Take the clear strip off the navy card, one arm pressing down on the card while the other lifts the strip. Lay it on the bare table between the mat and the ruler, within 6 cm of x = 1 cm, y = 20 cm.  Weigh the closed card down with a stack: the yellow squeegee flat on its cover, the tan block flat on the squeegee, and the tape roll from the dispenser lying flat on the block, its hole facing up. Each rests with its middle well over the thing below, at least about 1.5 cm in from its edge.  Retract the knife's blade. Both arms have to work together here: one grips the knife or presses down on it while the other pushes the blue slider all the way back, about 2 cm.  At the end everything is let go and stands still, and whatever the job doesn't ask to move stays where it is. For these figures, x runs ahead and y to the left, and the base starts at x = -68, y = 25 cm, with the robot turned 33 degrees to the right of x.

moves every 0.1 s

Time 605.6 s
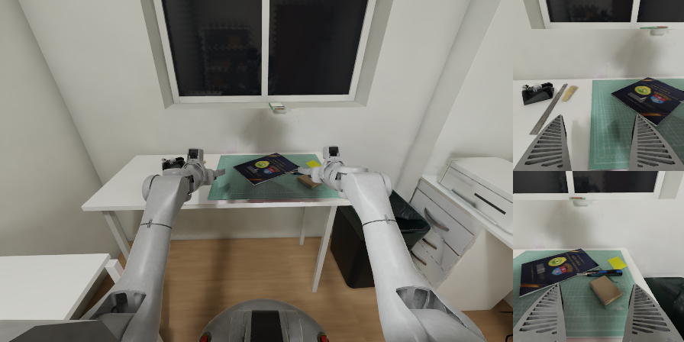C530 R561609438500542591600502499119e550591281 L450610440503542591600500496119e434592283 E500530

B505500501
B510500501
B515500501
B519501501
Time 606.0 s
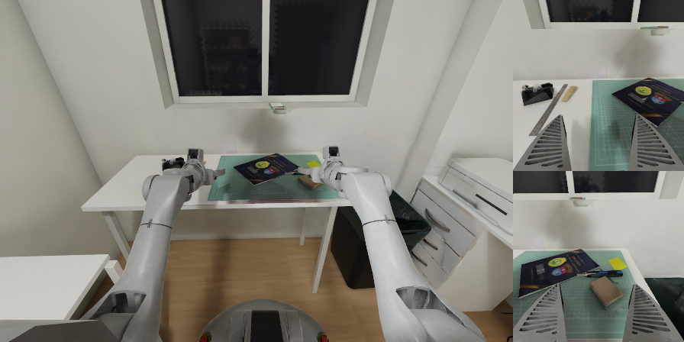C530 R561609439500542591600502499119e550591282 L450610440503542591600500496119e434592283 E500530

B521501501
B521501501
B521501501
B521501501
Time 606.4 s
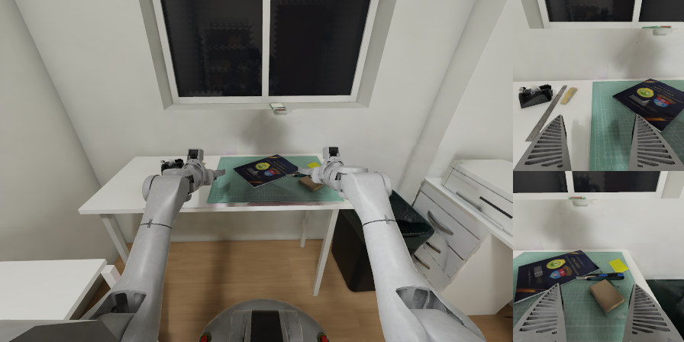C531 R561614439498542591600502501119e553595282 L449615439501542591600500498119e437596281 E500530

B522501501
B522501501
B522501501
B522501502
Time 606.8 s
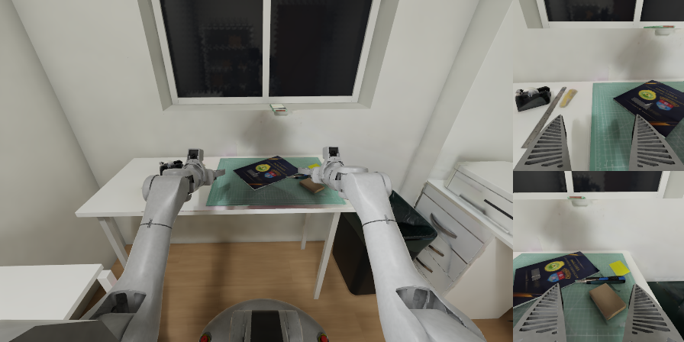C531 R563610442496542591600502504119e558592284 L451611438499542591600500501119e443592281 E500530

B522501501
B522501501
B522502501
B521502501
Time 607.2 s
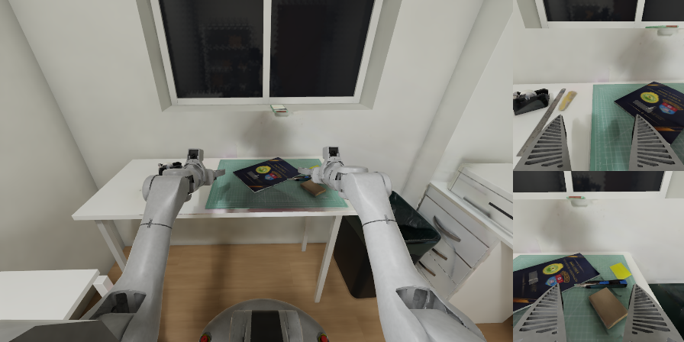C530 R559615442498542591600502501119e550597285 L447616442502542591600500498119e434598284 E500530

B521502501
B521502501
B521502501
B522502501
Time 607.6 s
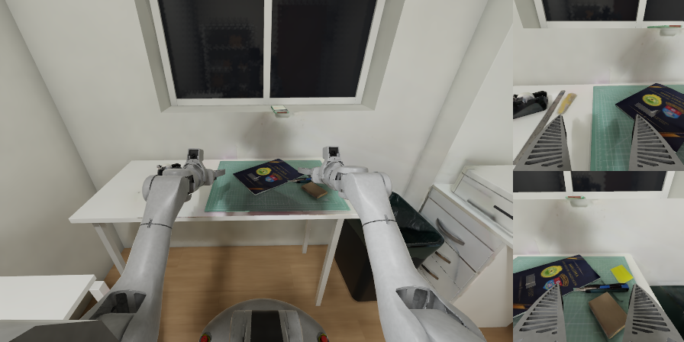C530 R563613443498542591600502501119e554595285 L451614442502542591600500498119e439595285 E500530

B522502501
B522502501
B522502501
B522502501
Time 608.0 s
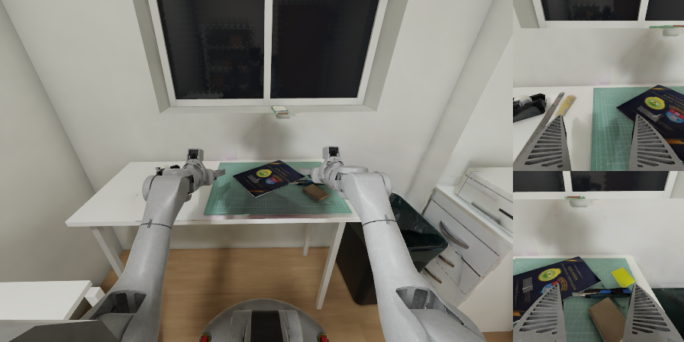C530 R560606445498542591600502501119e551588288 L448607445502542591600500498119e436588287 E500530

B522502501
B522502501
B521502501
B521501501
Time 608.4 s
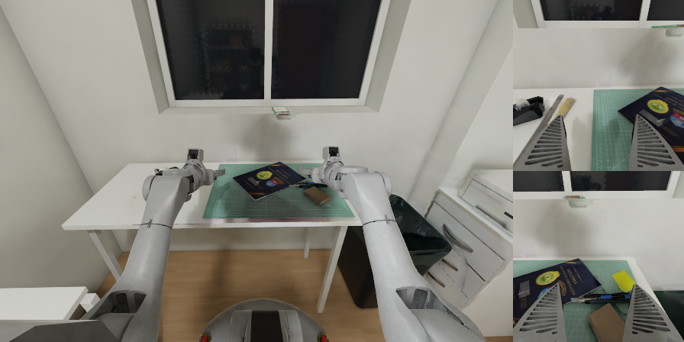C530 R560606445499542591600502501119e551588287 L448607445502542591600500498119e435589287 E500530

B521501501
B521501501
B522502501
B522502502
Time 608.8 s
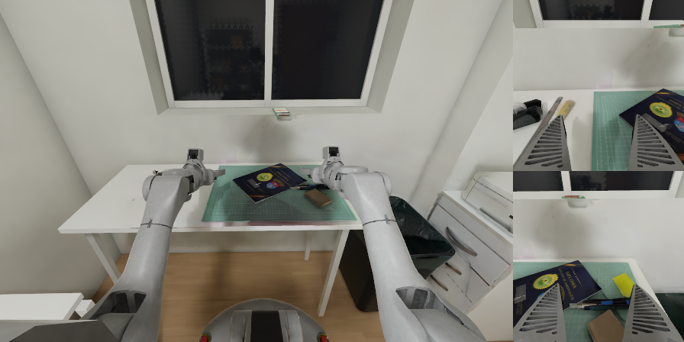C530 R562610442498542591600502502119e554591285 L450611441501542591600500498119e439592283 E500530

B522502502
B522502501
B522502501
B522502501
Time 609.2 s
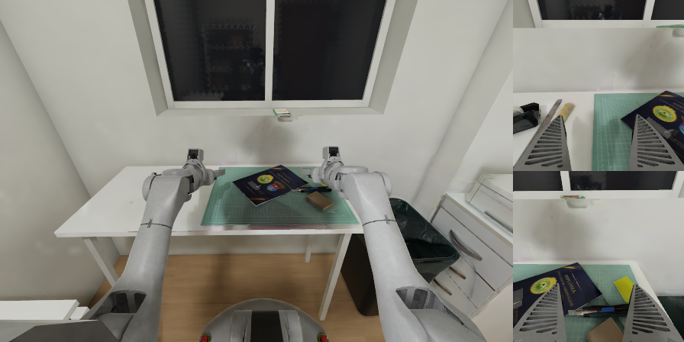C530 R564608442499542591600502501119e554590284 L452609442502542591600500497119e439590284 E500530

B522502501
B522502501
B521502501
B521502501
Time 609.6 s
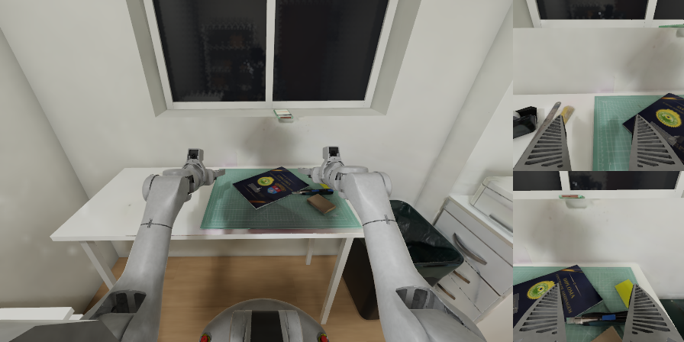C530 R564607441498542591600502501119e555589284 L452608440502542591600500498119e440590283 E500530

B521502501
B521502501
B522502501
B522502501
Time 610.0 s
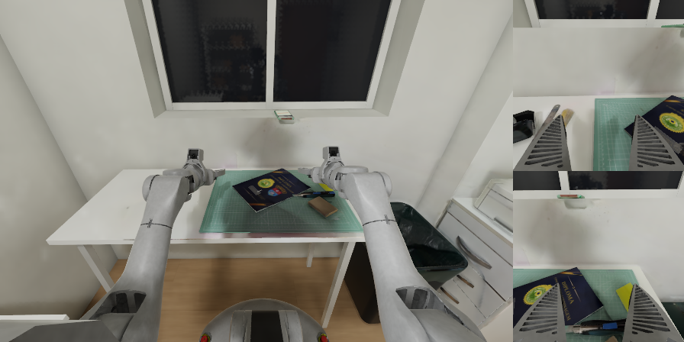C530 R560610444498542591600502501119e551591286 L449611443502542591600500498119e436592286 E500530

B522501501
B522501501
B522501501
B522502501
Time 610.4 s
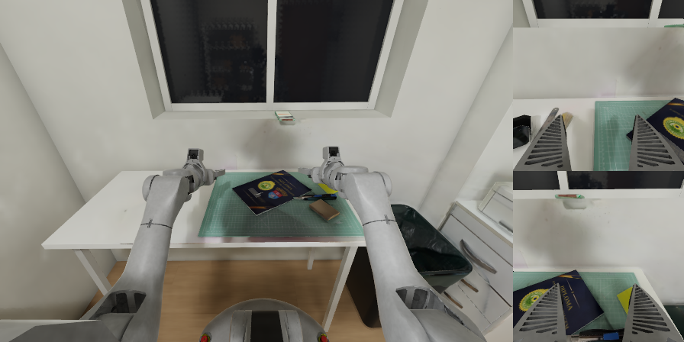C530 R560608441498542591600502501119e551589284 L448609440502542591600500498119e436590283 E500530

B522502501
B522502501
B521502501
B521502501
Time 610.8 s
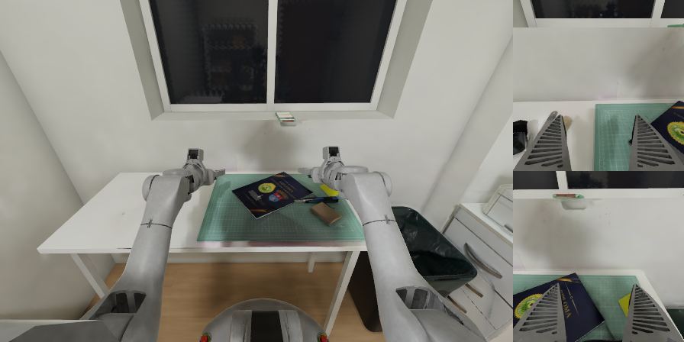C530 R561609444498542591600502501119e552591286 L449610443502542591600500498119e437591286 E500530

B521502501
B522502501
B522502501
B522502501
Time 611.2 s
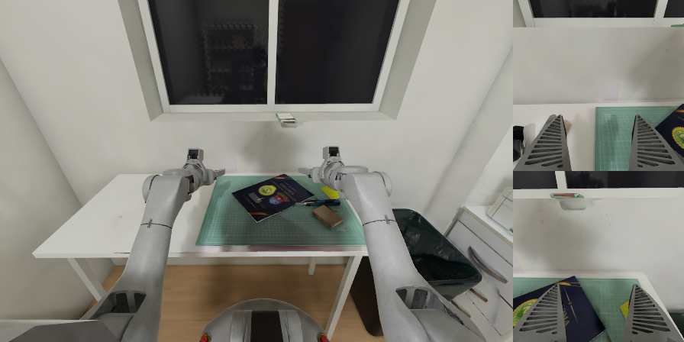C531 R563611441498542591600502501119e554592284 L451612440501542591600500498119e439593283 E500530

B522502501
B522502501
B522502501
B522502501
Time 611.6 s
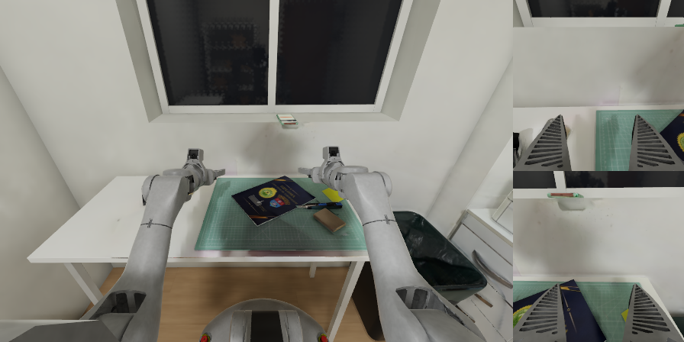C530 R564608438499542591600502501119e555590280 L453609438502542591600500497119e439590280 E500530

B522502501
B521502501
B521502501
B521501501
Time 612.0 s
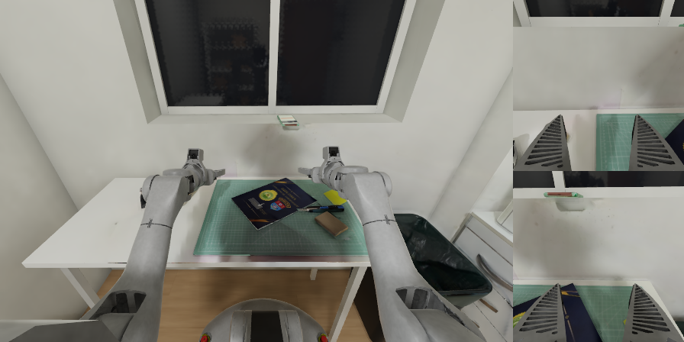C531 R564607438499542591600502500119e554589280 L453608438503542591600500497119e438589281 E500530

B521501501
B522501501
B522502501
B522502501
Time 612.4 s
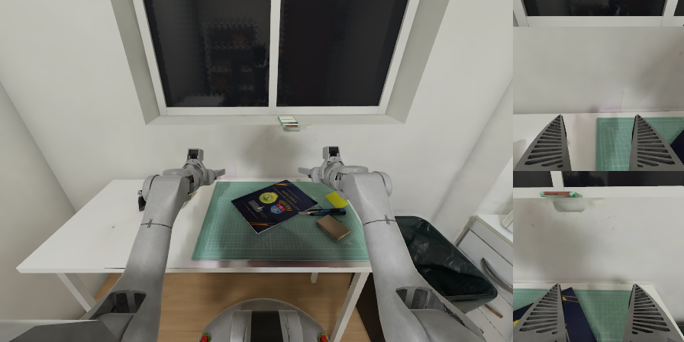C530 R567607446497542591600502502119e559589288 L455608444501542591600500499119e444589287 E500530

B522502501
B522502501
B522502501
B522502501
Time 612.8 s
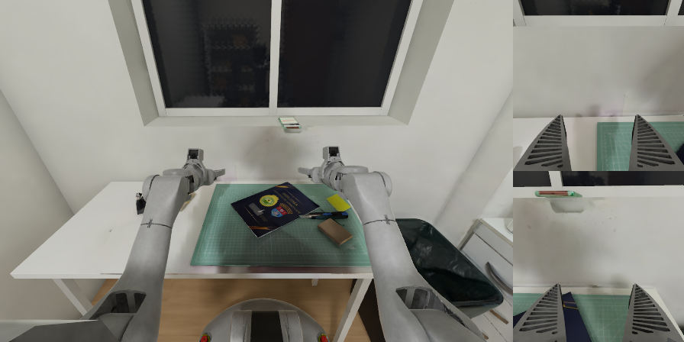C530 R559607443498542591600502501119e551589285 L448608442501542591600500498119e436590284 E500530

B522502501
B521502501
B521502501
B521502501
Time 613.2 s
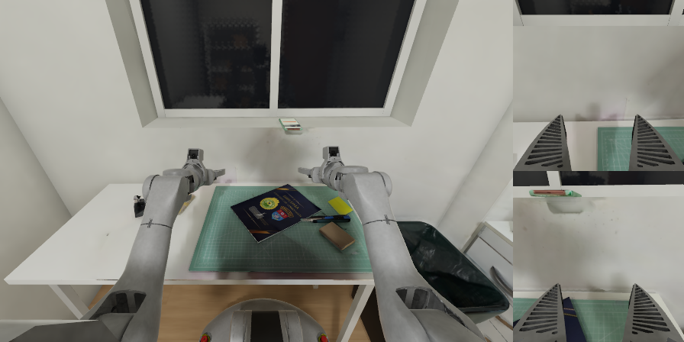C530 R565606443499542591600502500119e556587286 L454607444502542591600500497119e440588286 E500530

B522502501
B522502501
B522502502
B522502502
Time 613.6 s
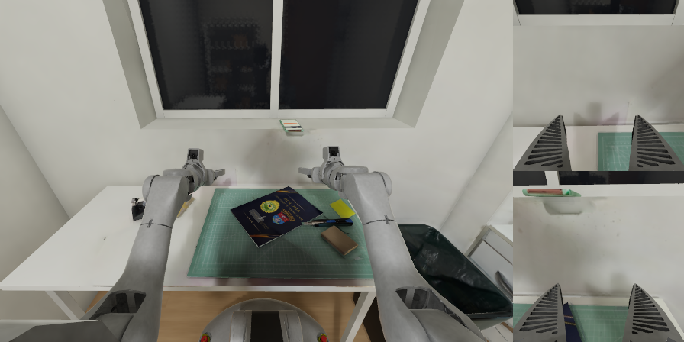C530 R560606446498542591600502502119e552588289 L449607445501542591600500498119e437588288 E500530

B522502501
B522502501
B521502501
B521501501
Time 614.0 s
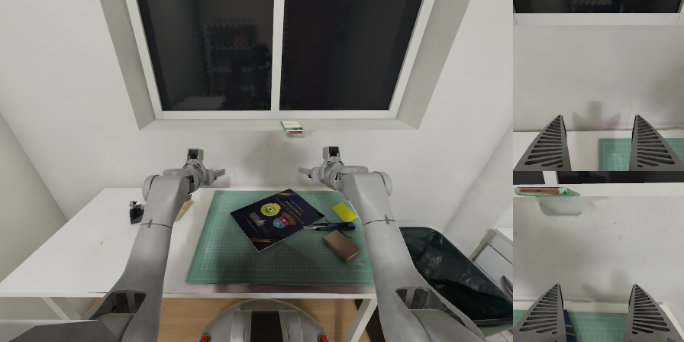C530 R560611441499542591600502501119e551593284 L449612441502542591600500498119e436594283 E500530

B521501501
B516501501
B512502501
B507502500
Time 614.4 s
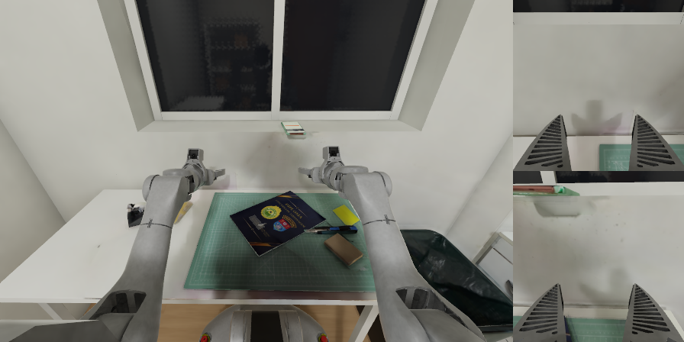C530 R562607443498542591600502501119e554589286 L451608443502542591600500498119e438589285 E500530

hold
hold
hold
hold
R499500498499499500462 L503500498499503502460
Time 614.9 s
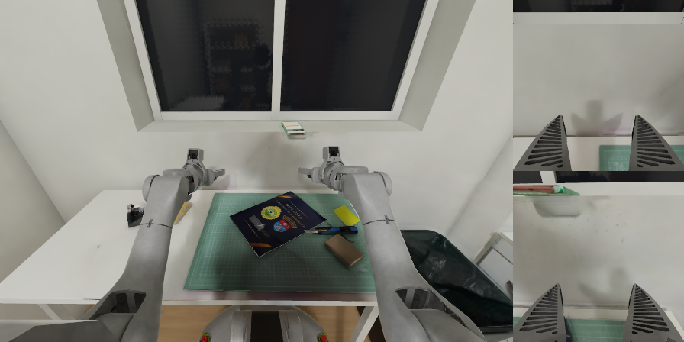C530 R561605444498542591600502501110e552587287 L449606444502542591600501497109e436587287 E500530

R498501497498498499462 L505501496498506504460
R497502494497497499480 L507503492497509508460
R495503493496497498505 L509504490496512510476
R493505490494496498500 L508504489496514512484
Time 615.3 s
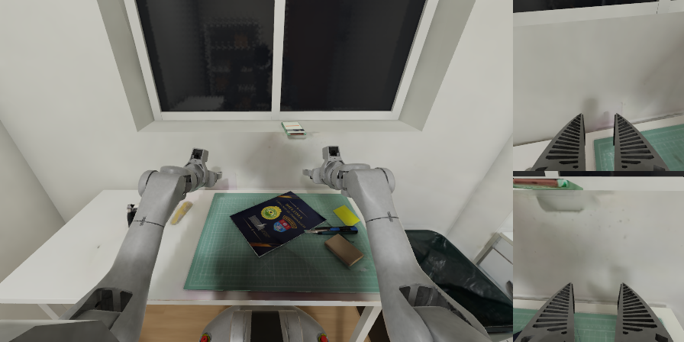C530 R560607442496546589600500504080e554586288 L455607441512547588598510482051e428584288 E500530

R492505489493494498500 L506503489496514513500
R493505488493494497500 L505504488495514513500
R493505488493494497500 L505503488495514513500
R492506487492494497500 L505502489496514513500
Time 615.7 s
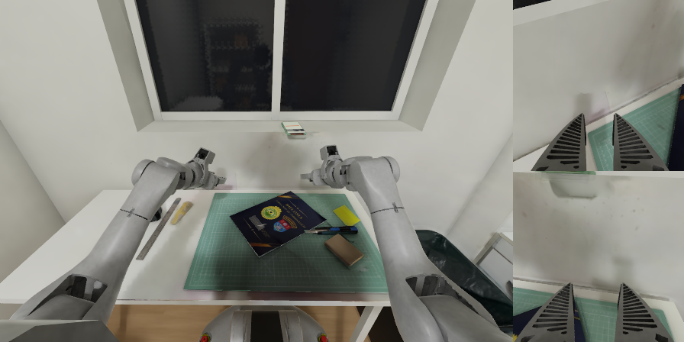C530 R557609438491555583599497512080e558585291 L461609436522555581589523460049e417577291 E500530

R493505487492494497500 L505502489496514513500
R493505487492494497500 L505502489496513513500
R494505487492494497500 L504501489496513513500
R494506487492494497500 L505500489496513513500
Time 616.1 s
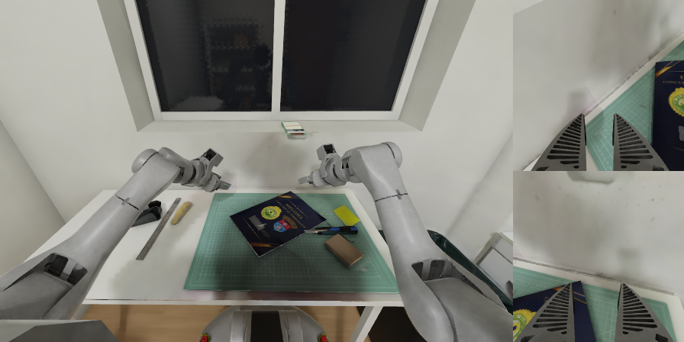C530 R554612433487564576598495521080e564582295 L467612430528564572573534441049e409567296 E500530

R495507487492494497500 L505499490496513513500
R496507487492494497500 L506498490497514513500
R506507487491495494500e556474518 L505498490497514513500
R508506487491495494500e547471519 L506498491497514513500
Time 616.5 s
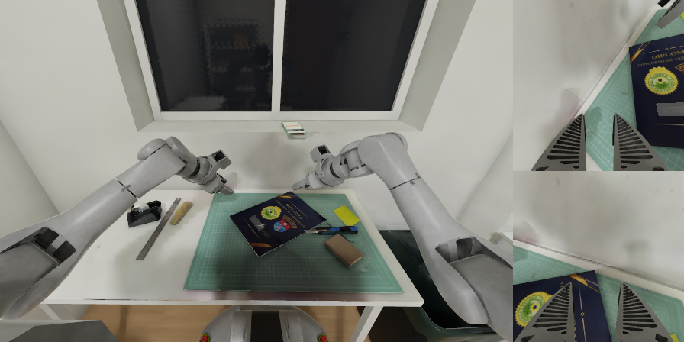C530 R547616427480572566595496532080e577577300 L472614424530574561553540425049e405556302 E500530

R510505488491495494500e538471518 L507497492498514513500
R510501493493496494500 L508496492498514512500
R504500493494496495500 L509496491498514512500
R501502490493495496500 L509496491498514512500
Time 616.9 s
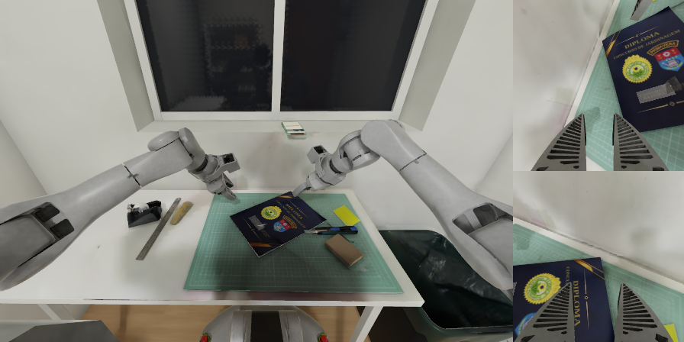C530 R547618422481580556592495539080e587567306 L477616418528581551529543415049e405546308 E500530

R501503490493495496500 L510497491498514512500
R500502491493495497500 L511497491498514512500
R498502490493495497500 L512497491499515512500
R498502490493495497500 L514497491499515512500
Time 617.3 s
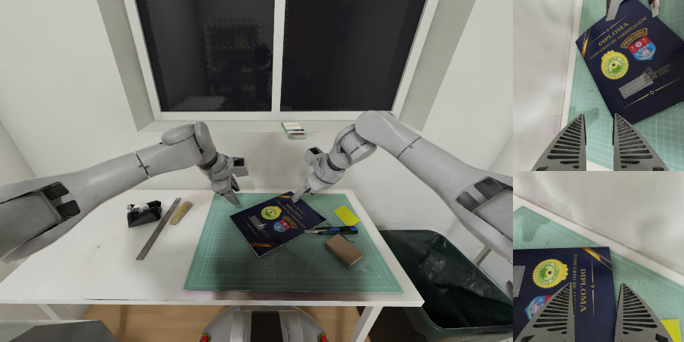C530 R545621417480587546588495547080e590559311 L482618413523588542503542410049e408538314 E500530

R497501490493494497500 L515498490499515512500
R496501489493494497500 L516498491499515512500e514471517
R496501490493495497500 L516499491499516512500e515469517
R496501491493495497500 L515493494499515511500
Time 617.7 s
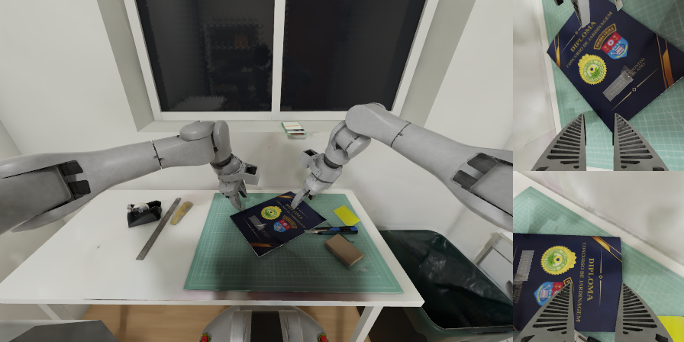C530 R543624412481592535584497554080e591550316 L487620407516593535476538410049e414529320 E500530

R494500491493495498500 L516495491499515511500
R496499494495496498500 L516498490499516512500
R497499495496496498500e500480508 L517499490499516512500e524472514
R498500495497497498500e502481506 L517499490499515512500e527469513
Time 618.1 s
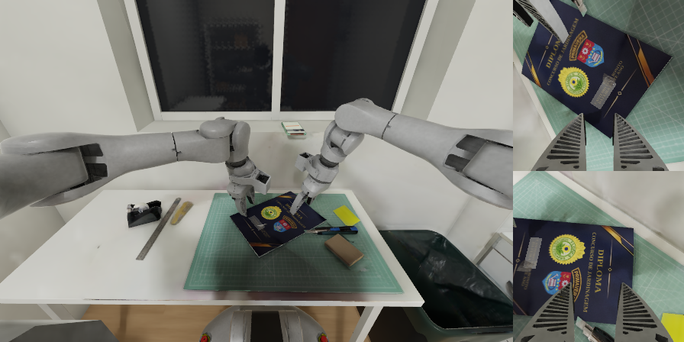C530 R541627408482595526580499560080e589544320 L492622402506595529452528417049e422522326 E500530

R497493501499498500500 L517494493500515511500
R499495502 L518496490499516511500
L516500488499516512500e532477508
L516501489499515512500e534475507
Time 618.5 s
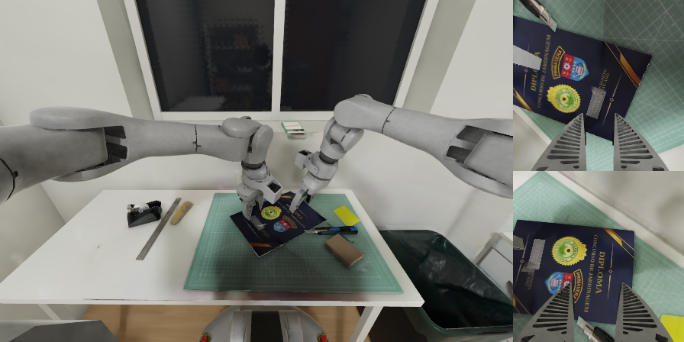C530 R541625408481595525580500560080e590540321 L497623397496596526432517429049e433514329 E500530

Re506487501 L516495492500513510500
Re507485501 L513496493500510507500
R502492508 L509500493500508506500e522484501
L507501495500507506500e524481500
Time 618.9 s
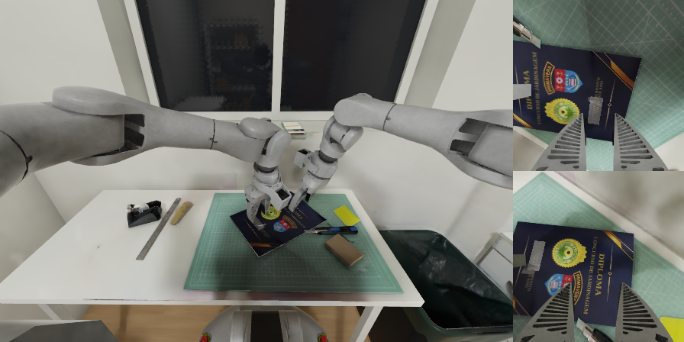C530 R541624409481595526579499561080e591537321 L501624393489596526422508438049e442509330 E500530

R501504496 L509496497500507505500
R500503496e506486501 L509497497500506504500
R500501498e507484501 L505500495499504504500
R502492508 L504501495499505504500e520484497
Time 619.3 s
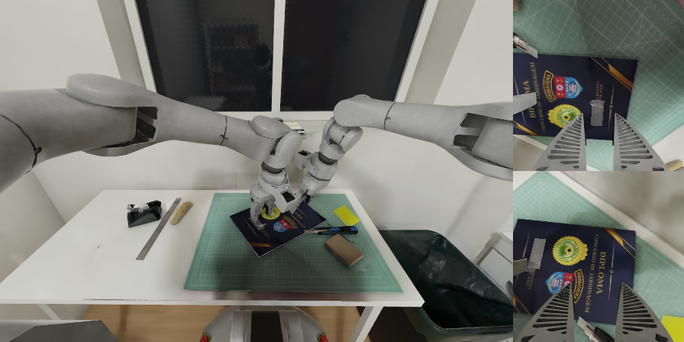C530 R540625408481595525579500561080e592535321 L503624392485595526417503444049e449505330 E500530

L505501495499505504500e522481496
R501502498 L507495500501504503500
R500502498 L505497500
Re503491500 L502500498
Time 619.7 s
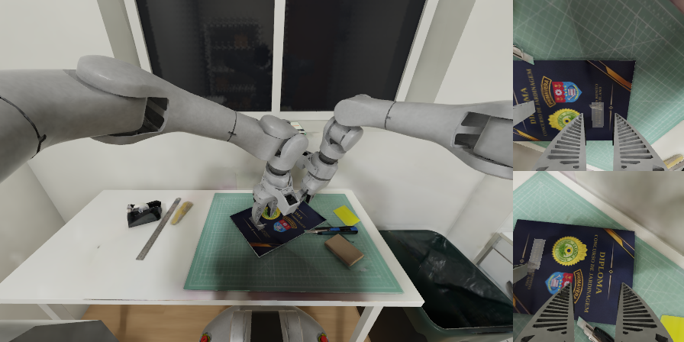C530 R541626408481595524579500561080e592534321 L505623391483595527415500448049e454501329 E500530

Re503492500
R500496504
hold
R500501498
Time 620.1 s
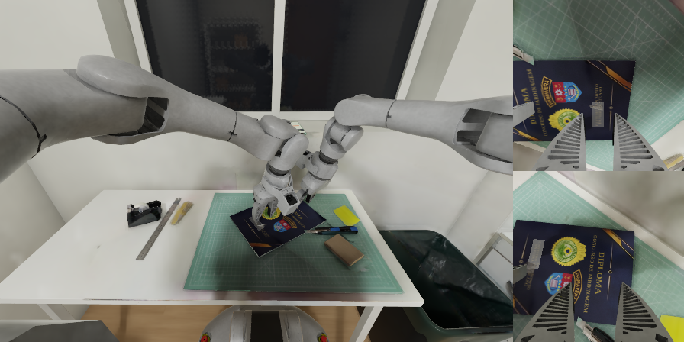C530 R541625409481595525580500560080e593532322 L505623391483595527415500448049e454501329 E500530

R499501498
R499501498
hold
hold
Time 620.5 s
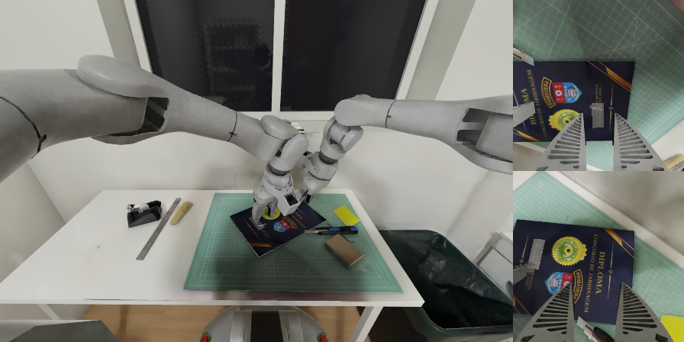C530 R541625408481595525580500561080e593532322 L505624391483595527415500448049e454501329 E500530

hold
R500506502 L499505503
R500511505 L499511505
R500514506 L499515506
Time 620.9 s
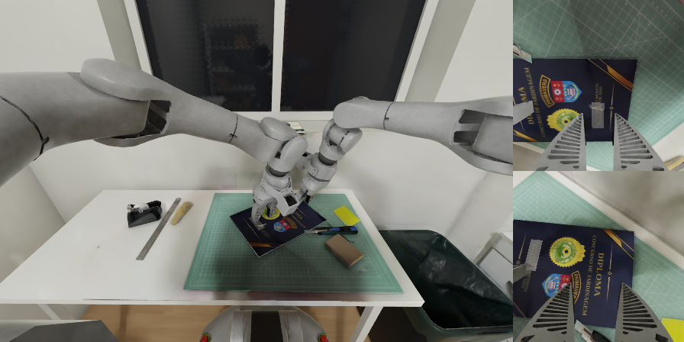C530 R541627410481595525580500561080e592533322 L504626392483595527415500447049e455502329 E500530

R500515504 L500515505499501499500e512499498
R500516502 L500514504e514497498
R500515500 L504507505
R500513498e500500500 L503508502
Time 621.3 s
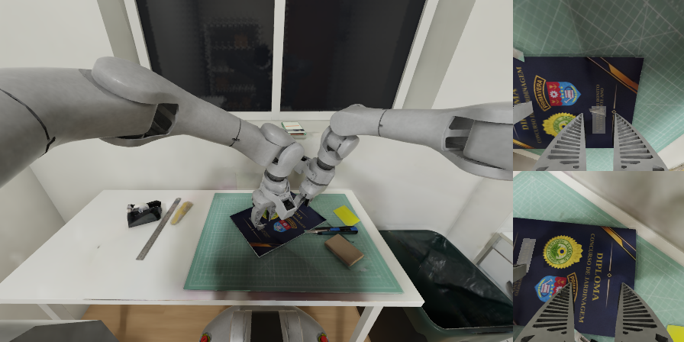C530 R541633410481595525580500561080e590535322 L504631393484595527415500447049e459502329 E500530

R501509498e501497500 L502508499
R499503503 L501507499e508498498
R499504503 L501507500e510497498
R499507500 L503504502
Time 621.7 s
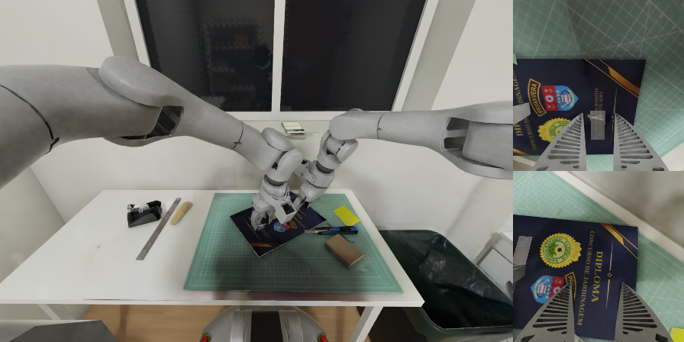C530 R541635411481595525580500560080e590534322 L504634393484595526415500447049e461503329 E500530

R500509498 L503505501
R501508498 L502506500
R501506498 L501505499
R501504499 L501503500
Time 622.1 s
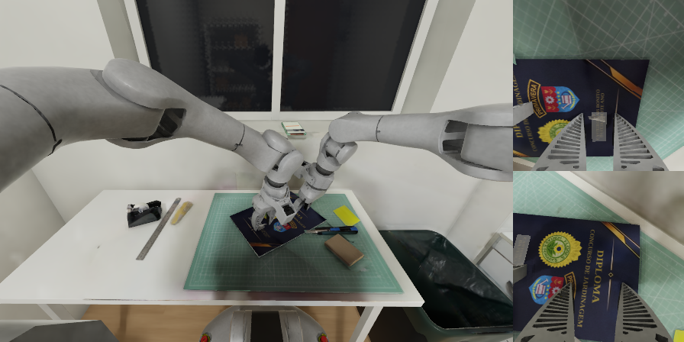C530 R540636411481595525580500560080e590535322 L504635393484595527415500447049e462504329 E500530

R501503499
R501503498
R501503498
R502503498
R501503498
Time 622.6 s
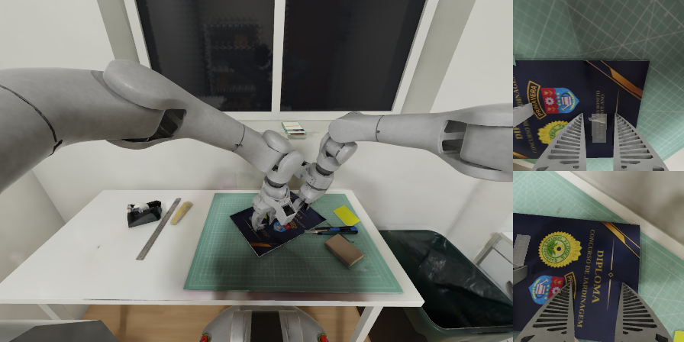C530 R540636411481595525580500561080e590535322 L504635393484595526415500448049e462504329 E500530

R501503498
R501503498
R501503498
R501503498
R501503498
R501503498
R501503498 L500499500500500500495
R501503498 L500499500500500500495
R501503498 L500499500500500500494
R501503498 L500499500500500500494
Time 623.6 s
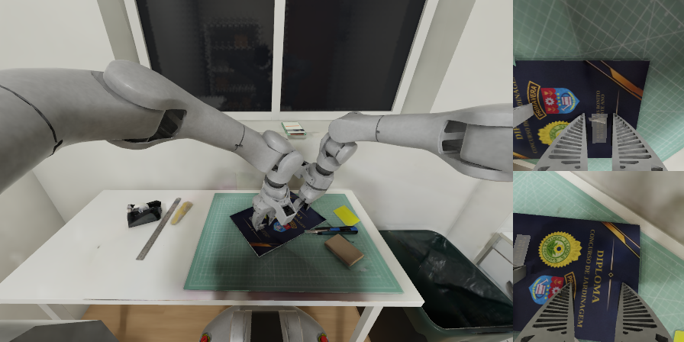C530 R540636411481595525580500561080e590535322 L504636393484595526415500448042e462504329 E500530

R501503498 L500500500500500500495
R501503498 L500500500500500500494
R501503498 L500499500500500500494
R501503498 L500499500500500500494
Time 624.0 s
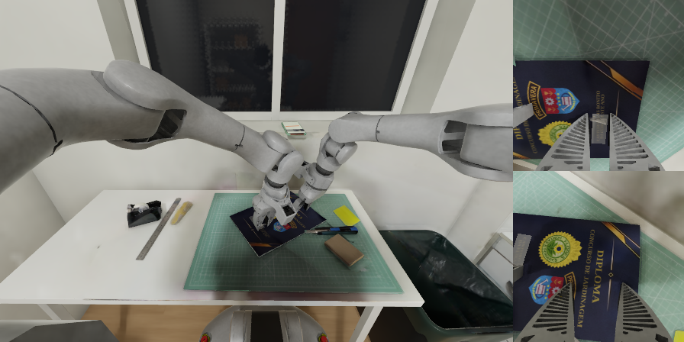C530 R540636411481595525580500561080e590535322 L504636393484595526415500448032e462504329 E500530

R501503498 L500500500500500500494
R501503498 L500500500500500500494
R501503498 L500500500500500500494
R501503498 L500500500500500500495
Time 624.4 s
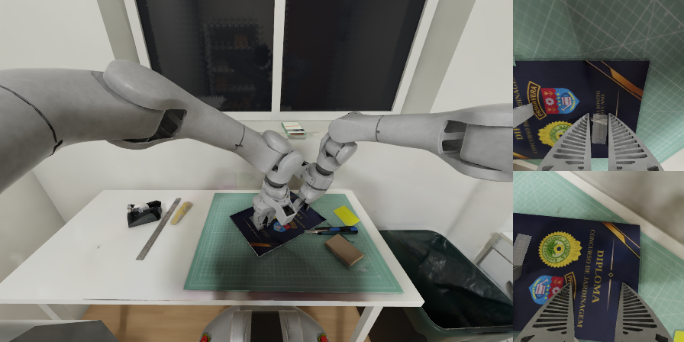C530 R540636411481595525580500561080e590535322 L504636393484595526415500448028e462504329 E500530

R501503498 L500500500500500500495
R502503498 L500496500500500500507
R501503498 L500493500
R501503498 L500484500
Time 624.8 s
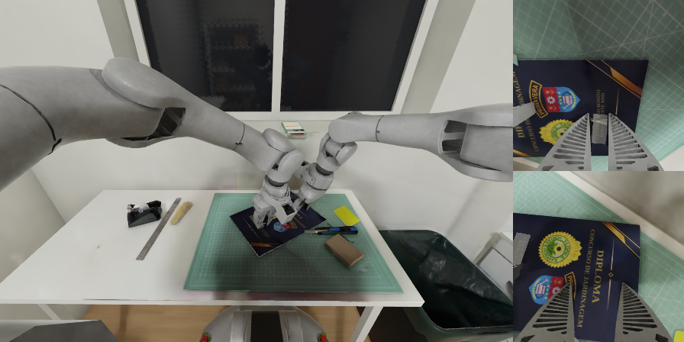C530 R540636411481595525580500561080e590535322 L504634393484595527414500448028e462502328 E500530

R501503498 L500477499
R501503498 L490473494e490471495
R501503498 L480473490500501500500e482466494
R501503498 L484479496
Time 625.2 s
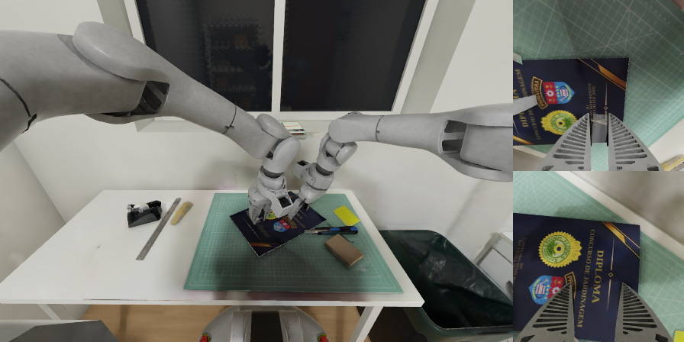C530 R540636411481595525580500561080e590535322 L500625391484595527413500450028e457493327 E500530

R501500498 L480490493
R501498498 L471498487500500499500
R502496498 L465499484500501499500
R502496498 L476497492
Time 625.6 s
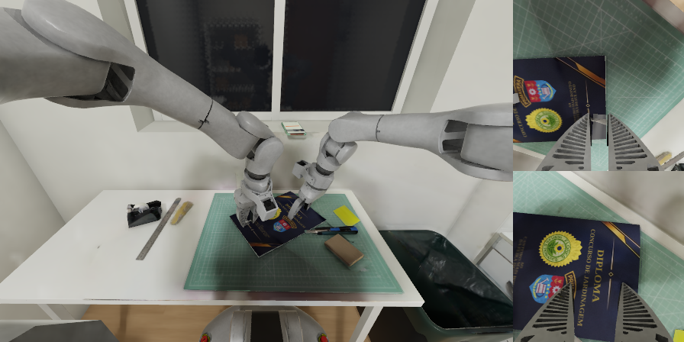C530 R541636411481595525579500561081e590535322 L490624386485595527413500451028e447488326 E500530

R501491499 L477497492501501500500
R500486499 L471498489
R501483501e503486502 L465498485500501500500
R501487501e503487502 L477497492
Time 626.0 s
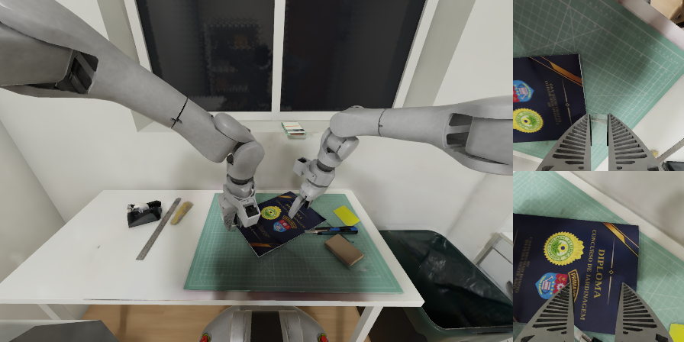C530 R541632410481595524579500561081e591532322 L480624381485595527412500453028e439484324 E500530

R507485504501502500500 L478497492501501499500
R512484503501504500500 L472499487501502500500
R517484501500504499500 L467498484500502500500
R511488501 L479497492
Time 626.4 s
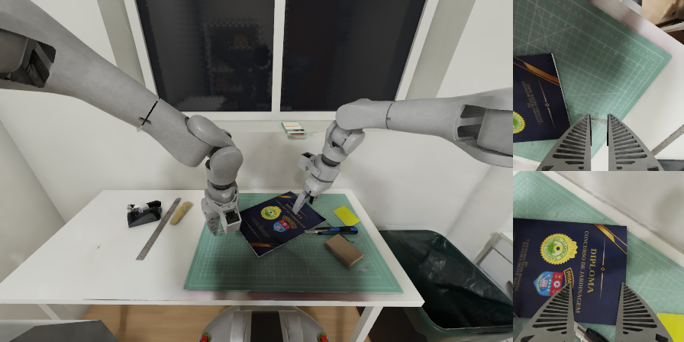C530 R545628410483595525582499558081e594529322 L469624376486595528410499455028e430481320 E500530

R518493501500504500500 L479497491
R527497500500507501500 L473499487500502499500
R535498500500508500500 L468498484
R523500499500505500500 L480497491
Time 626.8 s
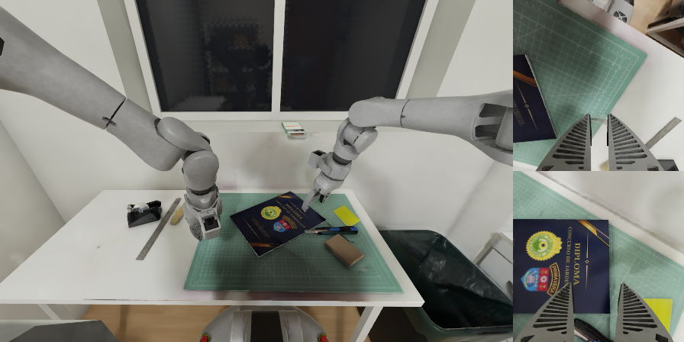C530 R555627411485595527586499551081e598529319 L458624371486595528410499457028e421478316 E500530

R522500499500505501500 L481497491501501499500
R527500499500507501500e514495492 L473498487501503500500
R534500500500508500500e515495491 L469498483
R523496503501505500500 L482496491
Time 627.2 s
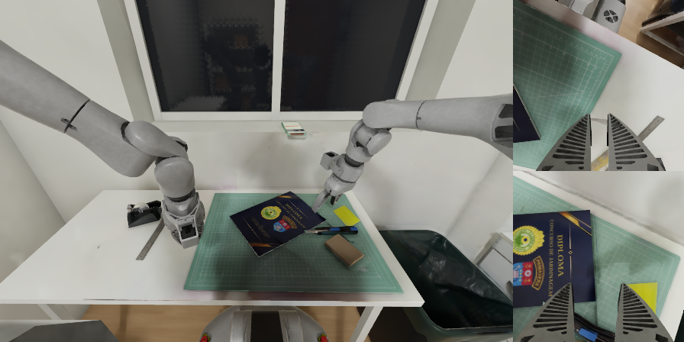C530 R565627410487595528590499544081e603528317 L447624366487595528409499460028e413477310 E500530

R523497503501505500500 L482497491500501499500e475501482
R528499502500507500500 L474498487500502499500e468504476
R534499501500508500500 L468499482500502499500
R524499500500505500500 L482497491
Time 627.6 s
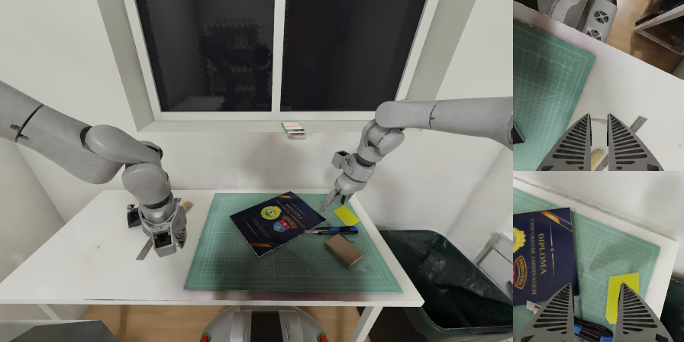C530 R575627411489595529593499537081e606528314 L437624360487595529407499462028e403478302 E500530

R526500499500506501500 L489504496e478512485
R529500500500507501500 L487514494e477521488
R530500500500507500500 L486519487499500499500
R517501499500504500500 L492512491
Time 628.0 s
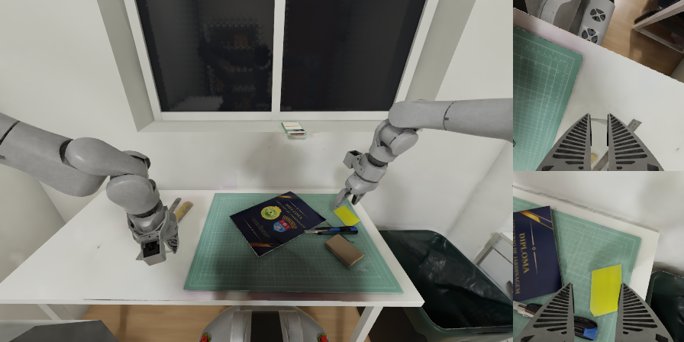C530 R585627411492595530595499530081e609528312 L432628358488595529407500463028e396483299 E500530

R512501499500503500500 L498511498e488518495
R511502499 L500513501e487523497
R511501499500502500500 L499518494
R510501500500502500500 L499516494
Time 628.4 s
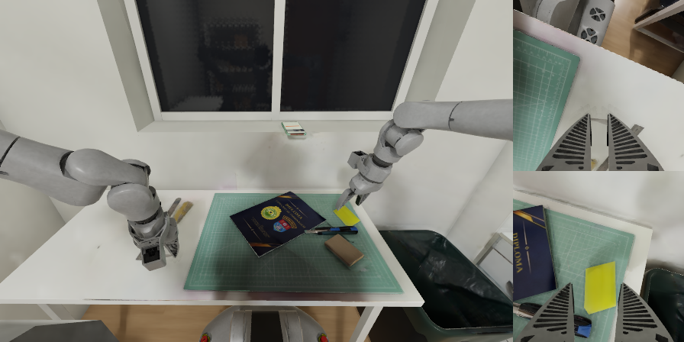C530 R588627411492595531596499527081e610528311 L431633358488595529407500464028e393489298 E500530

R508501500 L500511498
R505501500 L500508500e492516496
R504501499 L500507501e490518495
R503501499e500494501 L499512494
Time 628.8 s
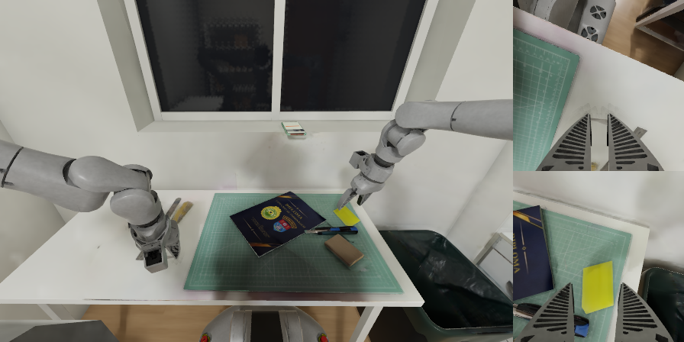C530 R590628410493595530596499526081e610528311 L432635358488595530407500464028e391493298 E500530

R502501499e500494501 L499511495
R497494505 L500506499
R497496503 L500502501e497506498
Le496505497
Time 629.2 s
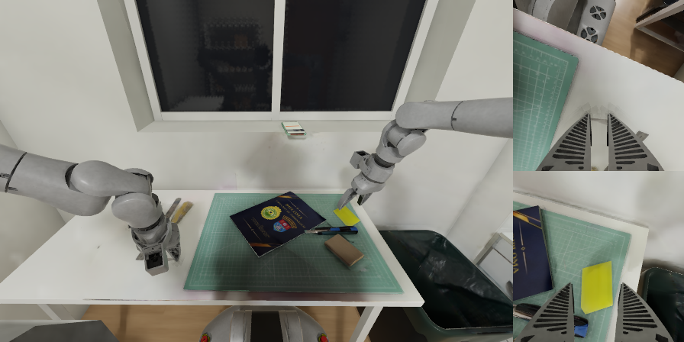C530 R590627411492595531596499526081e610527311 L432637358488595530407500464028e391495298 E500530

R501501499 L499503497
L500502498
hold
hold
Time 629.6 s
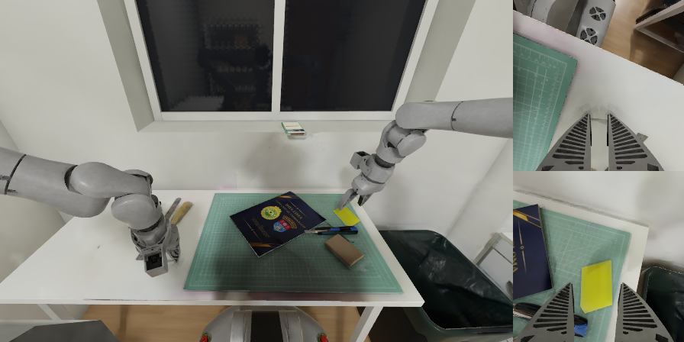C530 R590627411493595531596499526081e610527311 L431638358488595529407500463028e391496298 E500530

hold
hold
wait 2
R499505500 L500499501500500500528
R499511500 L500499501500500500528
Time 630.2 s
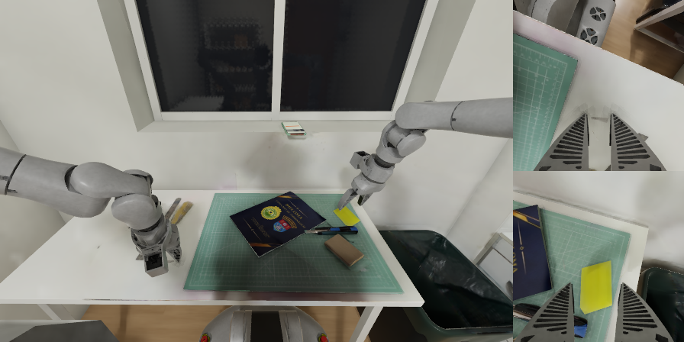C530 R590628411492595531596499526081e610527311 L431638358489595530407500463046e390496298 E500530

R499515499 L500495500500500500518
R500516498 L500490499
R501517499 L500480499
R501517499 L501474499
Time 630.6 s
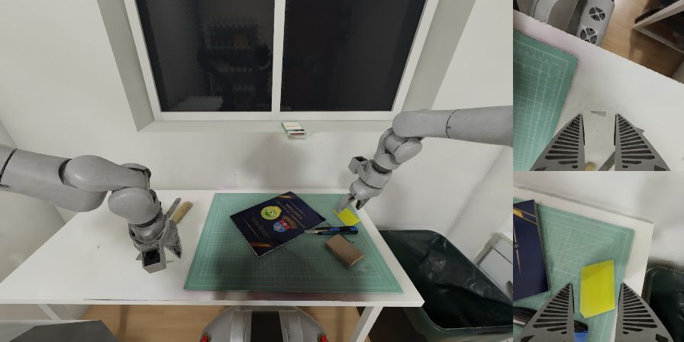C530 R589633411492595531597500526081e609529311 L431633358488595530407500463055e389494295 E500530

R501513499 L502480500
R502511499 L502483500
R502510499 L501485498
R502509499 L501485499
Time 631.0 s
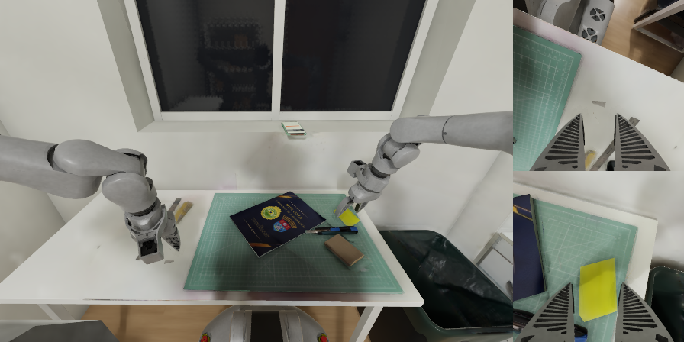C530 R589637411492595531597500526081e609531311 L431626358488595530407500463055e388492291 E500530

R502508499 L501488498
R502507499 L501490498
R502505499 L501494498
R502503499 L501495498
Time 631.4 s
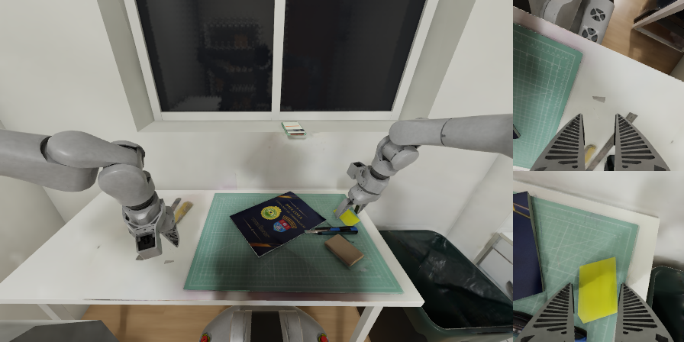C530 R589638411492595531597500526081e609532311 L431622359488595530407500463055e387491289 E500530

R502502499 L502495497
R502502499 L502494497
R502502499 L501493497e502491498
R501502499 L501494498e502491499
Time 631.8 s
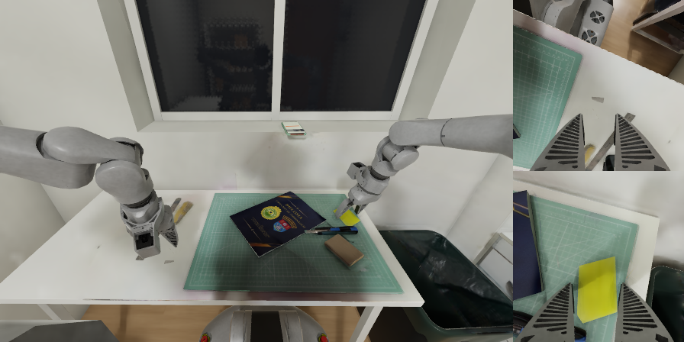C530 R590638411492595531596499526081e609532311 L431621358488595529407500463055e387490288 E500530

L502494501
L502498500
L502499499
L502500498
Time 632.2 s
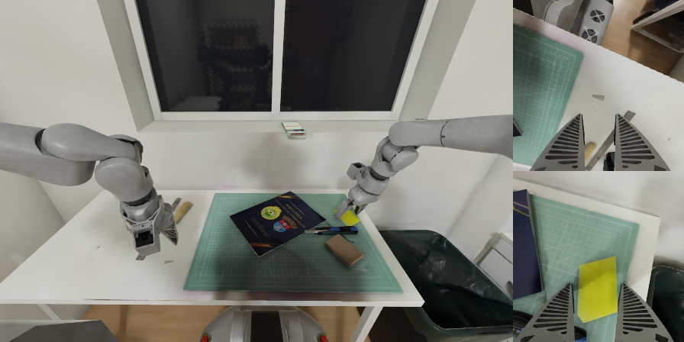C530 R590639411492595531596499526081e609532311 L431620358488595530407500463055e387488288 E500530

L502500498
hold
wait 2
R500500500500501500495
R500500500500501500495
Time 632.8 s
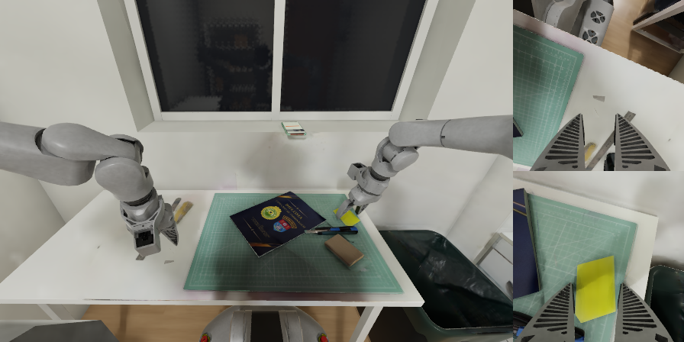C530 R590639411493595531597499526078e609532311 L431620358488595530407500463055e387488288 E500530

R498500500499500501490
R498499500500500501490
R499499500500500500490
R500500500500500500490
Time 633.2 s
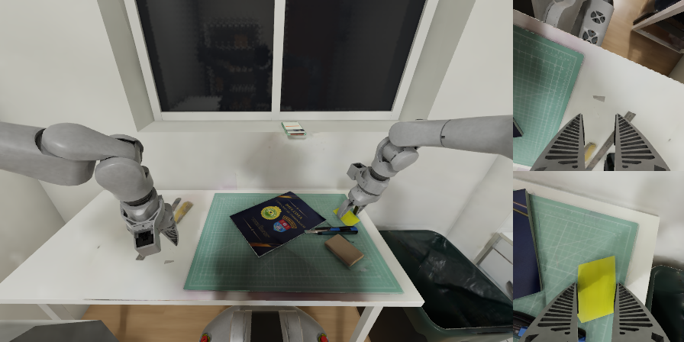C530 R590639411493595531597499526065e609532311 L431620358489595529407500463055e387488288 E500530

R500500500500500500490
R499500500500500500490
R499500500500500500495
R499500500500500500495
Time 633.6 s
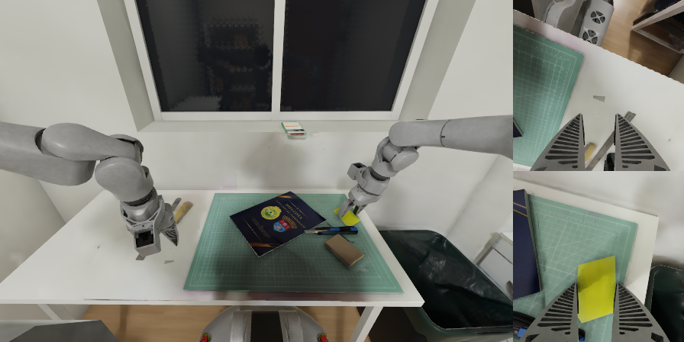C530 R590639411493595531597499526065e609532311 L431620358489595529407500463055e388488289 E500530

R499496500500500500495 L495499506
R499492500500500500505 L491499511499500501500
R499483500 L483497520499500504500
R501475501 L477498525498500505500
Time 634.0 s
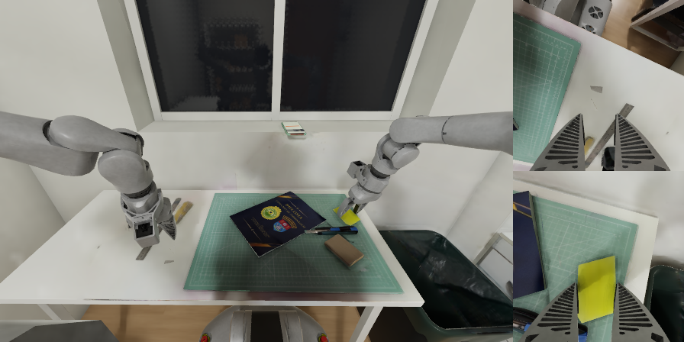C530 R590635410493595530596499526065e609530311 L427618364486595529407498463055e390486291 E500530

R492472501 L475499526498500505500
R483473501 L474499526498499505500
R484479501 L480500520498500504500
R479488500501499500500 L482500518498500504500
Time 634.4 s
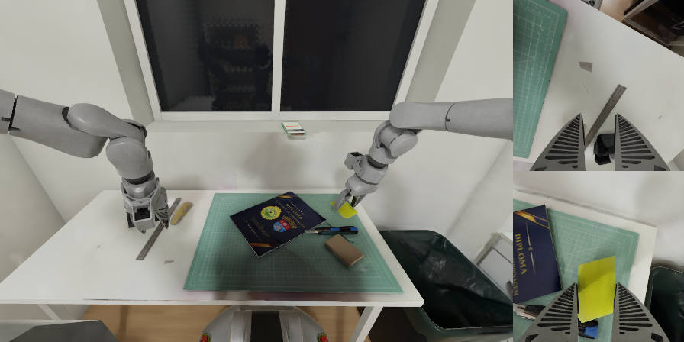C530 R584627410493595530597499526065e609527312 L418617374480594527408492462055e395483297 E500530

R469495498 L483500518498500504500
R461498498501498500500 L481499520498500504500
R474500499 L488500512
R474500499 L488500513499500503500
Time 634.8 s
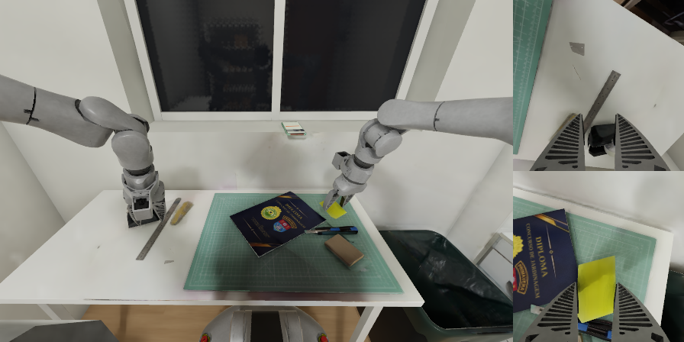C530 R573627409493595531596499527065e608527313 L412616381476594526409487461055e400483302 E500530

R468499499501499500500 L485500517499500503500
R460499498 L481499521498500504500
R474500499 L487501512498500503500
R474500499501499500500 L488501512499500503500
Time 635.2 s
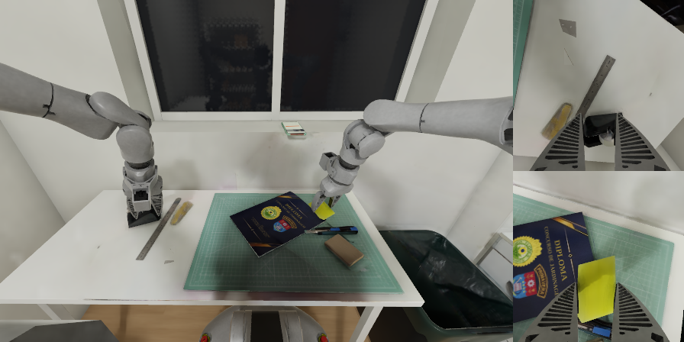C530 R561627408492595531596498529065e605528315 L406616388472593524410483461055e404483307 E500530

R467499499502499500500 L485500516499500503500
R459499498e488509507 L482499521498500503500
R473500499e491509504 L488500513
R474504496500499500500 L488501512498500503500
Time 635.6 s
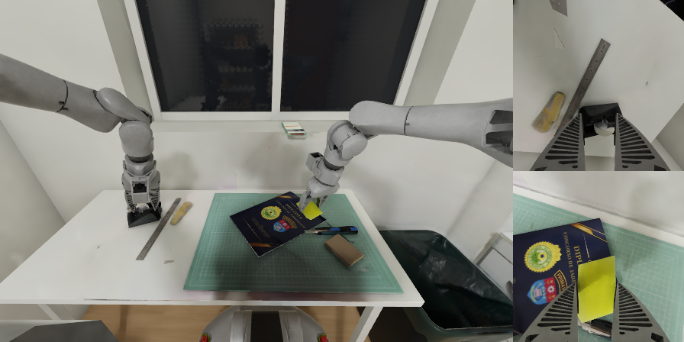C530 R549626407492594533595498530065e601530318 L400615395469592523411479460055e409485312 E500530

R468502496 L485500516499500503500
R460499497501498500500 L482499521499500504500
R473499499 L488500513498500503500
R473500499 L490501511
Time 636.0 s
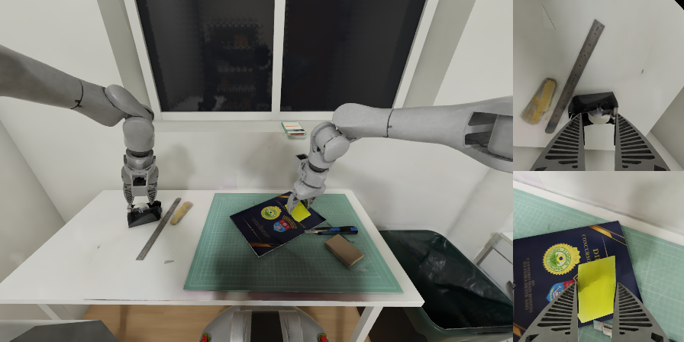C530 R538627406492594533595497531065e596531320 L395614402465591522412475460055e415487317 E500530

R469501499501500501500 L489501512499500502500e510512510
R466501498 L487501513499500503500
R474501498501499500500 L488502508498500503500
R483507499 L491501506
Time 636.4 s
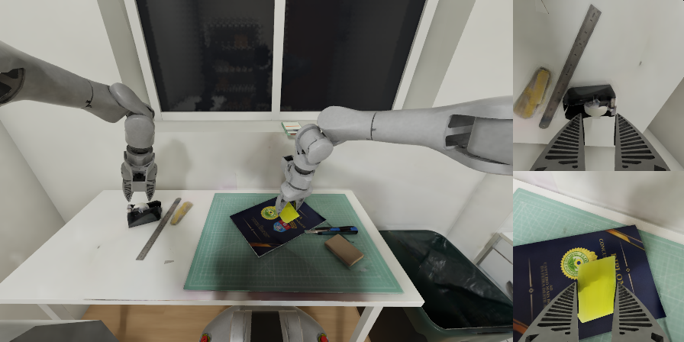C530 R527628405492594533595497532065e591533322 L391613407463590521413473460055e419491320 E500530

R490512500 L494501505499500502500
R494514501 L495501504
R495512501 L496501503
R497511501 L497501502
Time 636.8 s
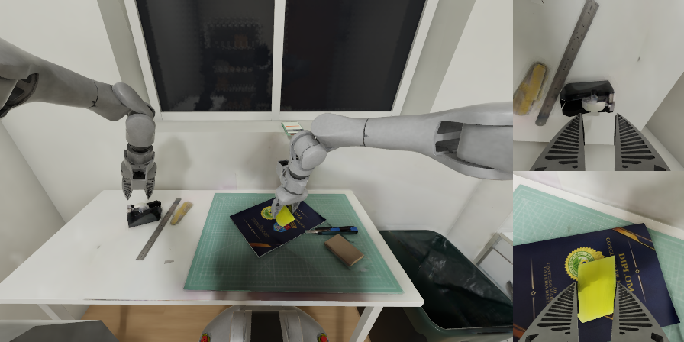C530 R524632405491594534595497533065e589535323 L389613409461590521413472459055e421493322 E500530

R499507501 L498502501
R501507501
R502507501
R502509501e501498500
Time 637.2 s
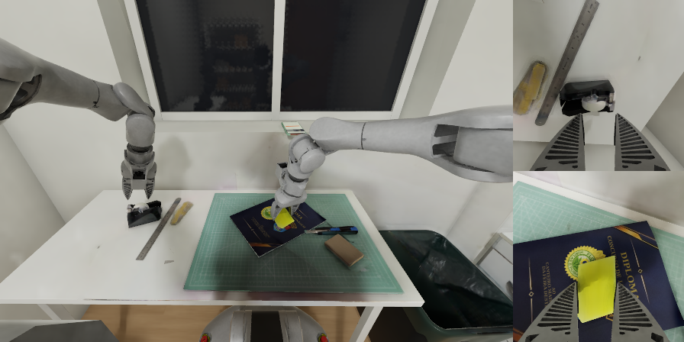C530 R524635404491594533594497533065e588536323 L389614409461590520413472459055e422493323 E500530

R501509501
R500502504
R500500503
R501500502
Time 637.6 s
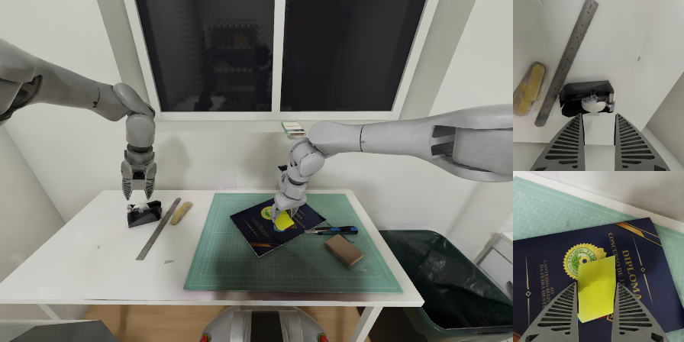C530 R524636404491594533595497533065e588536323 L389614409461590520413472460055e422494323 E500530

R501500502
R502500502
R501500502
R501499502
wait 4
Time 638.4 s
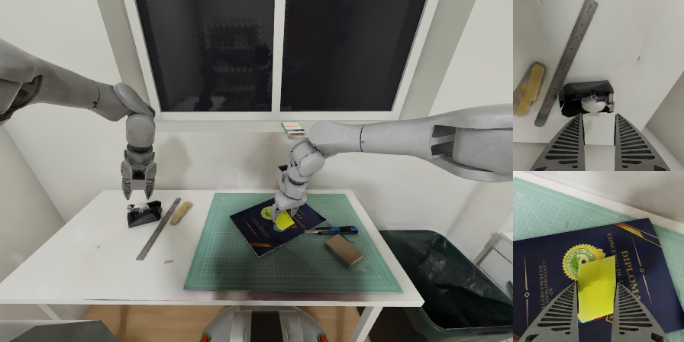C530 R524636405491594534595497532065e588536323 L389614409461590520413471460055e422494323 E500530

R500500500500500500527 L500502500500502501500
R500499500500500500527 L500504500500504501500
R500496500500500500518 L500509500
R500493500 L498512501
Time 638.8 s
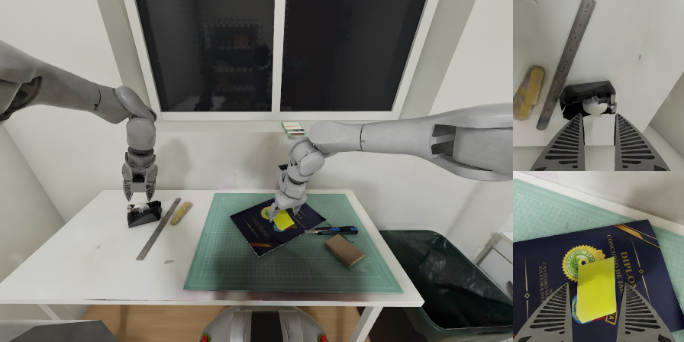C530 R524635405491594534595497532090e588535323 L389616409461590521412471463055e422494323 E500530

R500485499 L498516500
R500479498 L498516500
R507475493500499500500 L498509500
R515475487500498500500 L498503500
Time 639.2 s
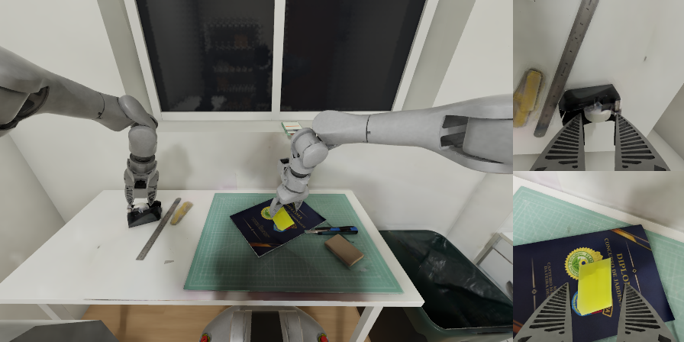C530 R526628404492594534594496533090e592532322 L389621409462590521412471463055e422497323 E500530

R524485481499497501500
R529494478499497501500
R529499478499497500500
R529499478499497500500
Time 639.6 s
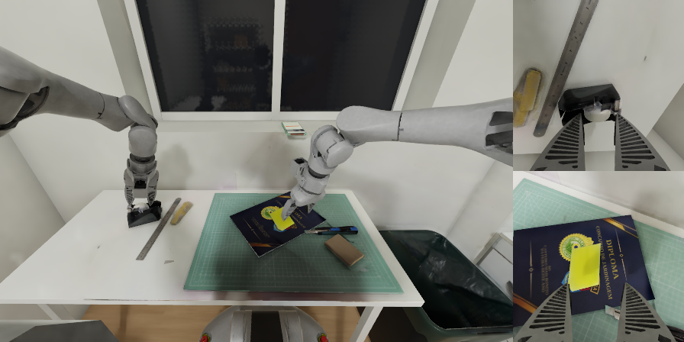C530 R536625396489594533593498537090e603530316 L389621409461590521412471463055e422497323 E500530

R530501476499496500500
R530501477499497500500
R530501476498497500500
R531501476498497500500
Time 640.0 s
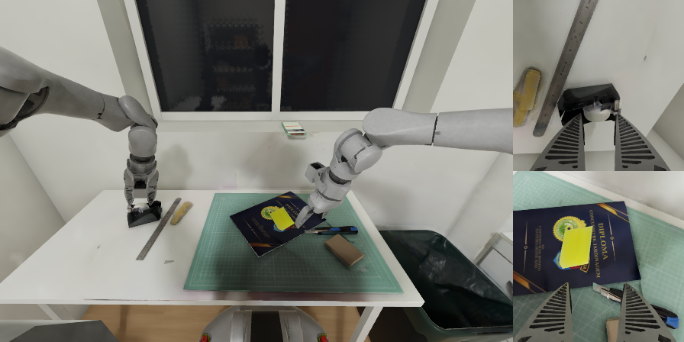C530 R547626388488594531591498541090e613529308 L389621409461590521412471463055e422497323 E500530

R530502476499497500500
R530502476499497500500
R531502475498497500500
R530501476498497499500
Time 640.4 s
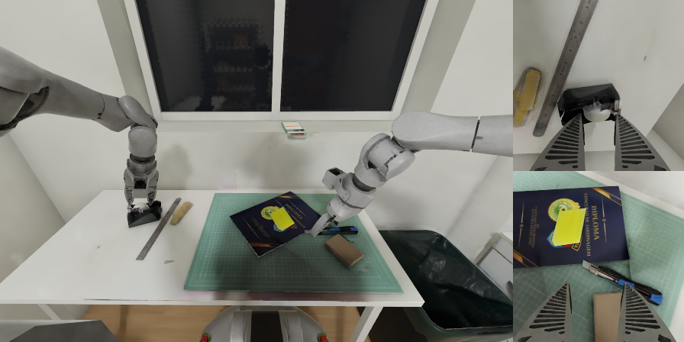C530 R558626379486594530589499545090e621529298 L389621409461590521412471463055e422497323 E500530

R526501478499497499500
R521501481
R518501484499498500500
R515501487
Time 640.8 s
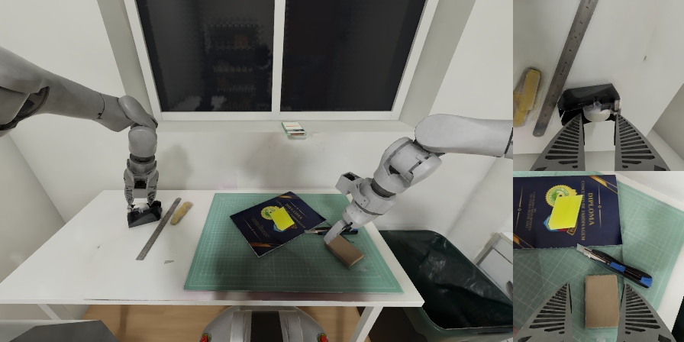C530 R566627373486595529588499548090e626528290 L389621409461590521412471463055e422497323 E500530

R512501489
R507500493
R506500493499499500500
R506500493
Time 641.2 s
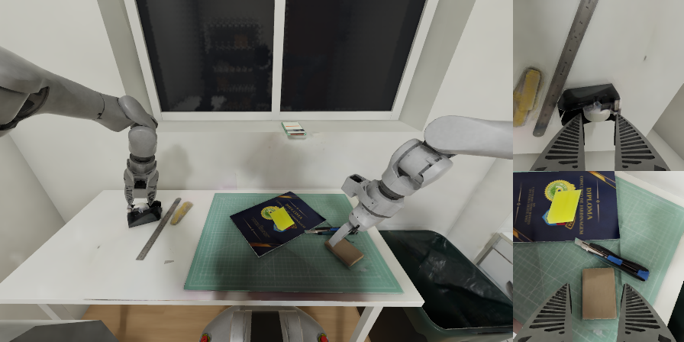C530 R569627371485595528587499548090e627528287 L389621409461590521412471463055e422497323 E500530

R506500494
R506500494
R506500494499498500500
R505500494
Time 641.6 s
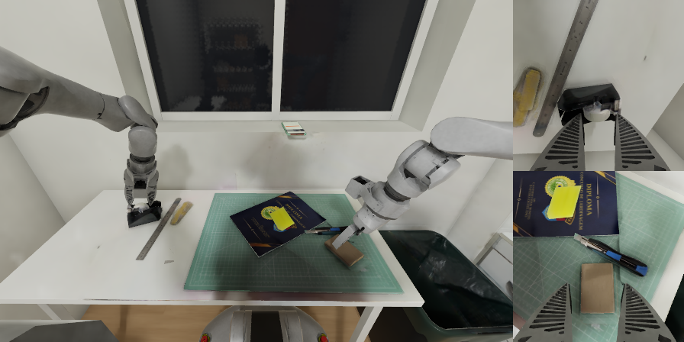C530 R571627369485595527587500550090e628528285 L389621409461590521412471463055e422497323 E500530

R503499497
R502499499
hold
hold
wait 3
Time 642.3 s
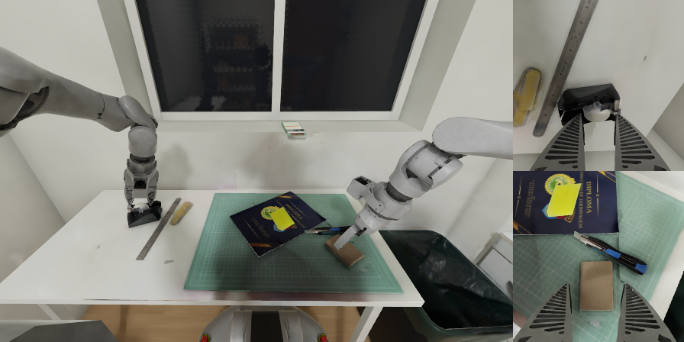C530 R572627368485595527587500550090e628528285 L389621409461590521412471463055e422497324 E500530

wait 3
R500505500 L500502500
R500510500 L500504500
R498514500 L500505500
R498515500 L500506500
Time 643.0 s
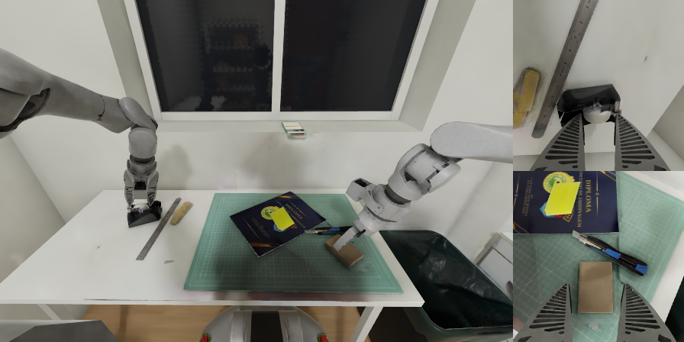C530 R572630369485595528586499550090e628529285 L388622409461590521412471463055e422497324 E500530

R499516499 L500505500
R499515498 L501505500
R499513498 L501504500
R499509498 L501503500
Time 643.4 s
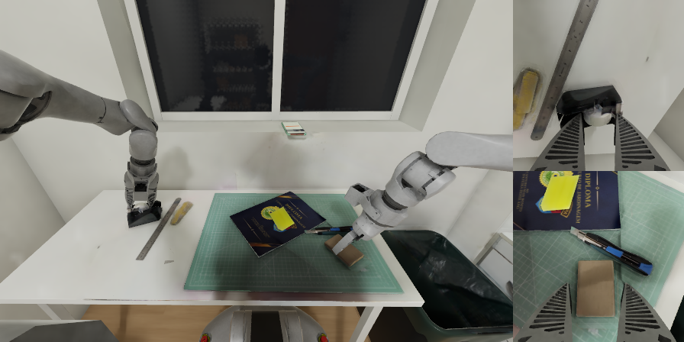C530 R572634369485595527586499550090e628531285 L388623409461590521412471463055e422498324 E500530

R499509498 L501503500
R499510499 L501503500
R499511499 L501504500
R499510498 L502504500
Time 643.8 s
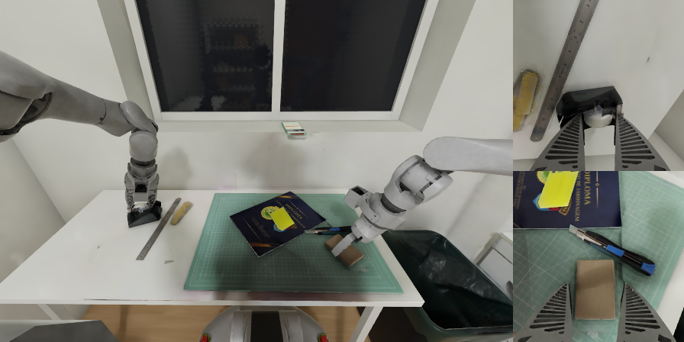C530 R572636369485595527586499550090e628531285 L388624408461590521412471463055e422499324 E500530

R499508498 L501503500
R499505498
R500504499
R500503499
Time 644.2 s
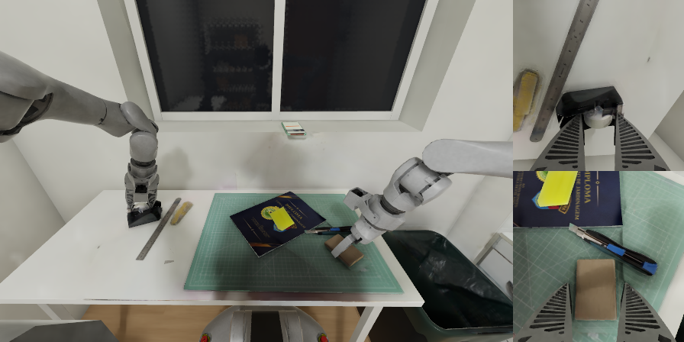C530 R572637369485595527586499550090e628532285 L388624408461590521412471463055e422499324 E500530

R500503499
R499503498
R499502499
hold
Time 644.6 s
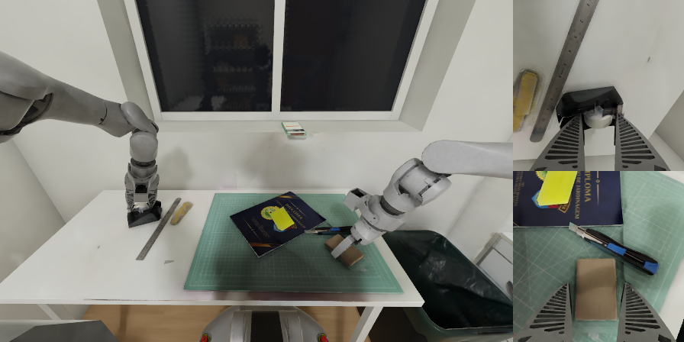C530 R572638369485595527586500550090e628532285 L388624408461590522412471463055e422499324 E500530

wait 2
R500501500500500500495 L501501500500500499495
R500501500500500500495 L501501500500500499495
R500500500500500500494 L501501499500500499495
R500500500500500500494 L500500499499500500494
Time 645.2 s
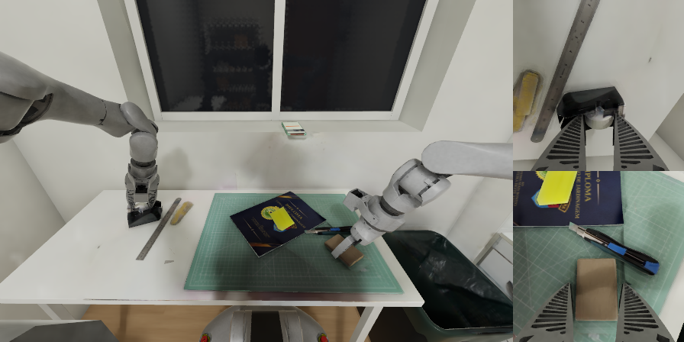C530 R572638369485595527586500550083e628532285 L388625409462590522412471463049e422499324 E500530

R500500500500500500495 L500500499500500500495
R500500500500500500494 L501500499500500500494
R500500500500500500494 L501499500500500500495
R500500500500500500494 L500499500500500500495
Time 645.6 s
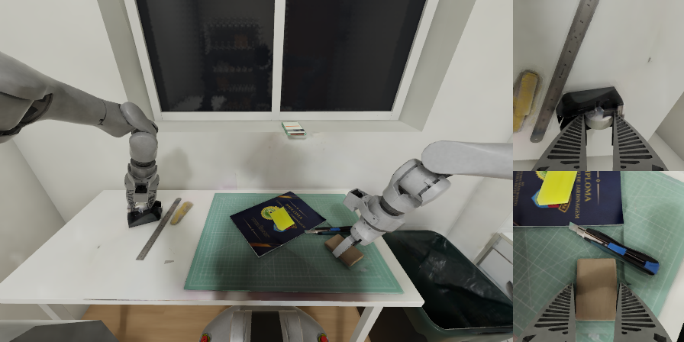C530 R572638369485595527586500550074e628532285 L388625408461590522412471463047e422499324 E500530

R500500500500500500494 L501500500500500500507
R500500500500500500494
R500500500500500500494
R500500500500500500495
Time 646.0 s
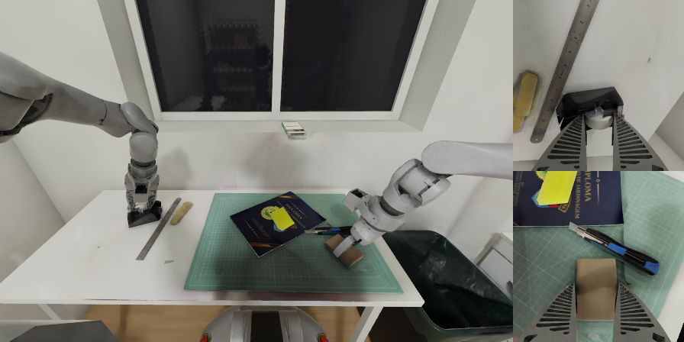C530 R572638369485595527586500550070e628532285 L389625408461590521412471463047e422499324 E500530

R500500500500500500495
R500496500500500500507 L500497500
R500493500 L500495500
R500483500 L500488500
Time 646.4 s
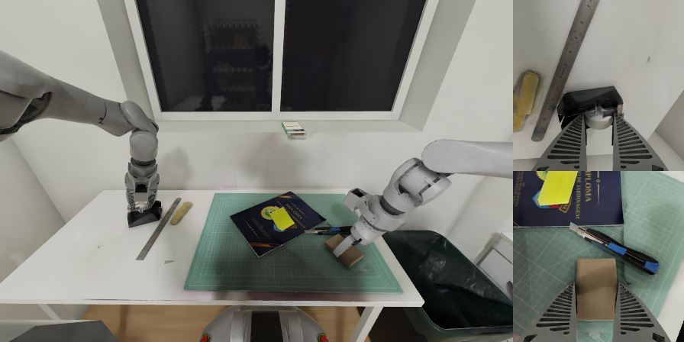C530 R571637368485595527587500550070e628531285 L389623408461590522412471463047e422498324 E500530

R501475500 L500483500
R494469508501501500500 L500476500
R487468513 L499471500
R478478521502502499500 L504473499500498497500
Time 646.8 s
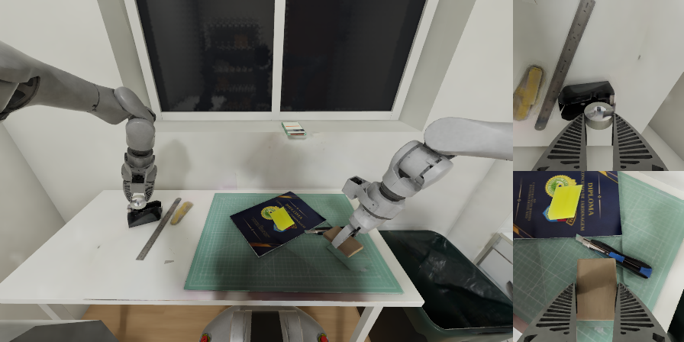C530 R568627371485595527588500548070e626529289 L389614408462590521412471462047e421493322 E500530

R473489525502503499500 L508478498500497494500
R470495525502503500500 L509481498501497494500
R470497524502502500500 L512489496501496492500
R469498524502502500500 L518497496501495489500
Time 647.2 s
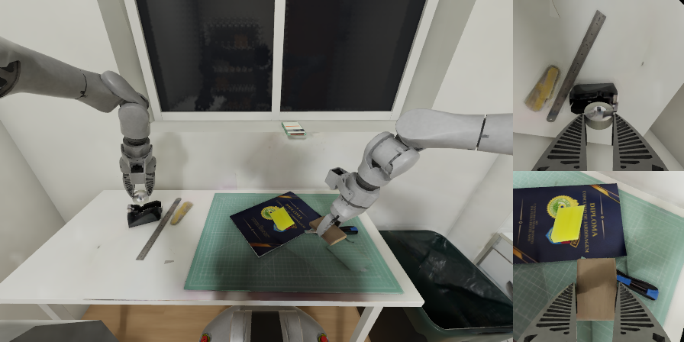C530 R558625380487595530590498544070e620528299 L394609407470593520411481458047e418489319 E500530

R469499522501503500500 L518500495501495488500
R469499522501503500500 L518501495501495488500
R468499522501503500500 L519501494501494488500
R469500521 L519501495501494488500
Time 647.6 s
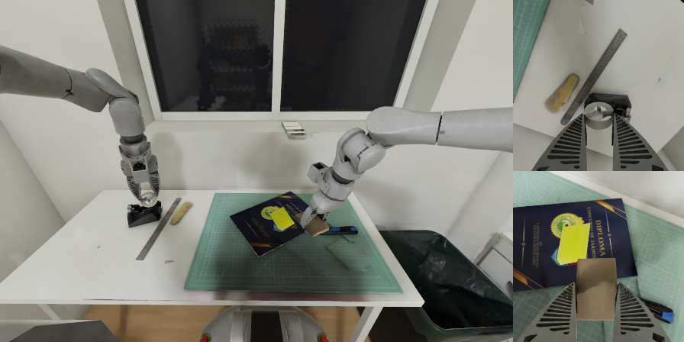C530 R546625388489594531591498540070e612529309 L402610405484597519413495451047e414489317 E500530

R469499522501503500500 L518500496501494488500
R468499523501503500500 L519501496501494488500
R467498522501503501500 L518501495501494489500
R467499522501503501500 L519501496501493488500e483505490
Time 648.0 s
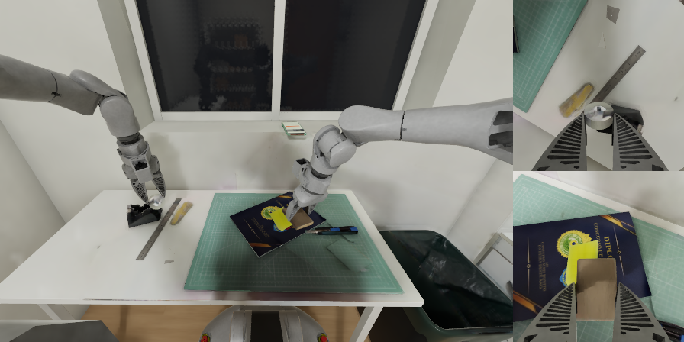C530 R536626397490594532593497536070e601530317 L410610403498598520418510444047e409490314 E500530

R467499523501503501500 L520500496501493487500e482506489
R468500521501502500500 L515505492500493489500
R476510515501502500500 L519505492500492487500
R483520509 L526503493500491484500
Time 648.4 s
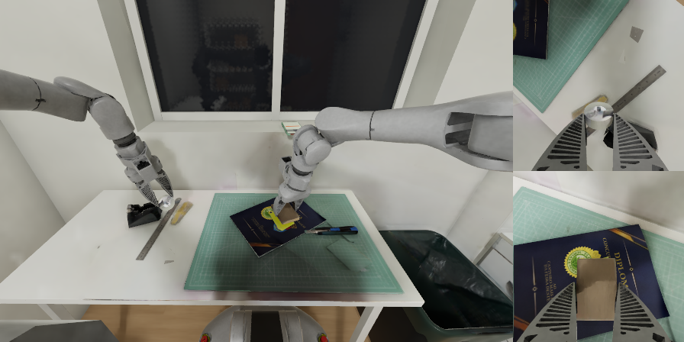C530 R526628404492594534594497533070e591532323 L418610401514597521427524436047e403492310 E500530

R492521504 L527503492500490483500
R496519500 L527503492500490483500
R499510500 L527503492500490483500
R499504500 L527503492499490483500
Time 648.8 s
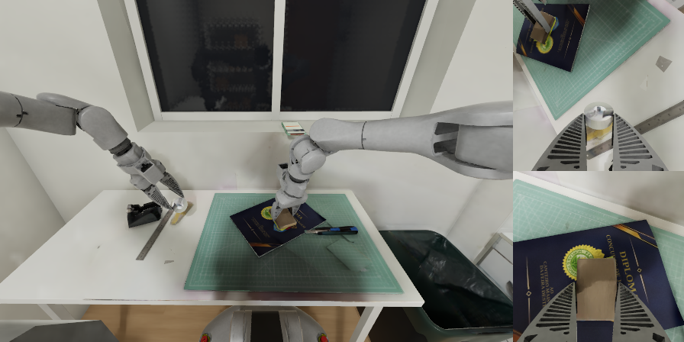C530 R525634405492594534595497532070e588535323 L430611398534591523443539428047e397495306 E500530

L527504492498489483500
L527504492498489483500
L524504493498490485500
L520504494499492488500
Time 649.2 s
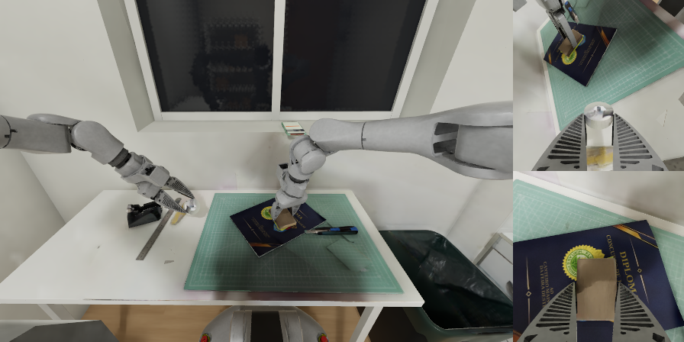C530 R525634405492594534595497533070e588535323 L441612395549583527463548420047e392499302 E500530

L516503495499493490500
L508503496499496494500
L506503497499496495500
L508502497499496495500
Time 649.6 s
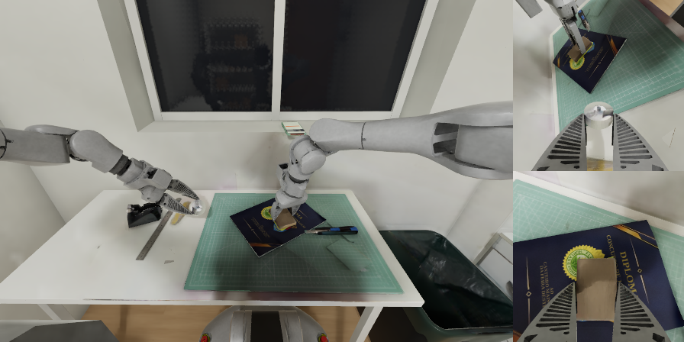C530 R524634405491594534594497533070e588535323 L445612394555578529473550418047e390501300 E500530

Re502494501 L508502497499496495500
Re502494501 L507502498499497496500
R499497500 L506502498499497496500
R499498499 L505502498499497496500
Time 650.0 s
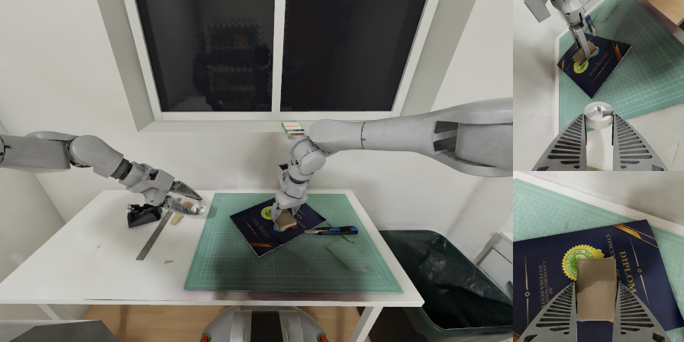C530 R525635405492594534594497533070e588534323 L448612393558575531479550416047e389503299 E500530

R499498499 L505502498499497496500
L504502498499498497500
L502502499
hold
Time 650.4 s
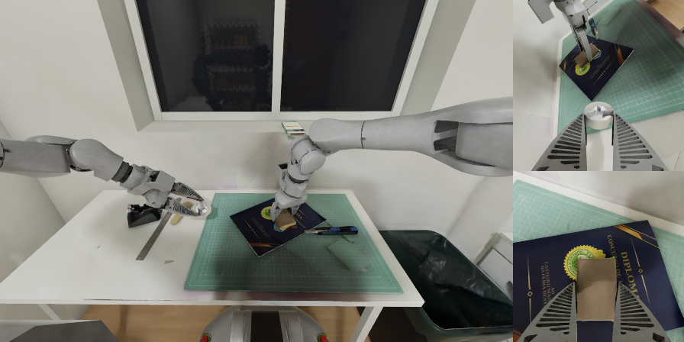C530 R524634405491594534594497533070e588533323 L450613392560574531482550415047e389503298 E500530

hold
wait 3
R500500501500500500514 L503501501500498498500
R500499501500500500514 L508501501499497497500
R500496500500500500510 L515503501498495496500
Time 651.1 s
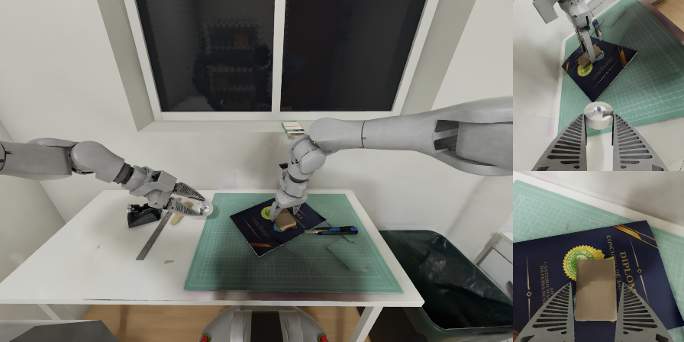C530 R524634405491594534595497533082e589533323 L452613393561572533487550415047e389504298 E500530

R500493500 L520504502498494494500
R500485500 L525505501497493492500
R500479499 L528506501496492491500
R507475498501495501500 L530507502496492491500
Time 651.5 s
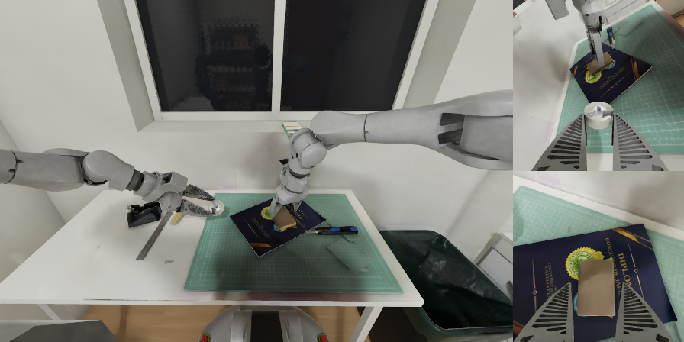C530 R525629404491594533594497533083e590530323 L462614395566566537502548412047e389506299 E500530

R515475497501491501500 L531507502496492491500
R528485496501485501500 L531506502496493491500
R533493495501481501500 L531506502496493491500
R538499491499481501500 L531506502496492492500
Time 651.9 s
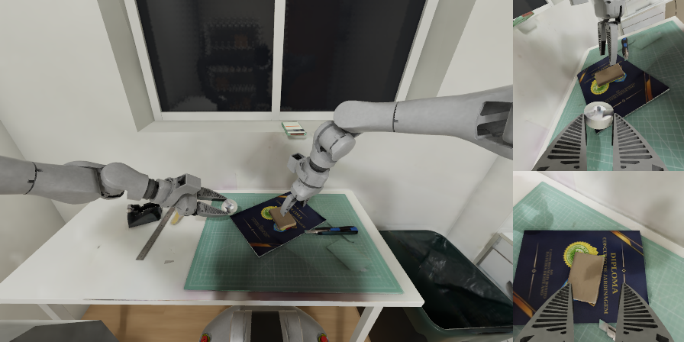C530 R534624403482593532584498554083e600526318 L473615397569559542518542411047e391510302 E500530

R538500490499481501500 L532507501495492492500
R539501489499481500500 L532506501496492491500
R538500489500481501500 L532507501496492491500
R536498492500481502500 L532507500496493491500
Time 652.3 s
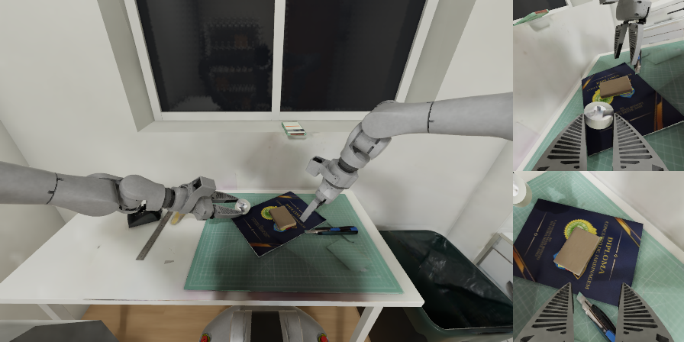C530 R549625398473593525566499575083e610524311 L485617399571552548534534412047e394513306 E500530

R535498493500481502500 L533507500496493491500
R535497495501481502500 L533507500496492491500
R536497495501481502500 L534506499496493490500
R536498495501481501500 L534506499496493490500e509521508
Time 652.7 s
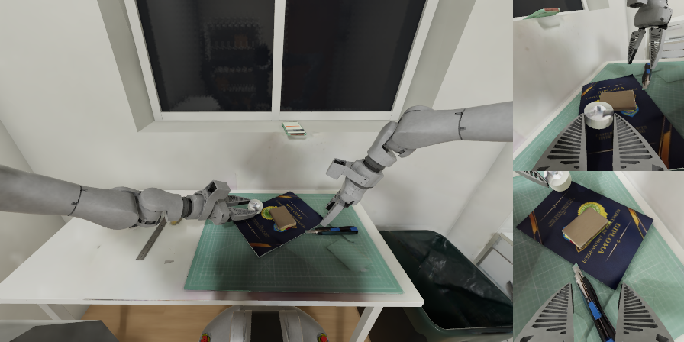C530 R563626394466593516543500590083e616523305 L497618401571545554548524416047e398519310 E500530

R536498495501481501500 L534505500496492490500e510522508
R536499494501481501500e504512493 L532510498495492491500
R537501493501482501500e500515497 L532509498496493492500
R524506492499489501500 L523503498498496494500
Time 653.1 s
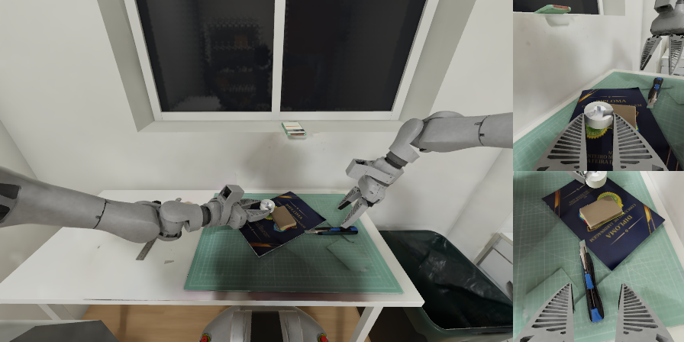C530 R576625392461592508519499598083e618526303 L507621402570540560560514421047e402526313 E500530

R520504494500490500500 L521503497498497494500
R519502495500488500500 L520501501498496494500
R519502496500489500500 L520501500498496494500
R512503497500493500500 L514500499499498496500
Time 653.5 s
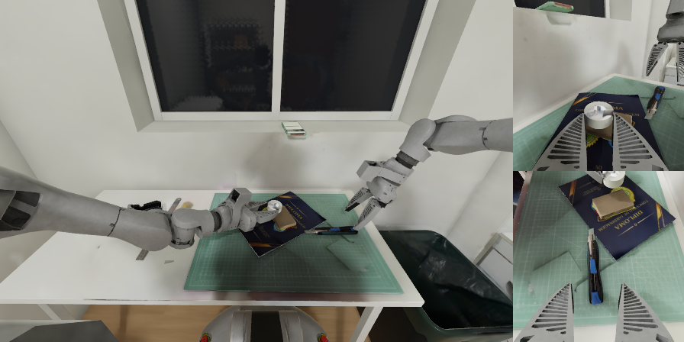C530 R583625390460591503506499600083e616529305 L514622402569537562565507424047e406531315 E500530

R508503497500495500500 L512501500499498496500
R507502498500496500500 L512500502499497496500
R507502498500496500500 L512500500499497497500
R506502498500496500500e495498506 L511499500499498497500
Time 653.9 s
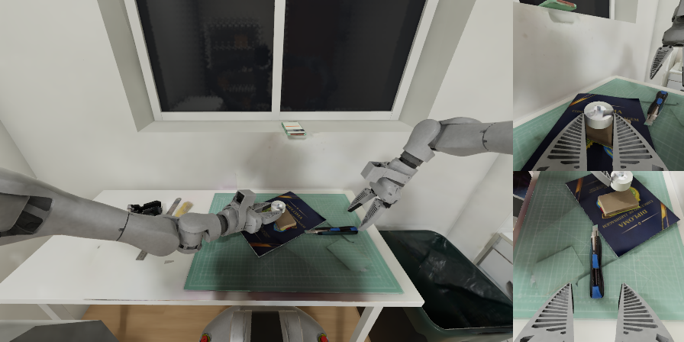C530 R586626389459591500500500600083e614530306 L517623402568535565568503427047e409534317 E500530

R505502498499497499500e495497506 L510498500499499497500
R501496504 L509498501500499498500
R499497502 L508498501500498498500e502508499
R499498501 L508498501500498497500e502509499
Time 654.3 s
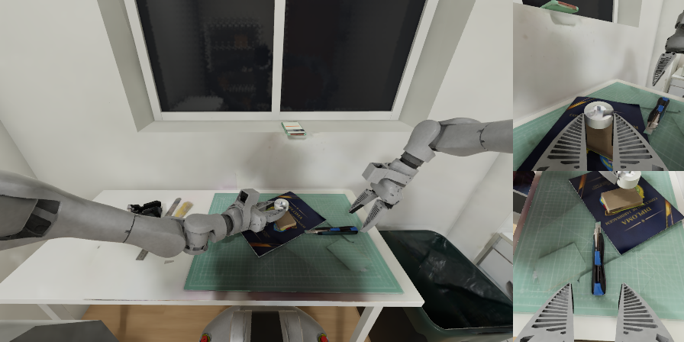C530 R587626389460592499498500600083e613530307 L520622403567533566570501429047e410536317 E500530

L505503497
L503501498
L502498500
L502497500
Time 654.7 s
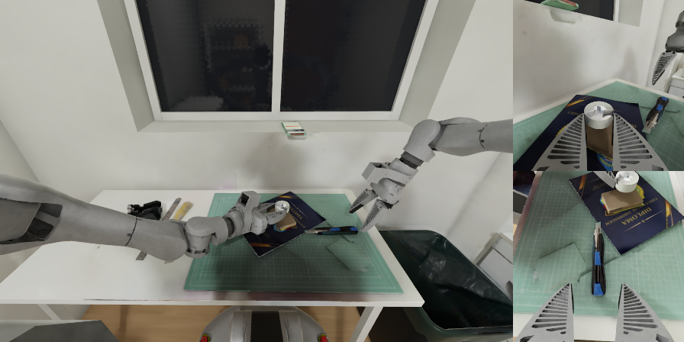C530 R587626389460592499498500600083e613530307 L521623403567533566571500429047e410537317 E500530

L502498500
L502498500
L501498500
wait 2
R500506500500500500495 L501503500
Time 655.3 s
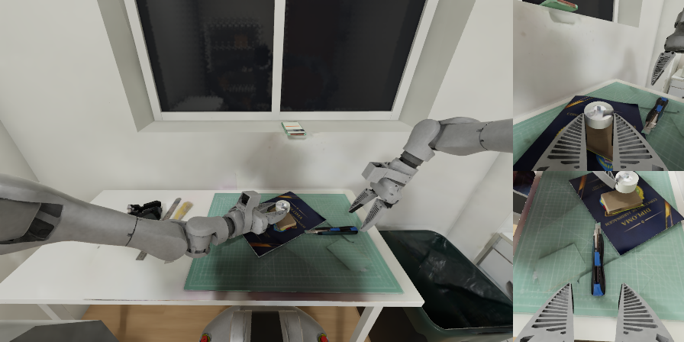C530 R587626389460592499498500600082e613530308 L521623403567533566570500429047e411537317 E500530

R500511500500500500495 L501507500
R500515500500500500494 L501511499
R499515500500501501494 L501512499
R498514500500501501495 L501511499
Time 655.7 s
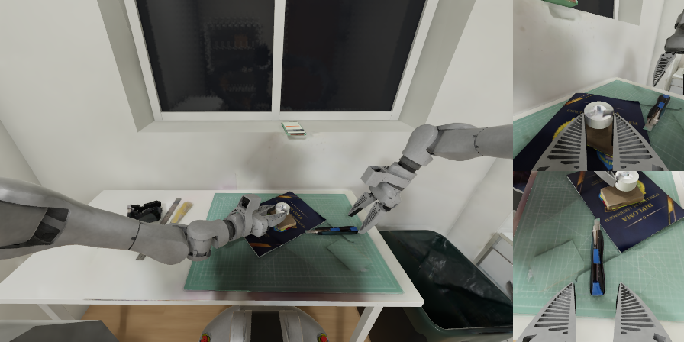C530 R587630390460592500499500600073e612533308 L521626403567533567571500429047e412540317 E500530

R499514499500500500494 L501509498
R498512500500500500494 L501507498
R498508500500500500494 L501505499
R499507500500500501494 L501505499
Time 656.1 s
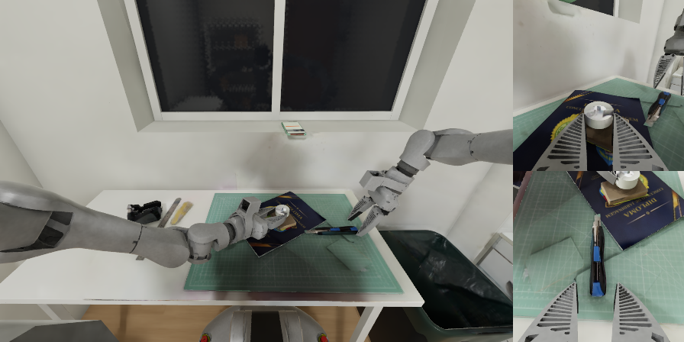C530 R587634390460592500498500600064e610535309 L521629403567533567570500429047e413541317 E500530

R499508500501500501494 L501505499
R499510498500500500494e499500501 L501506499
R499510498500500500494e498499502 L501505499
R499503503501500500494 L501504499
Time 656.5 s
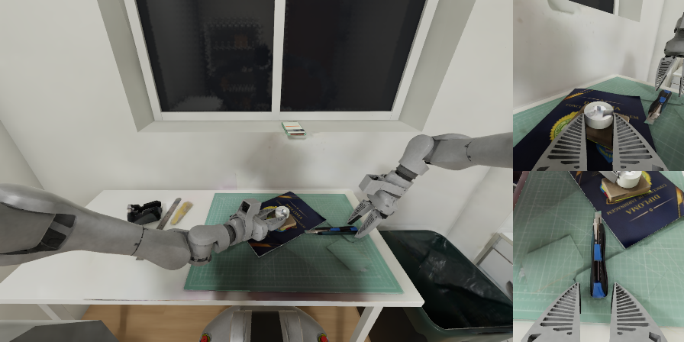C530 R587637389459591500498500600055e610536309 L521630403567533567570500429047e414542317 E500530

R500501502500500500494 L501502499
R501501501500500500494
R500502498500500500494
R499502498
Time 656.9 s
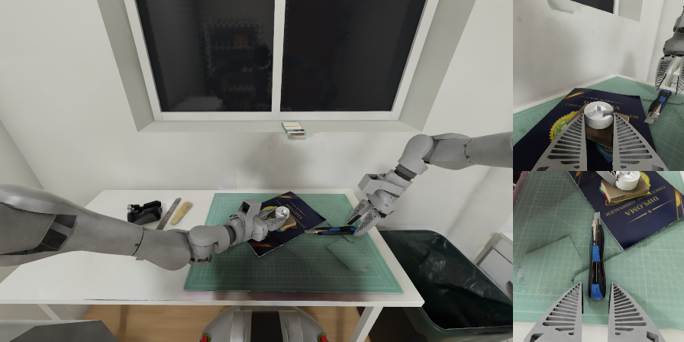C530 R586637390459591500498499600047e609536310 L521631403567533566570500429047e414543317 E500530

R502502499
R503502499
R501502499
R500502499
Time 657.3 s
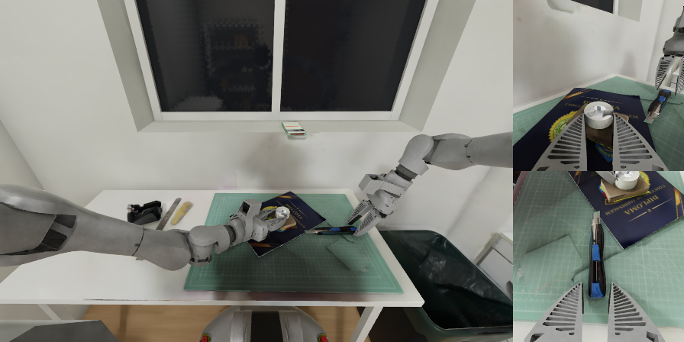C530 R587637390459591500498499600046e609536309 L522631403567533566570500429047e414543317 E500530

hold
hold
R500501499499500500492 L500500500500500500522
R500500499500500500492 L500499500500500500522
R498499500500500500484 L500496500500500500514
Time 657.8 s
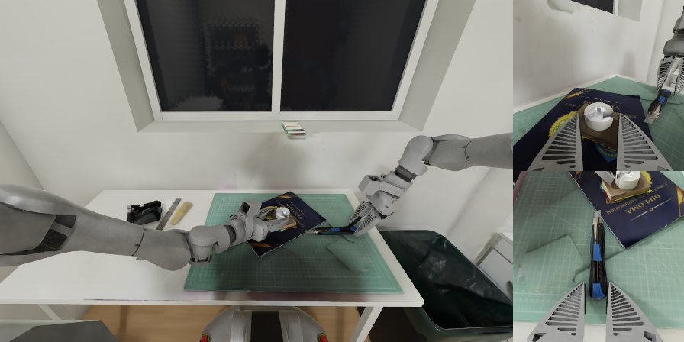C530 R586637389459591500498500600035e609536309 L522631402567533566570500429066e414542317 E500530

R500498501500500500484 L500492500
R502499501500500500484 L498484501
R499500500500500500484 L497479502
R497500500500500501492 L504476499498498502500
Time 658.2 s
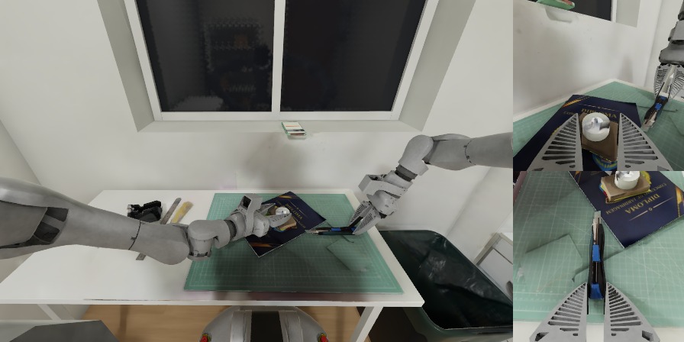C530 R587637389460591500499500600029e609536309 L523624402567533566570500429066e412539317 E500530

R499499501500500500492 L511476496496497503500
R500499500500500500492 L522487490495496504500
L528498488495494504500e514499509
L532504484495496504500e518505509
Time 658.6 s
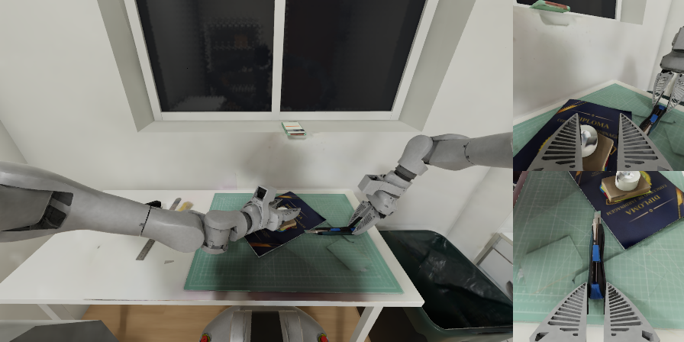C530 R586637389459591500498500600029e609536309 L531618400561539569575499434066e415534320 E500530

R502500501 L532510480493496504500
L533511481493495505500
Re500494502 L533508481494496504500
Re500494502 L534508480494496504500
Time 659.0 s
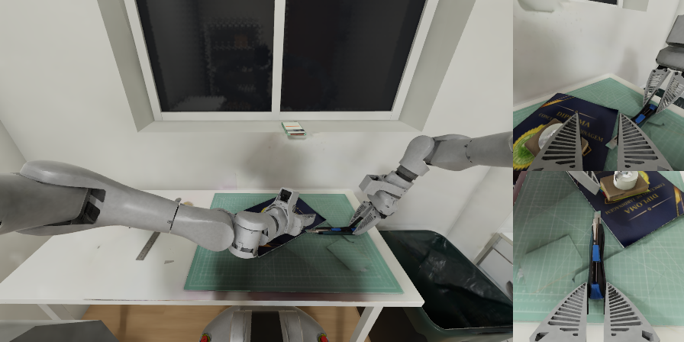C530 R587637389459591500499500600029e609535310 L543620394554547570580499440066e425536324 E500530

L534508480494495505500
L533508481494496505500
L529507483495497504500e530510504
L523507486496497503500e525510501
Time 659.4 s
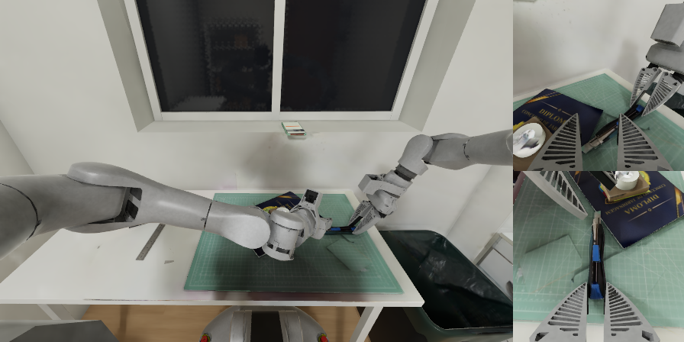C530 R587637390460591500499499600029e609534310 L555621389547554570584499445066e438538327 E500530

L518510486495498503500
L515507489496498503500
L511505492498499502500
L507505493498499502500
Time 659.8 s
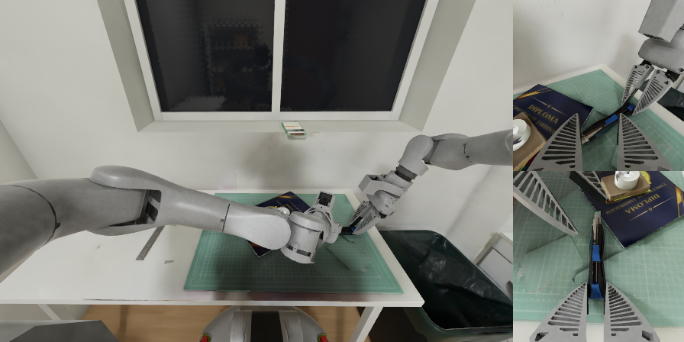C530 R587637389460591500499500600029e609534310 L560623386544557569585499447066e445539327 E500530

L504505495
L505504495
L505505494498499501500
L505505495497499502500
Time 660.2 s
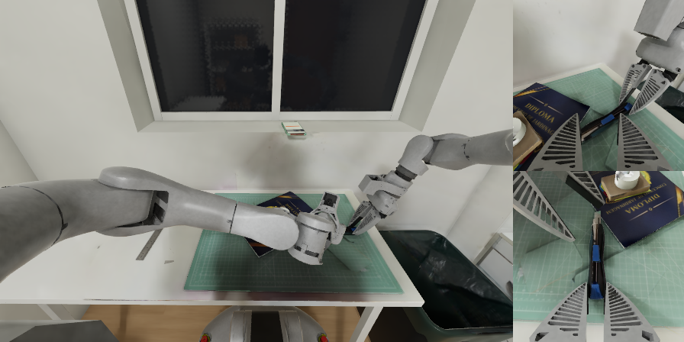C530 R587637389460591500499500600029e609534310 L563623385542559569586499448066e448540327 E500530

L505505495497499502500
L504504496
Re500495502 L501503497
Re500495502 L499503497e504495501
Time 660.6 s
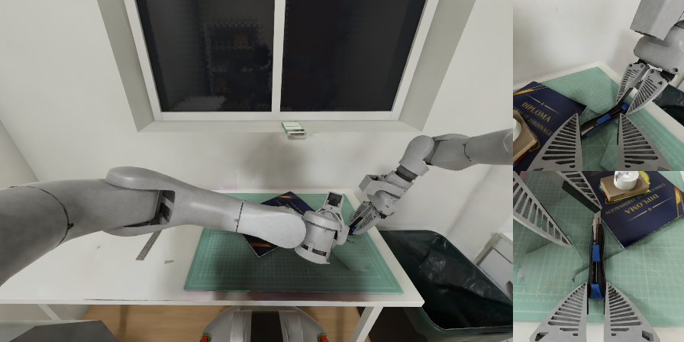C530 R587637389459591500499500600029e609534310 L564624384541560568586499449066e450540327 E500530

L498503498e503495501
hold
R501501499
R501501498 L499501499
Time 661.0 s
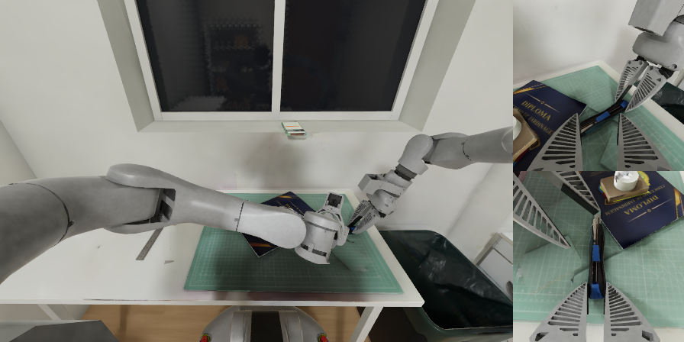C530 R587637390460591500498499600029e609533310 L564624383541561568586499449066e451539328 E500530

R501501498
hold
hold
hold
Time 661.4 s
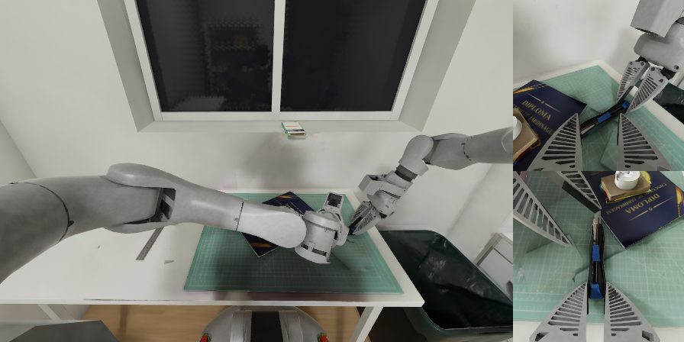C530 R587637389460591500499500600029e609533310 L564624383541561568586499449066e451539328 E500530

hold
L503504503500500500492
L506507506500500500492
L509510508500500500484
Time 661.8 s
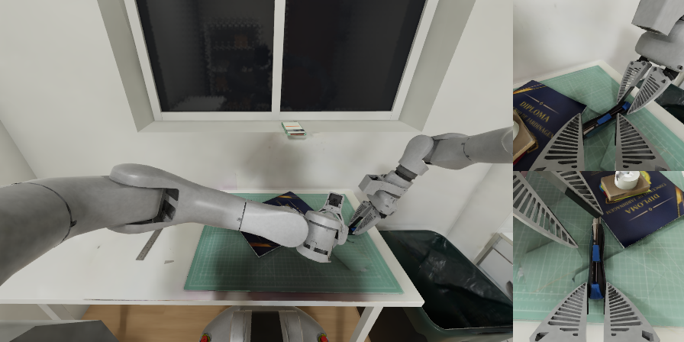C530 R587637389460591500499500600029e609533310 L565625385541561568586499449055e453539327 E500530

L511512509500500500484
L510513509500500500484
L509513508500500500484
L506512504501500500484
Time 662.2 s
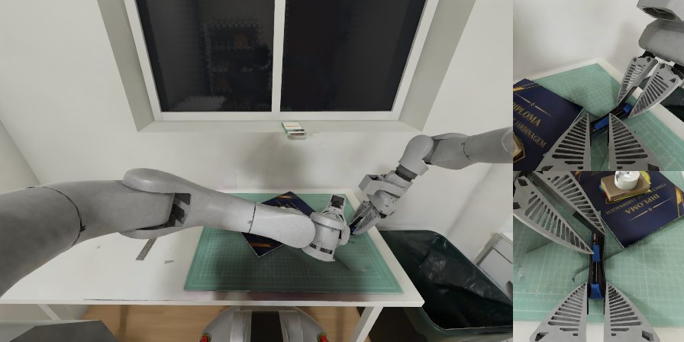C530 R587637389460591500499500600029e609533310 L569630389540561568586499450027e457541326 E500530

L504511502501500500484
L502509500500501500485
L501507500500501500488
L500506501501500500492
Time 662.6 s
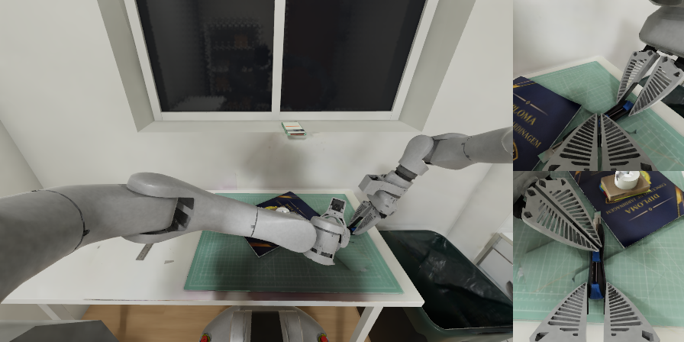C530 R587637389460591500499500600029e609533310 L570633389541561568586499449001e459542326 E500530

L500506500e505499500
L500506499e505497500
L499505499
L501505499
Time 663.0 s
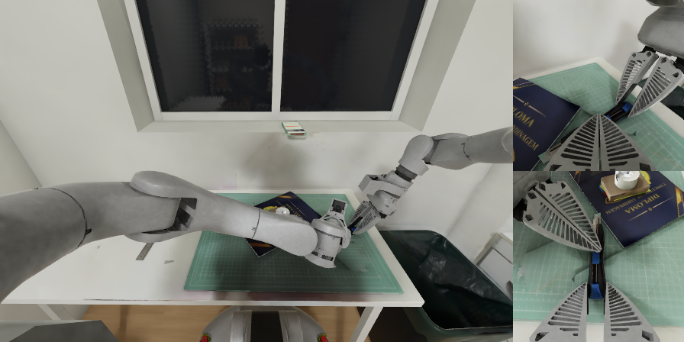C530 R587637389460591500499500600029e609533310 L571633389541559569586499449000e461542325 E500530

L504506499
L507506499
L507506499
L507506498
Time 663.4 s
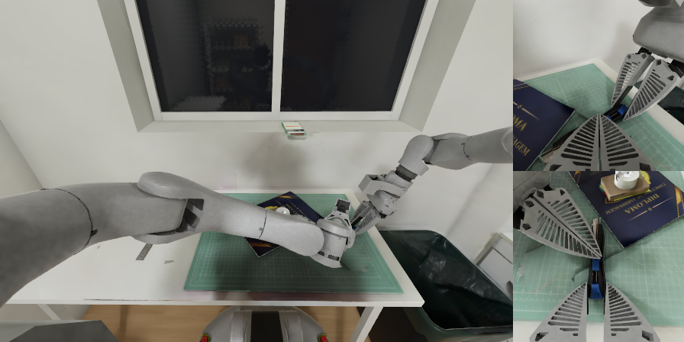C530 R587637390460591500499499600029e609533310 L574633389541559569586499449000e463542325 E500530

L507506498
L505506498
L503506498
L500500500500500500500 B500500500
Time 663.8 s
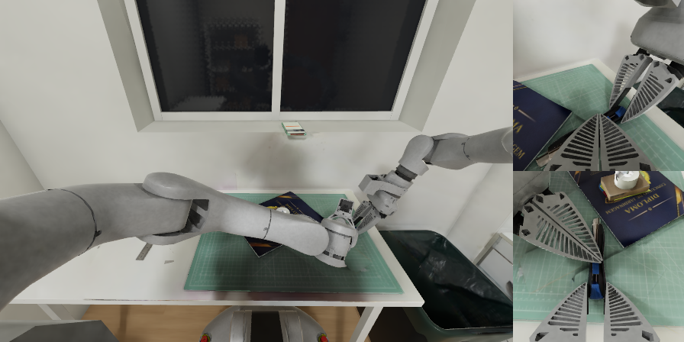C530 R587637389460592500499500600028e609533310 L576633389541559569586499450000e466542324 E500530

L500500500
L498501501
L498501503
L498501502
L498501502
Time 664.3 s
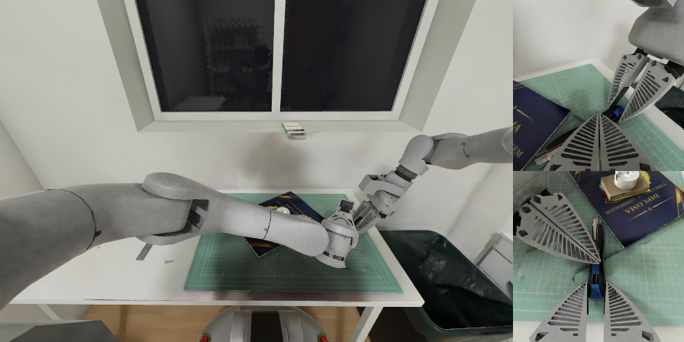C530 R587637389460591500499500600028e609533310 L576633389541559569586499449000e465542324 E500530

L499500502
hold
hold
hold
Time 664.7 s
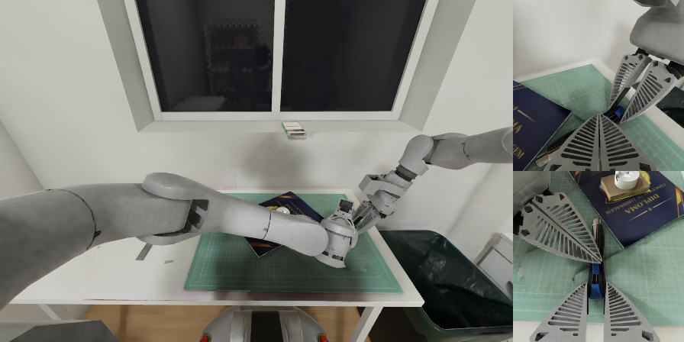C530 R587637389460591500499500600028e609533310 L576633389541559569586499449000e465542325 E500530

R500500500500500500528 L498495499500500500540
R500500500500500500528 L497489498500500500540
R500495500500500500519 L495479496500500500538
R500490500 L494473494499500500516
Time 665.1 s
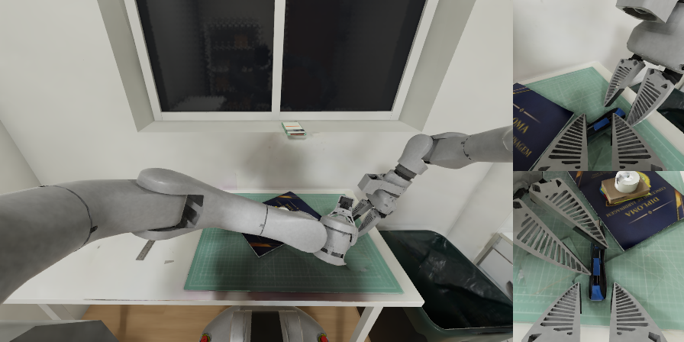C530 R586636390459591500498499600054e610531310 L574628388541559569586499450045e463540326 E500530

R503480500 L494471494499500500507
R506472500 L493471495
R505471501 L495480496
R505476501 L497488498
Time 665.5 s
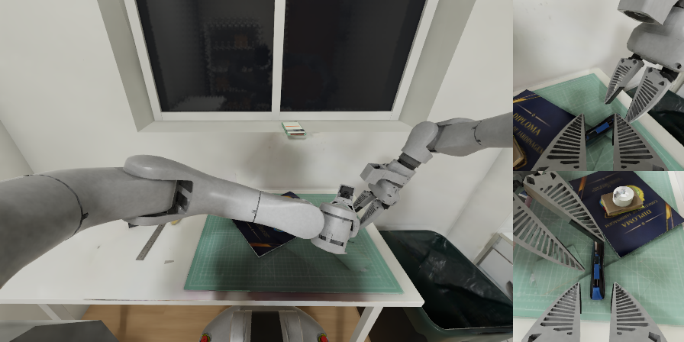C530 R585626389459591500498499600055e612525309 L572619387541559569586499450049e458535328 E500530

R506482500 L499494498
R506486500 L499494498e503488502
R506490500 L499495498e504486502
R505495499 L502493500
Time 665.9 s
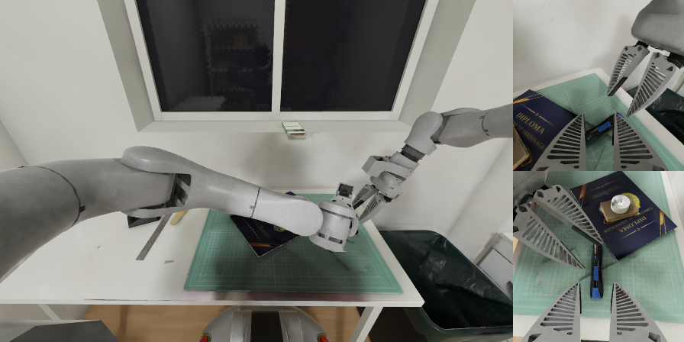C530 R585620390459591500498499600055e614521308 L571618386540560569587500450049e458532329 E500530

R506497499 L503495499
R506496499 L502499497
R506495499 L502499497
R505495499e501490500 L502499498e507489501
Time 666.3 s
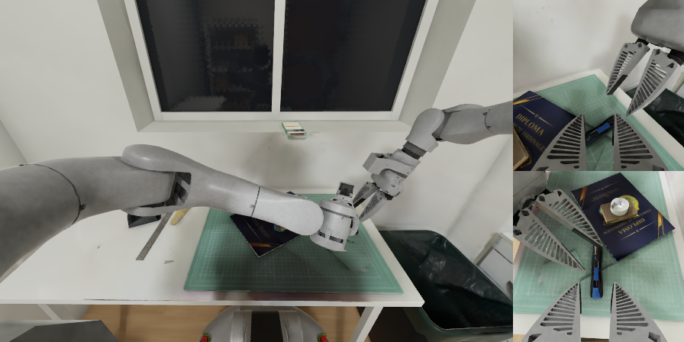C530 R586619389459591499498500600055e614519308 L571618386541560569586499450049e459531329 E500530

R505495499e500489500 L502499499e508487501
R500493504 L503494501
R500496504
hold
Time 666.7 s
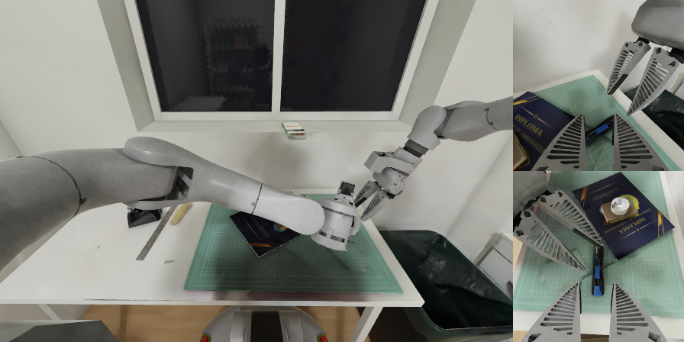C530 R586617389459591499498500600055e614517308 L572616386541559569586499449049e460528329 E500530

L499502500
R502501501 L499502500
R502501501
hold
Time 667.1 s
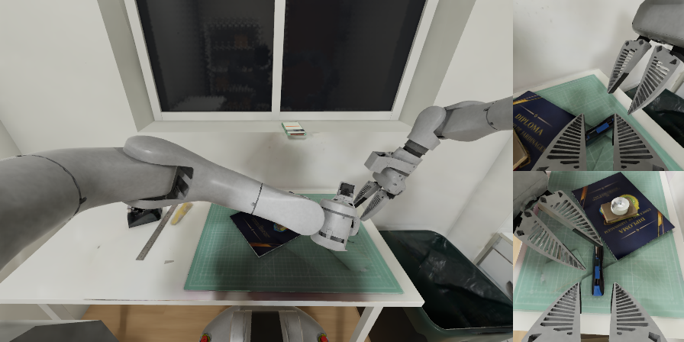C530 R586617389459591500498500600055e614517308 L571617386541560569586499450049e460528329 E500530

hold
hold
hold
hold
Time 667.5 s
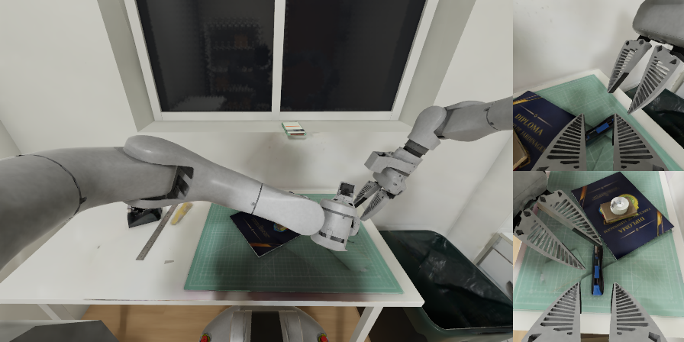C530 R587617390460591500498500600055e614517308 L571617386541560569586499450049e460528329 E500530

hold
hold
hold
hold
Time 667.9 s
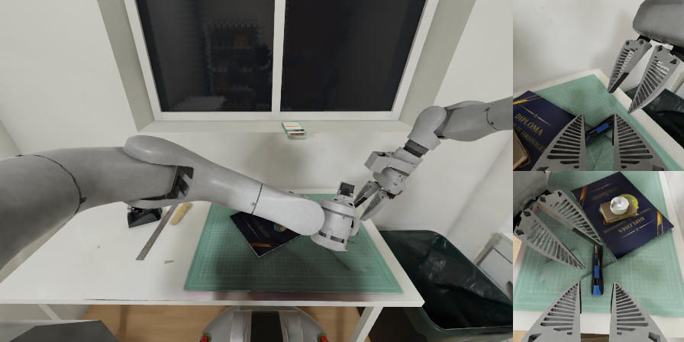C530 R587617390460591500498500600055e614517308 L571617386541560569586499450049e460528329 E500530

hold
hold
hold
hold
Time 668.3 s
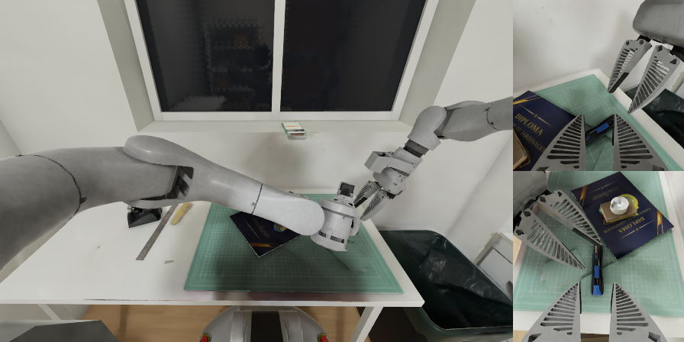C530 R587617390460591500498500600055e614517308 L571617386541560569586499450049e460528329 E500530

done
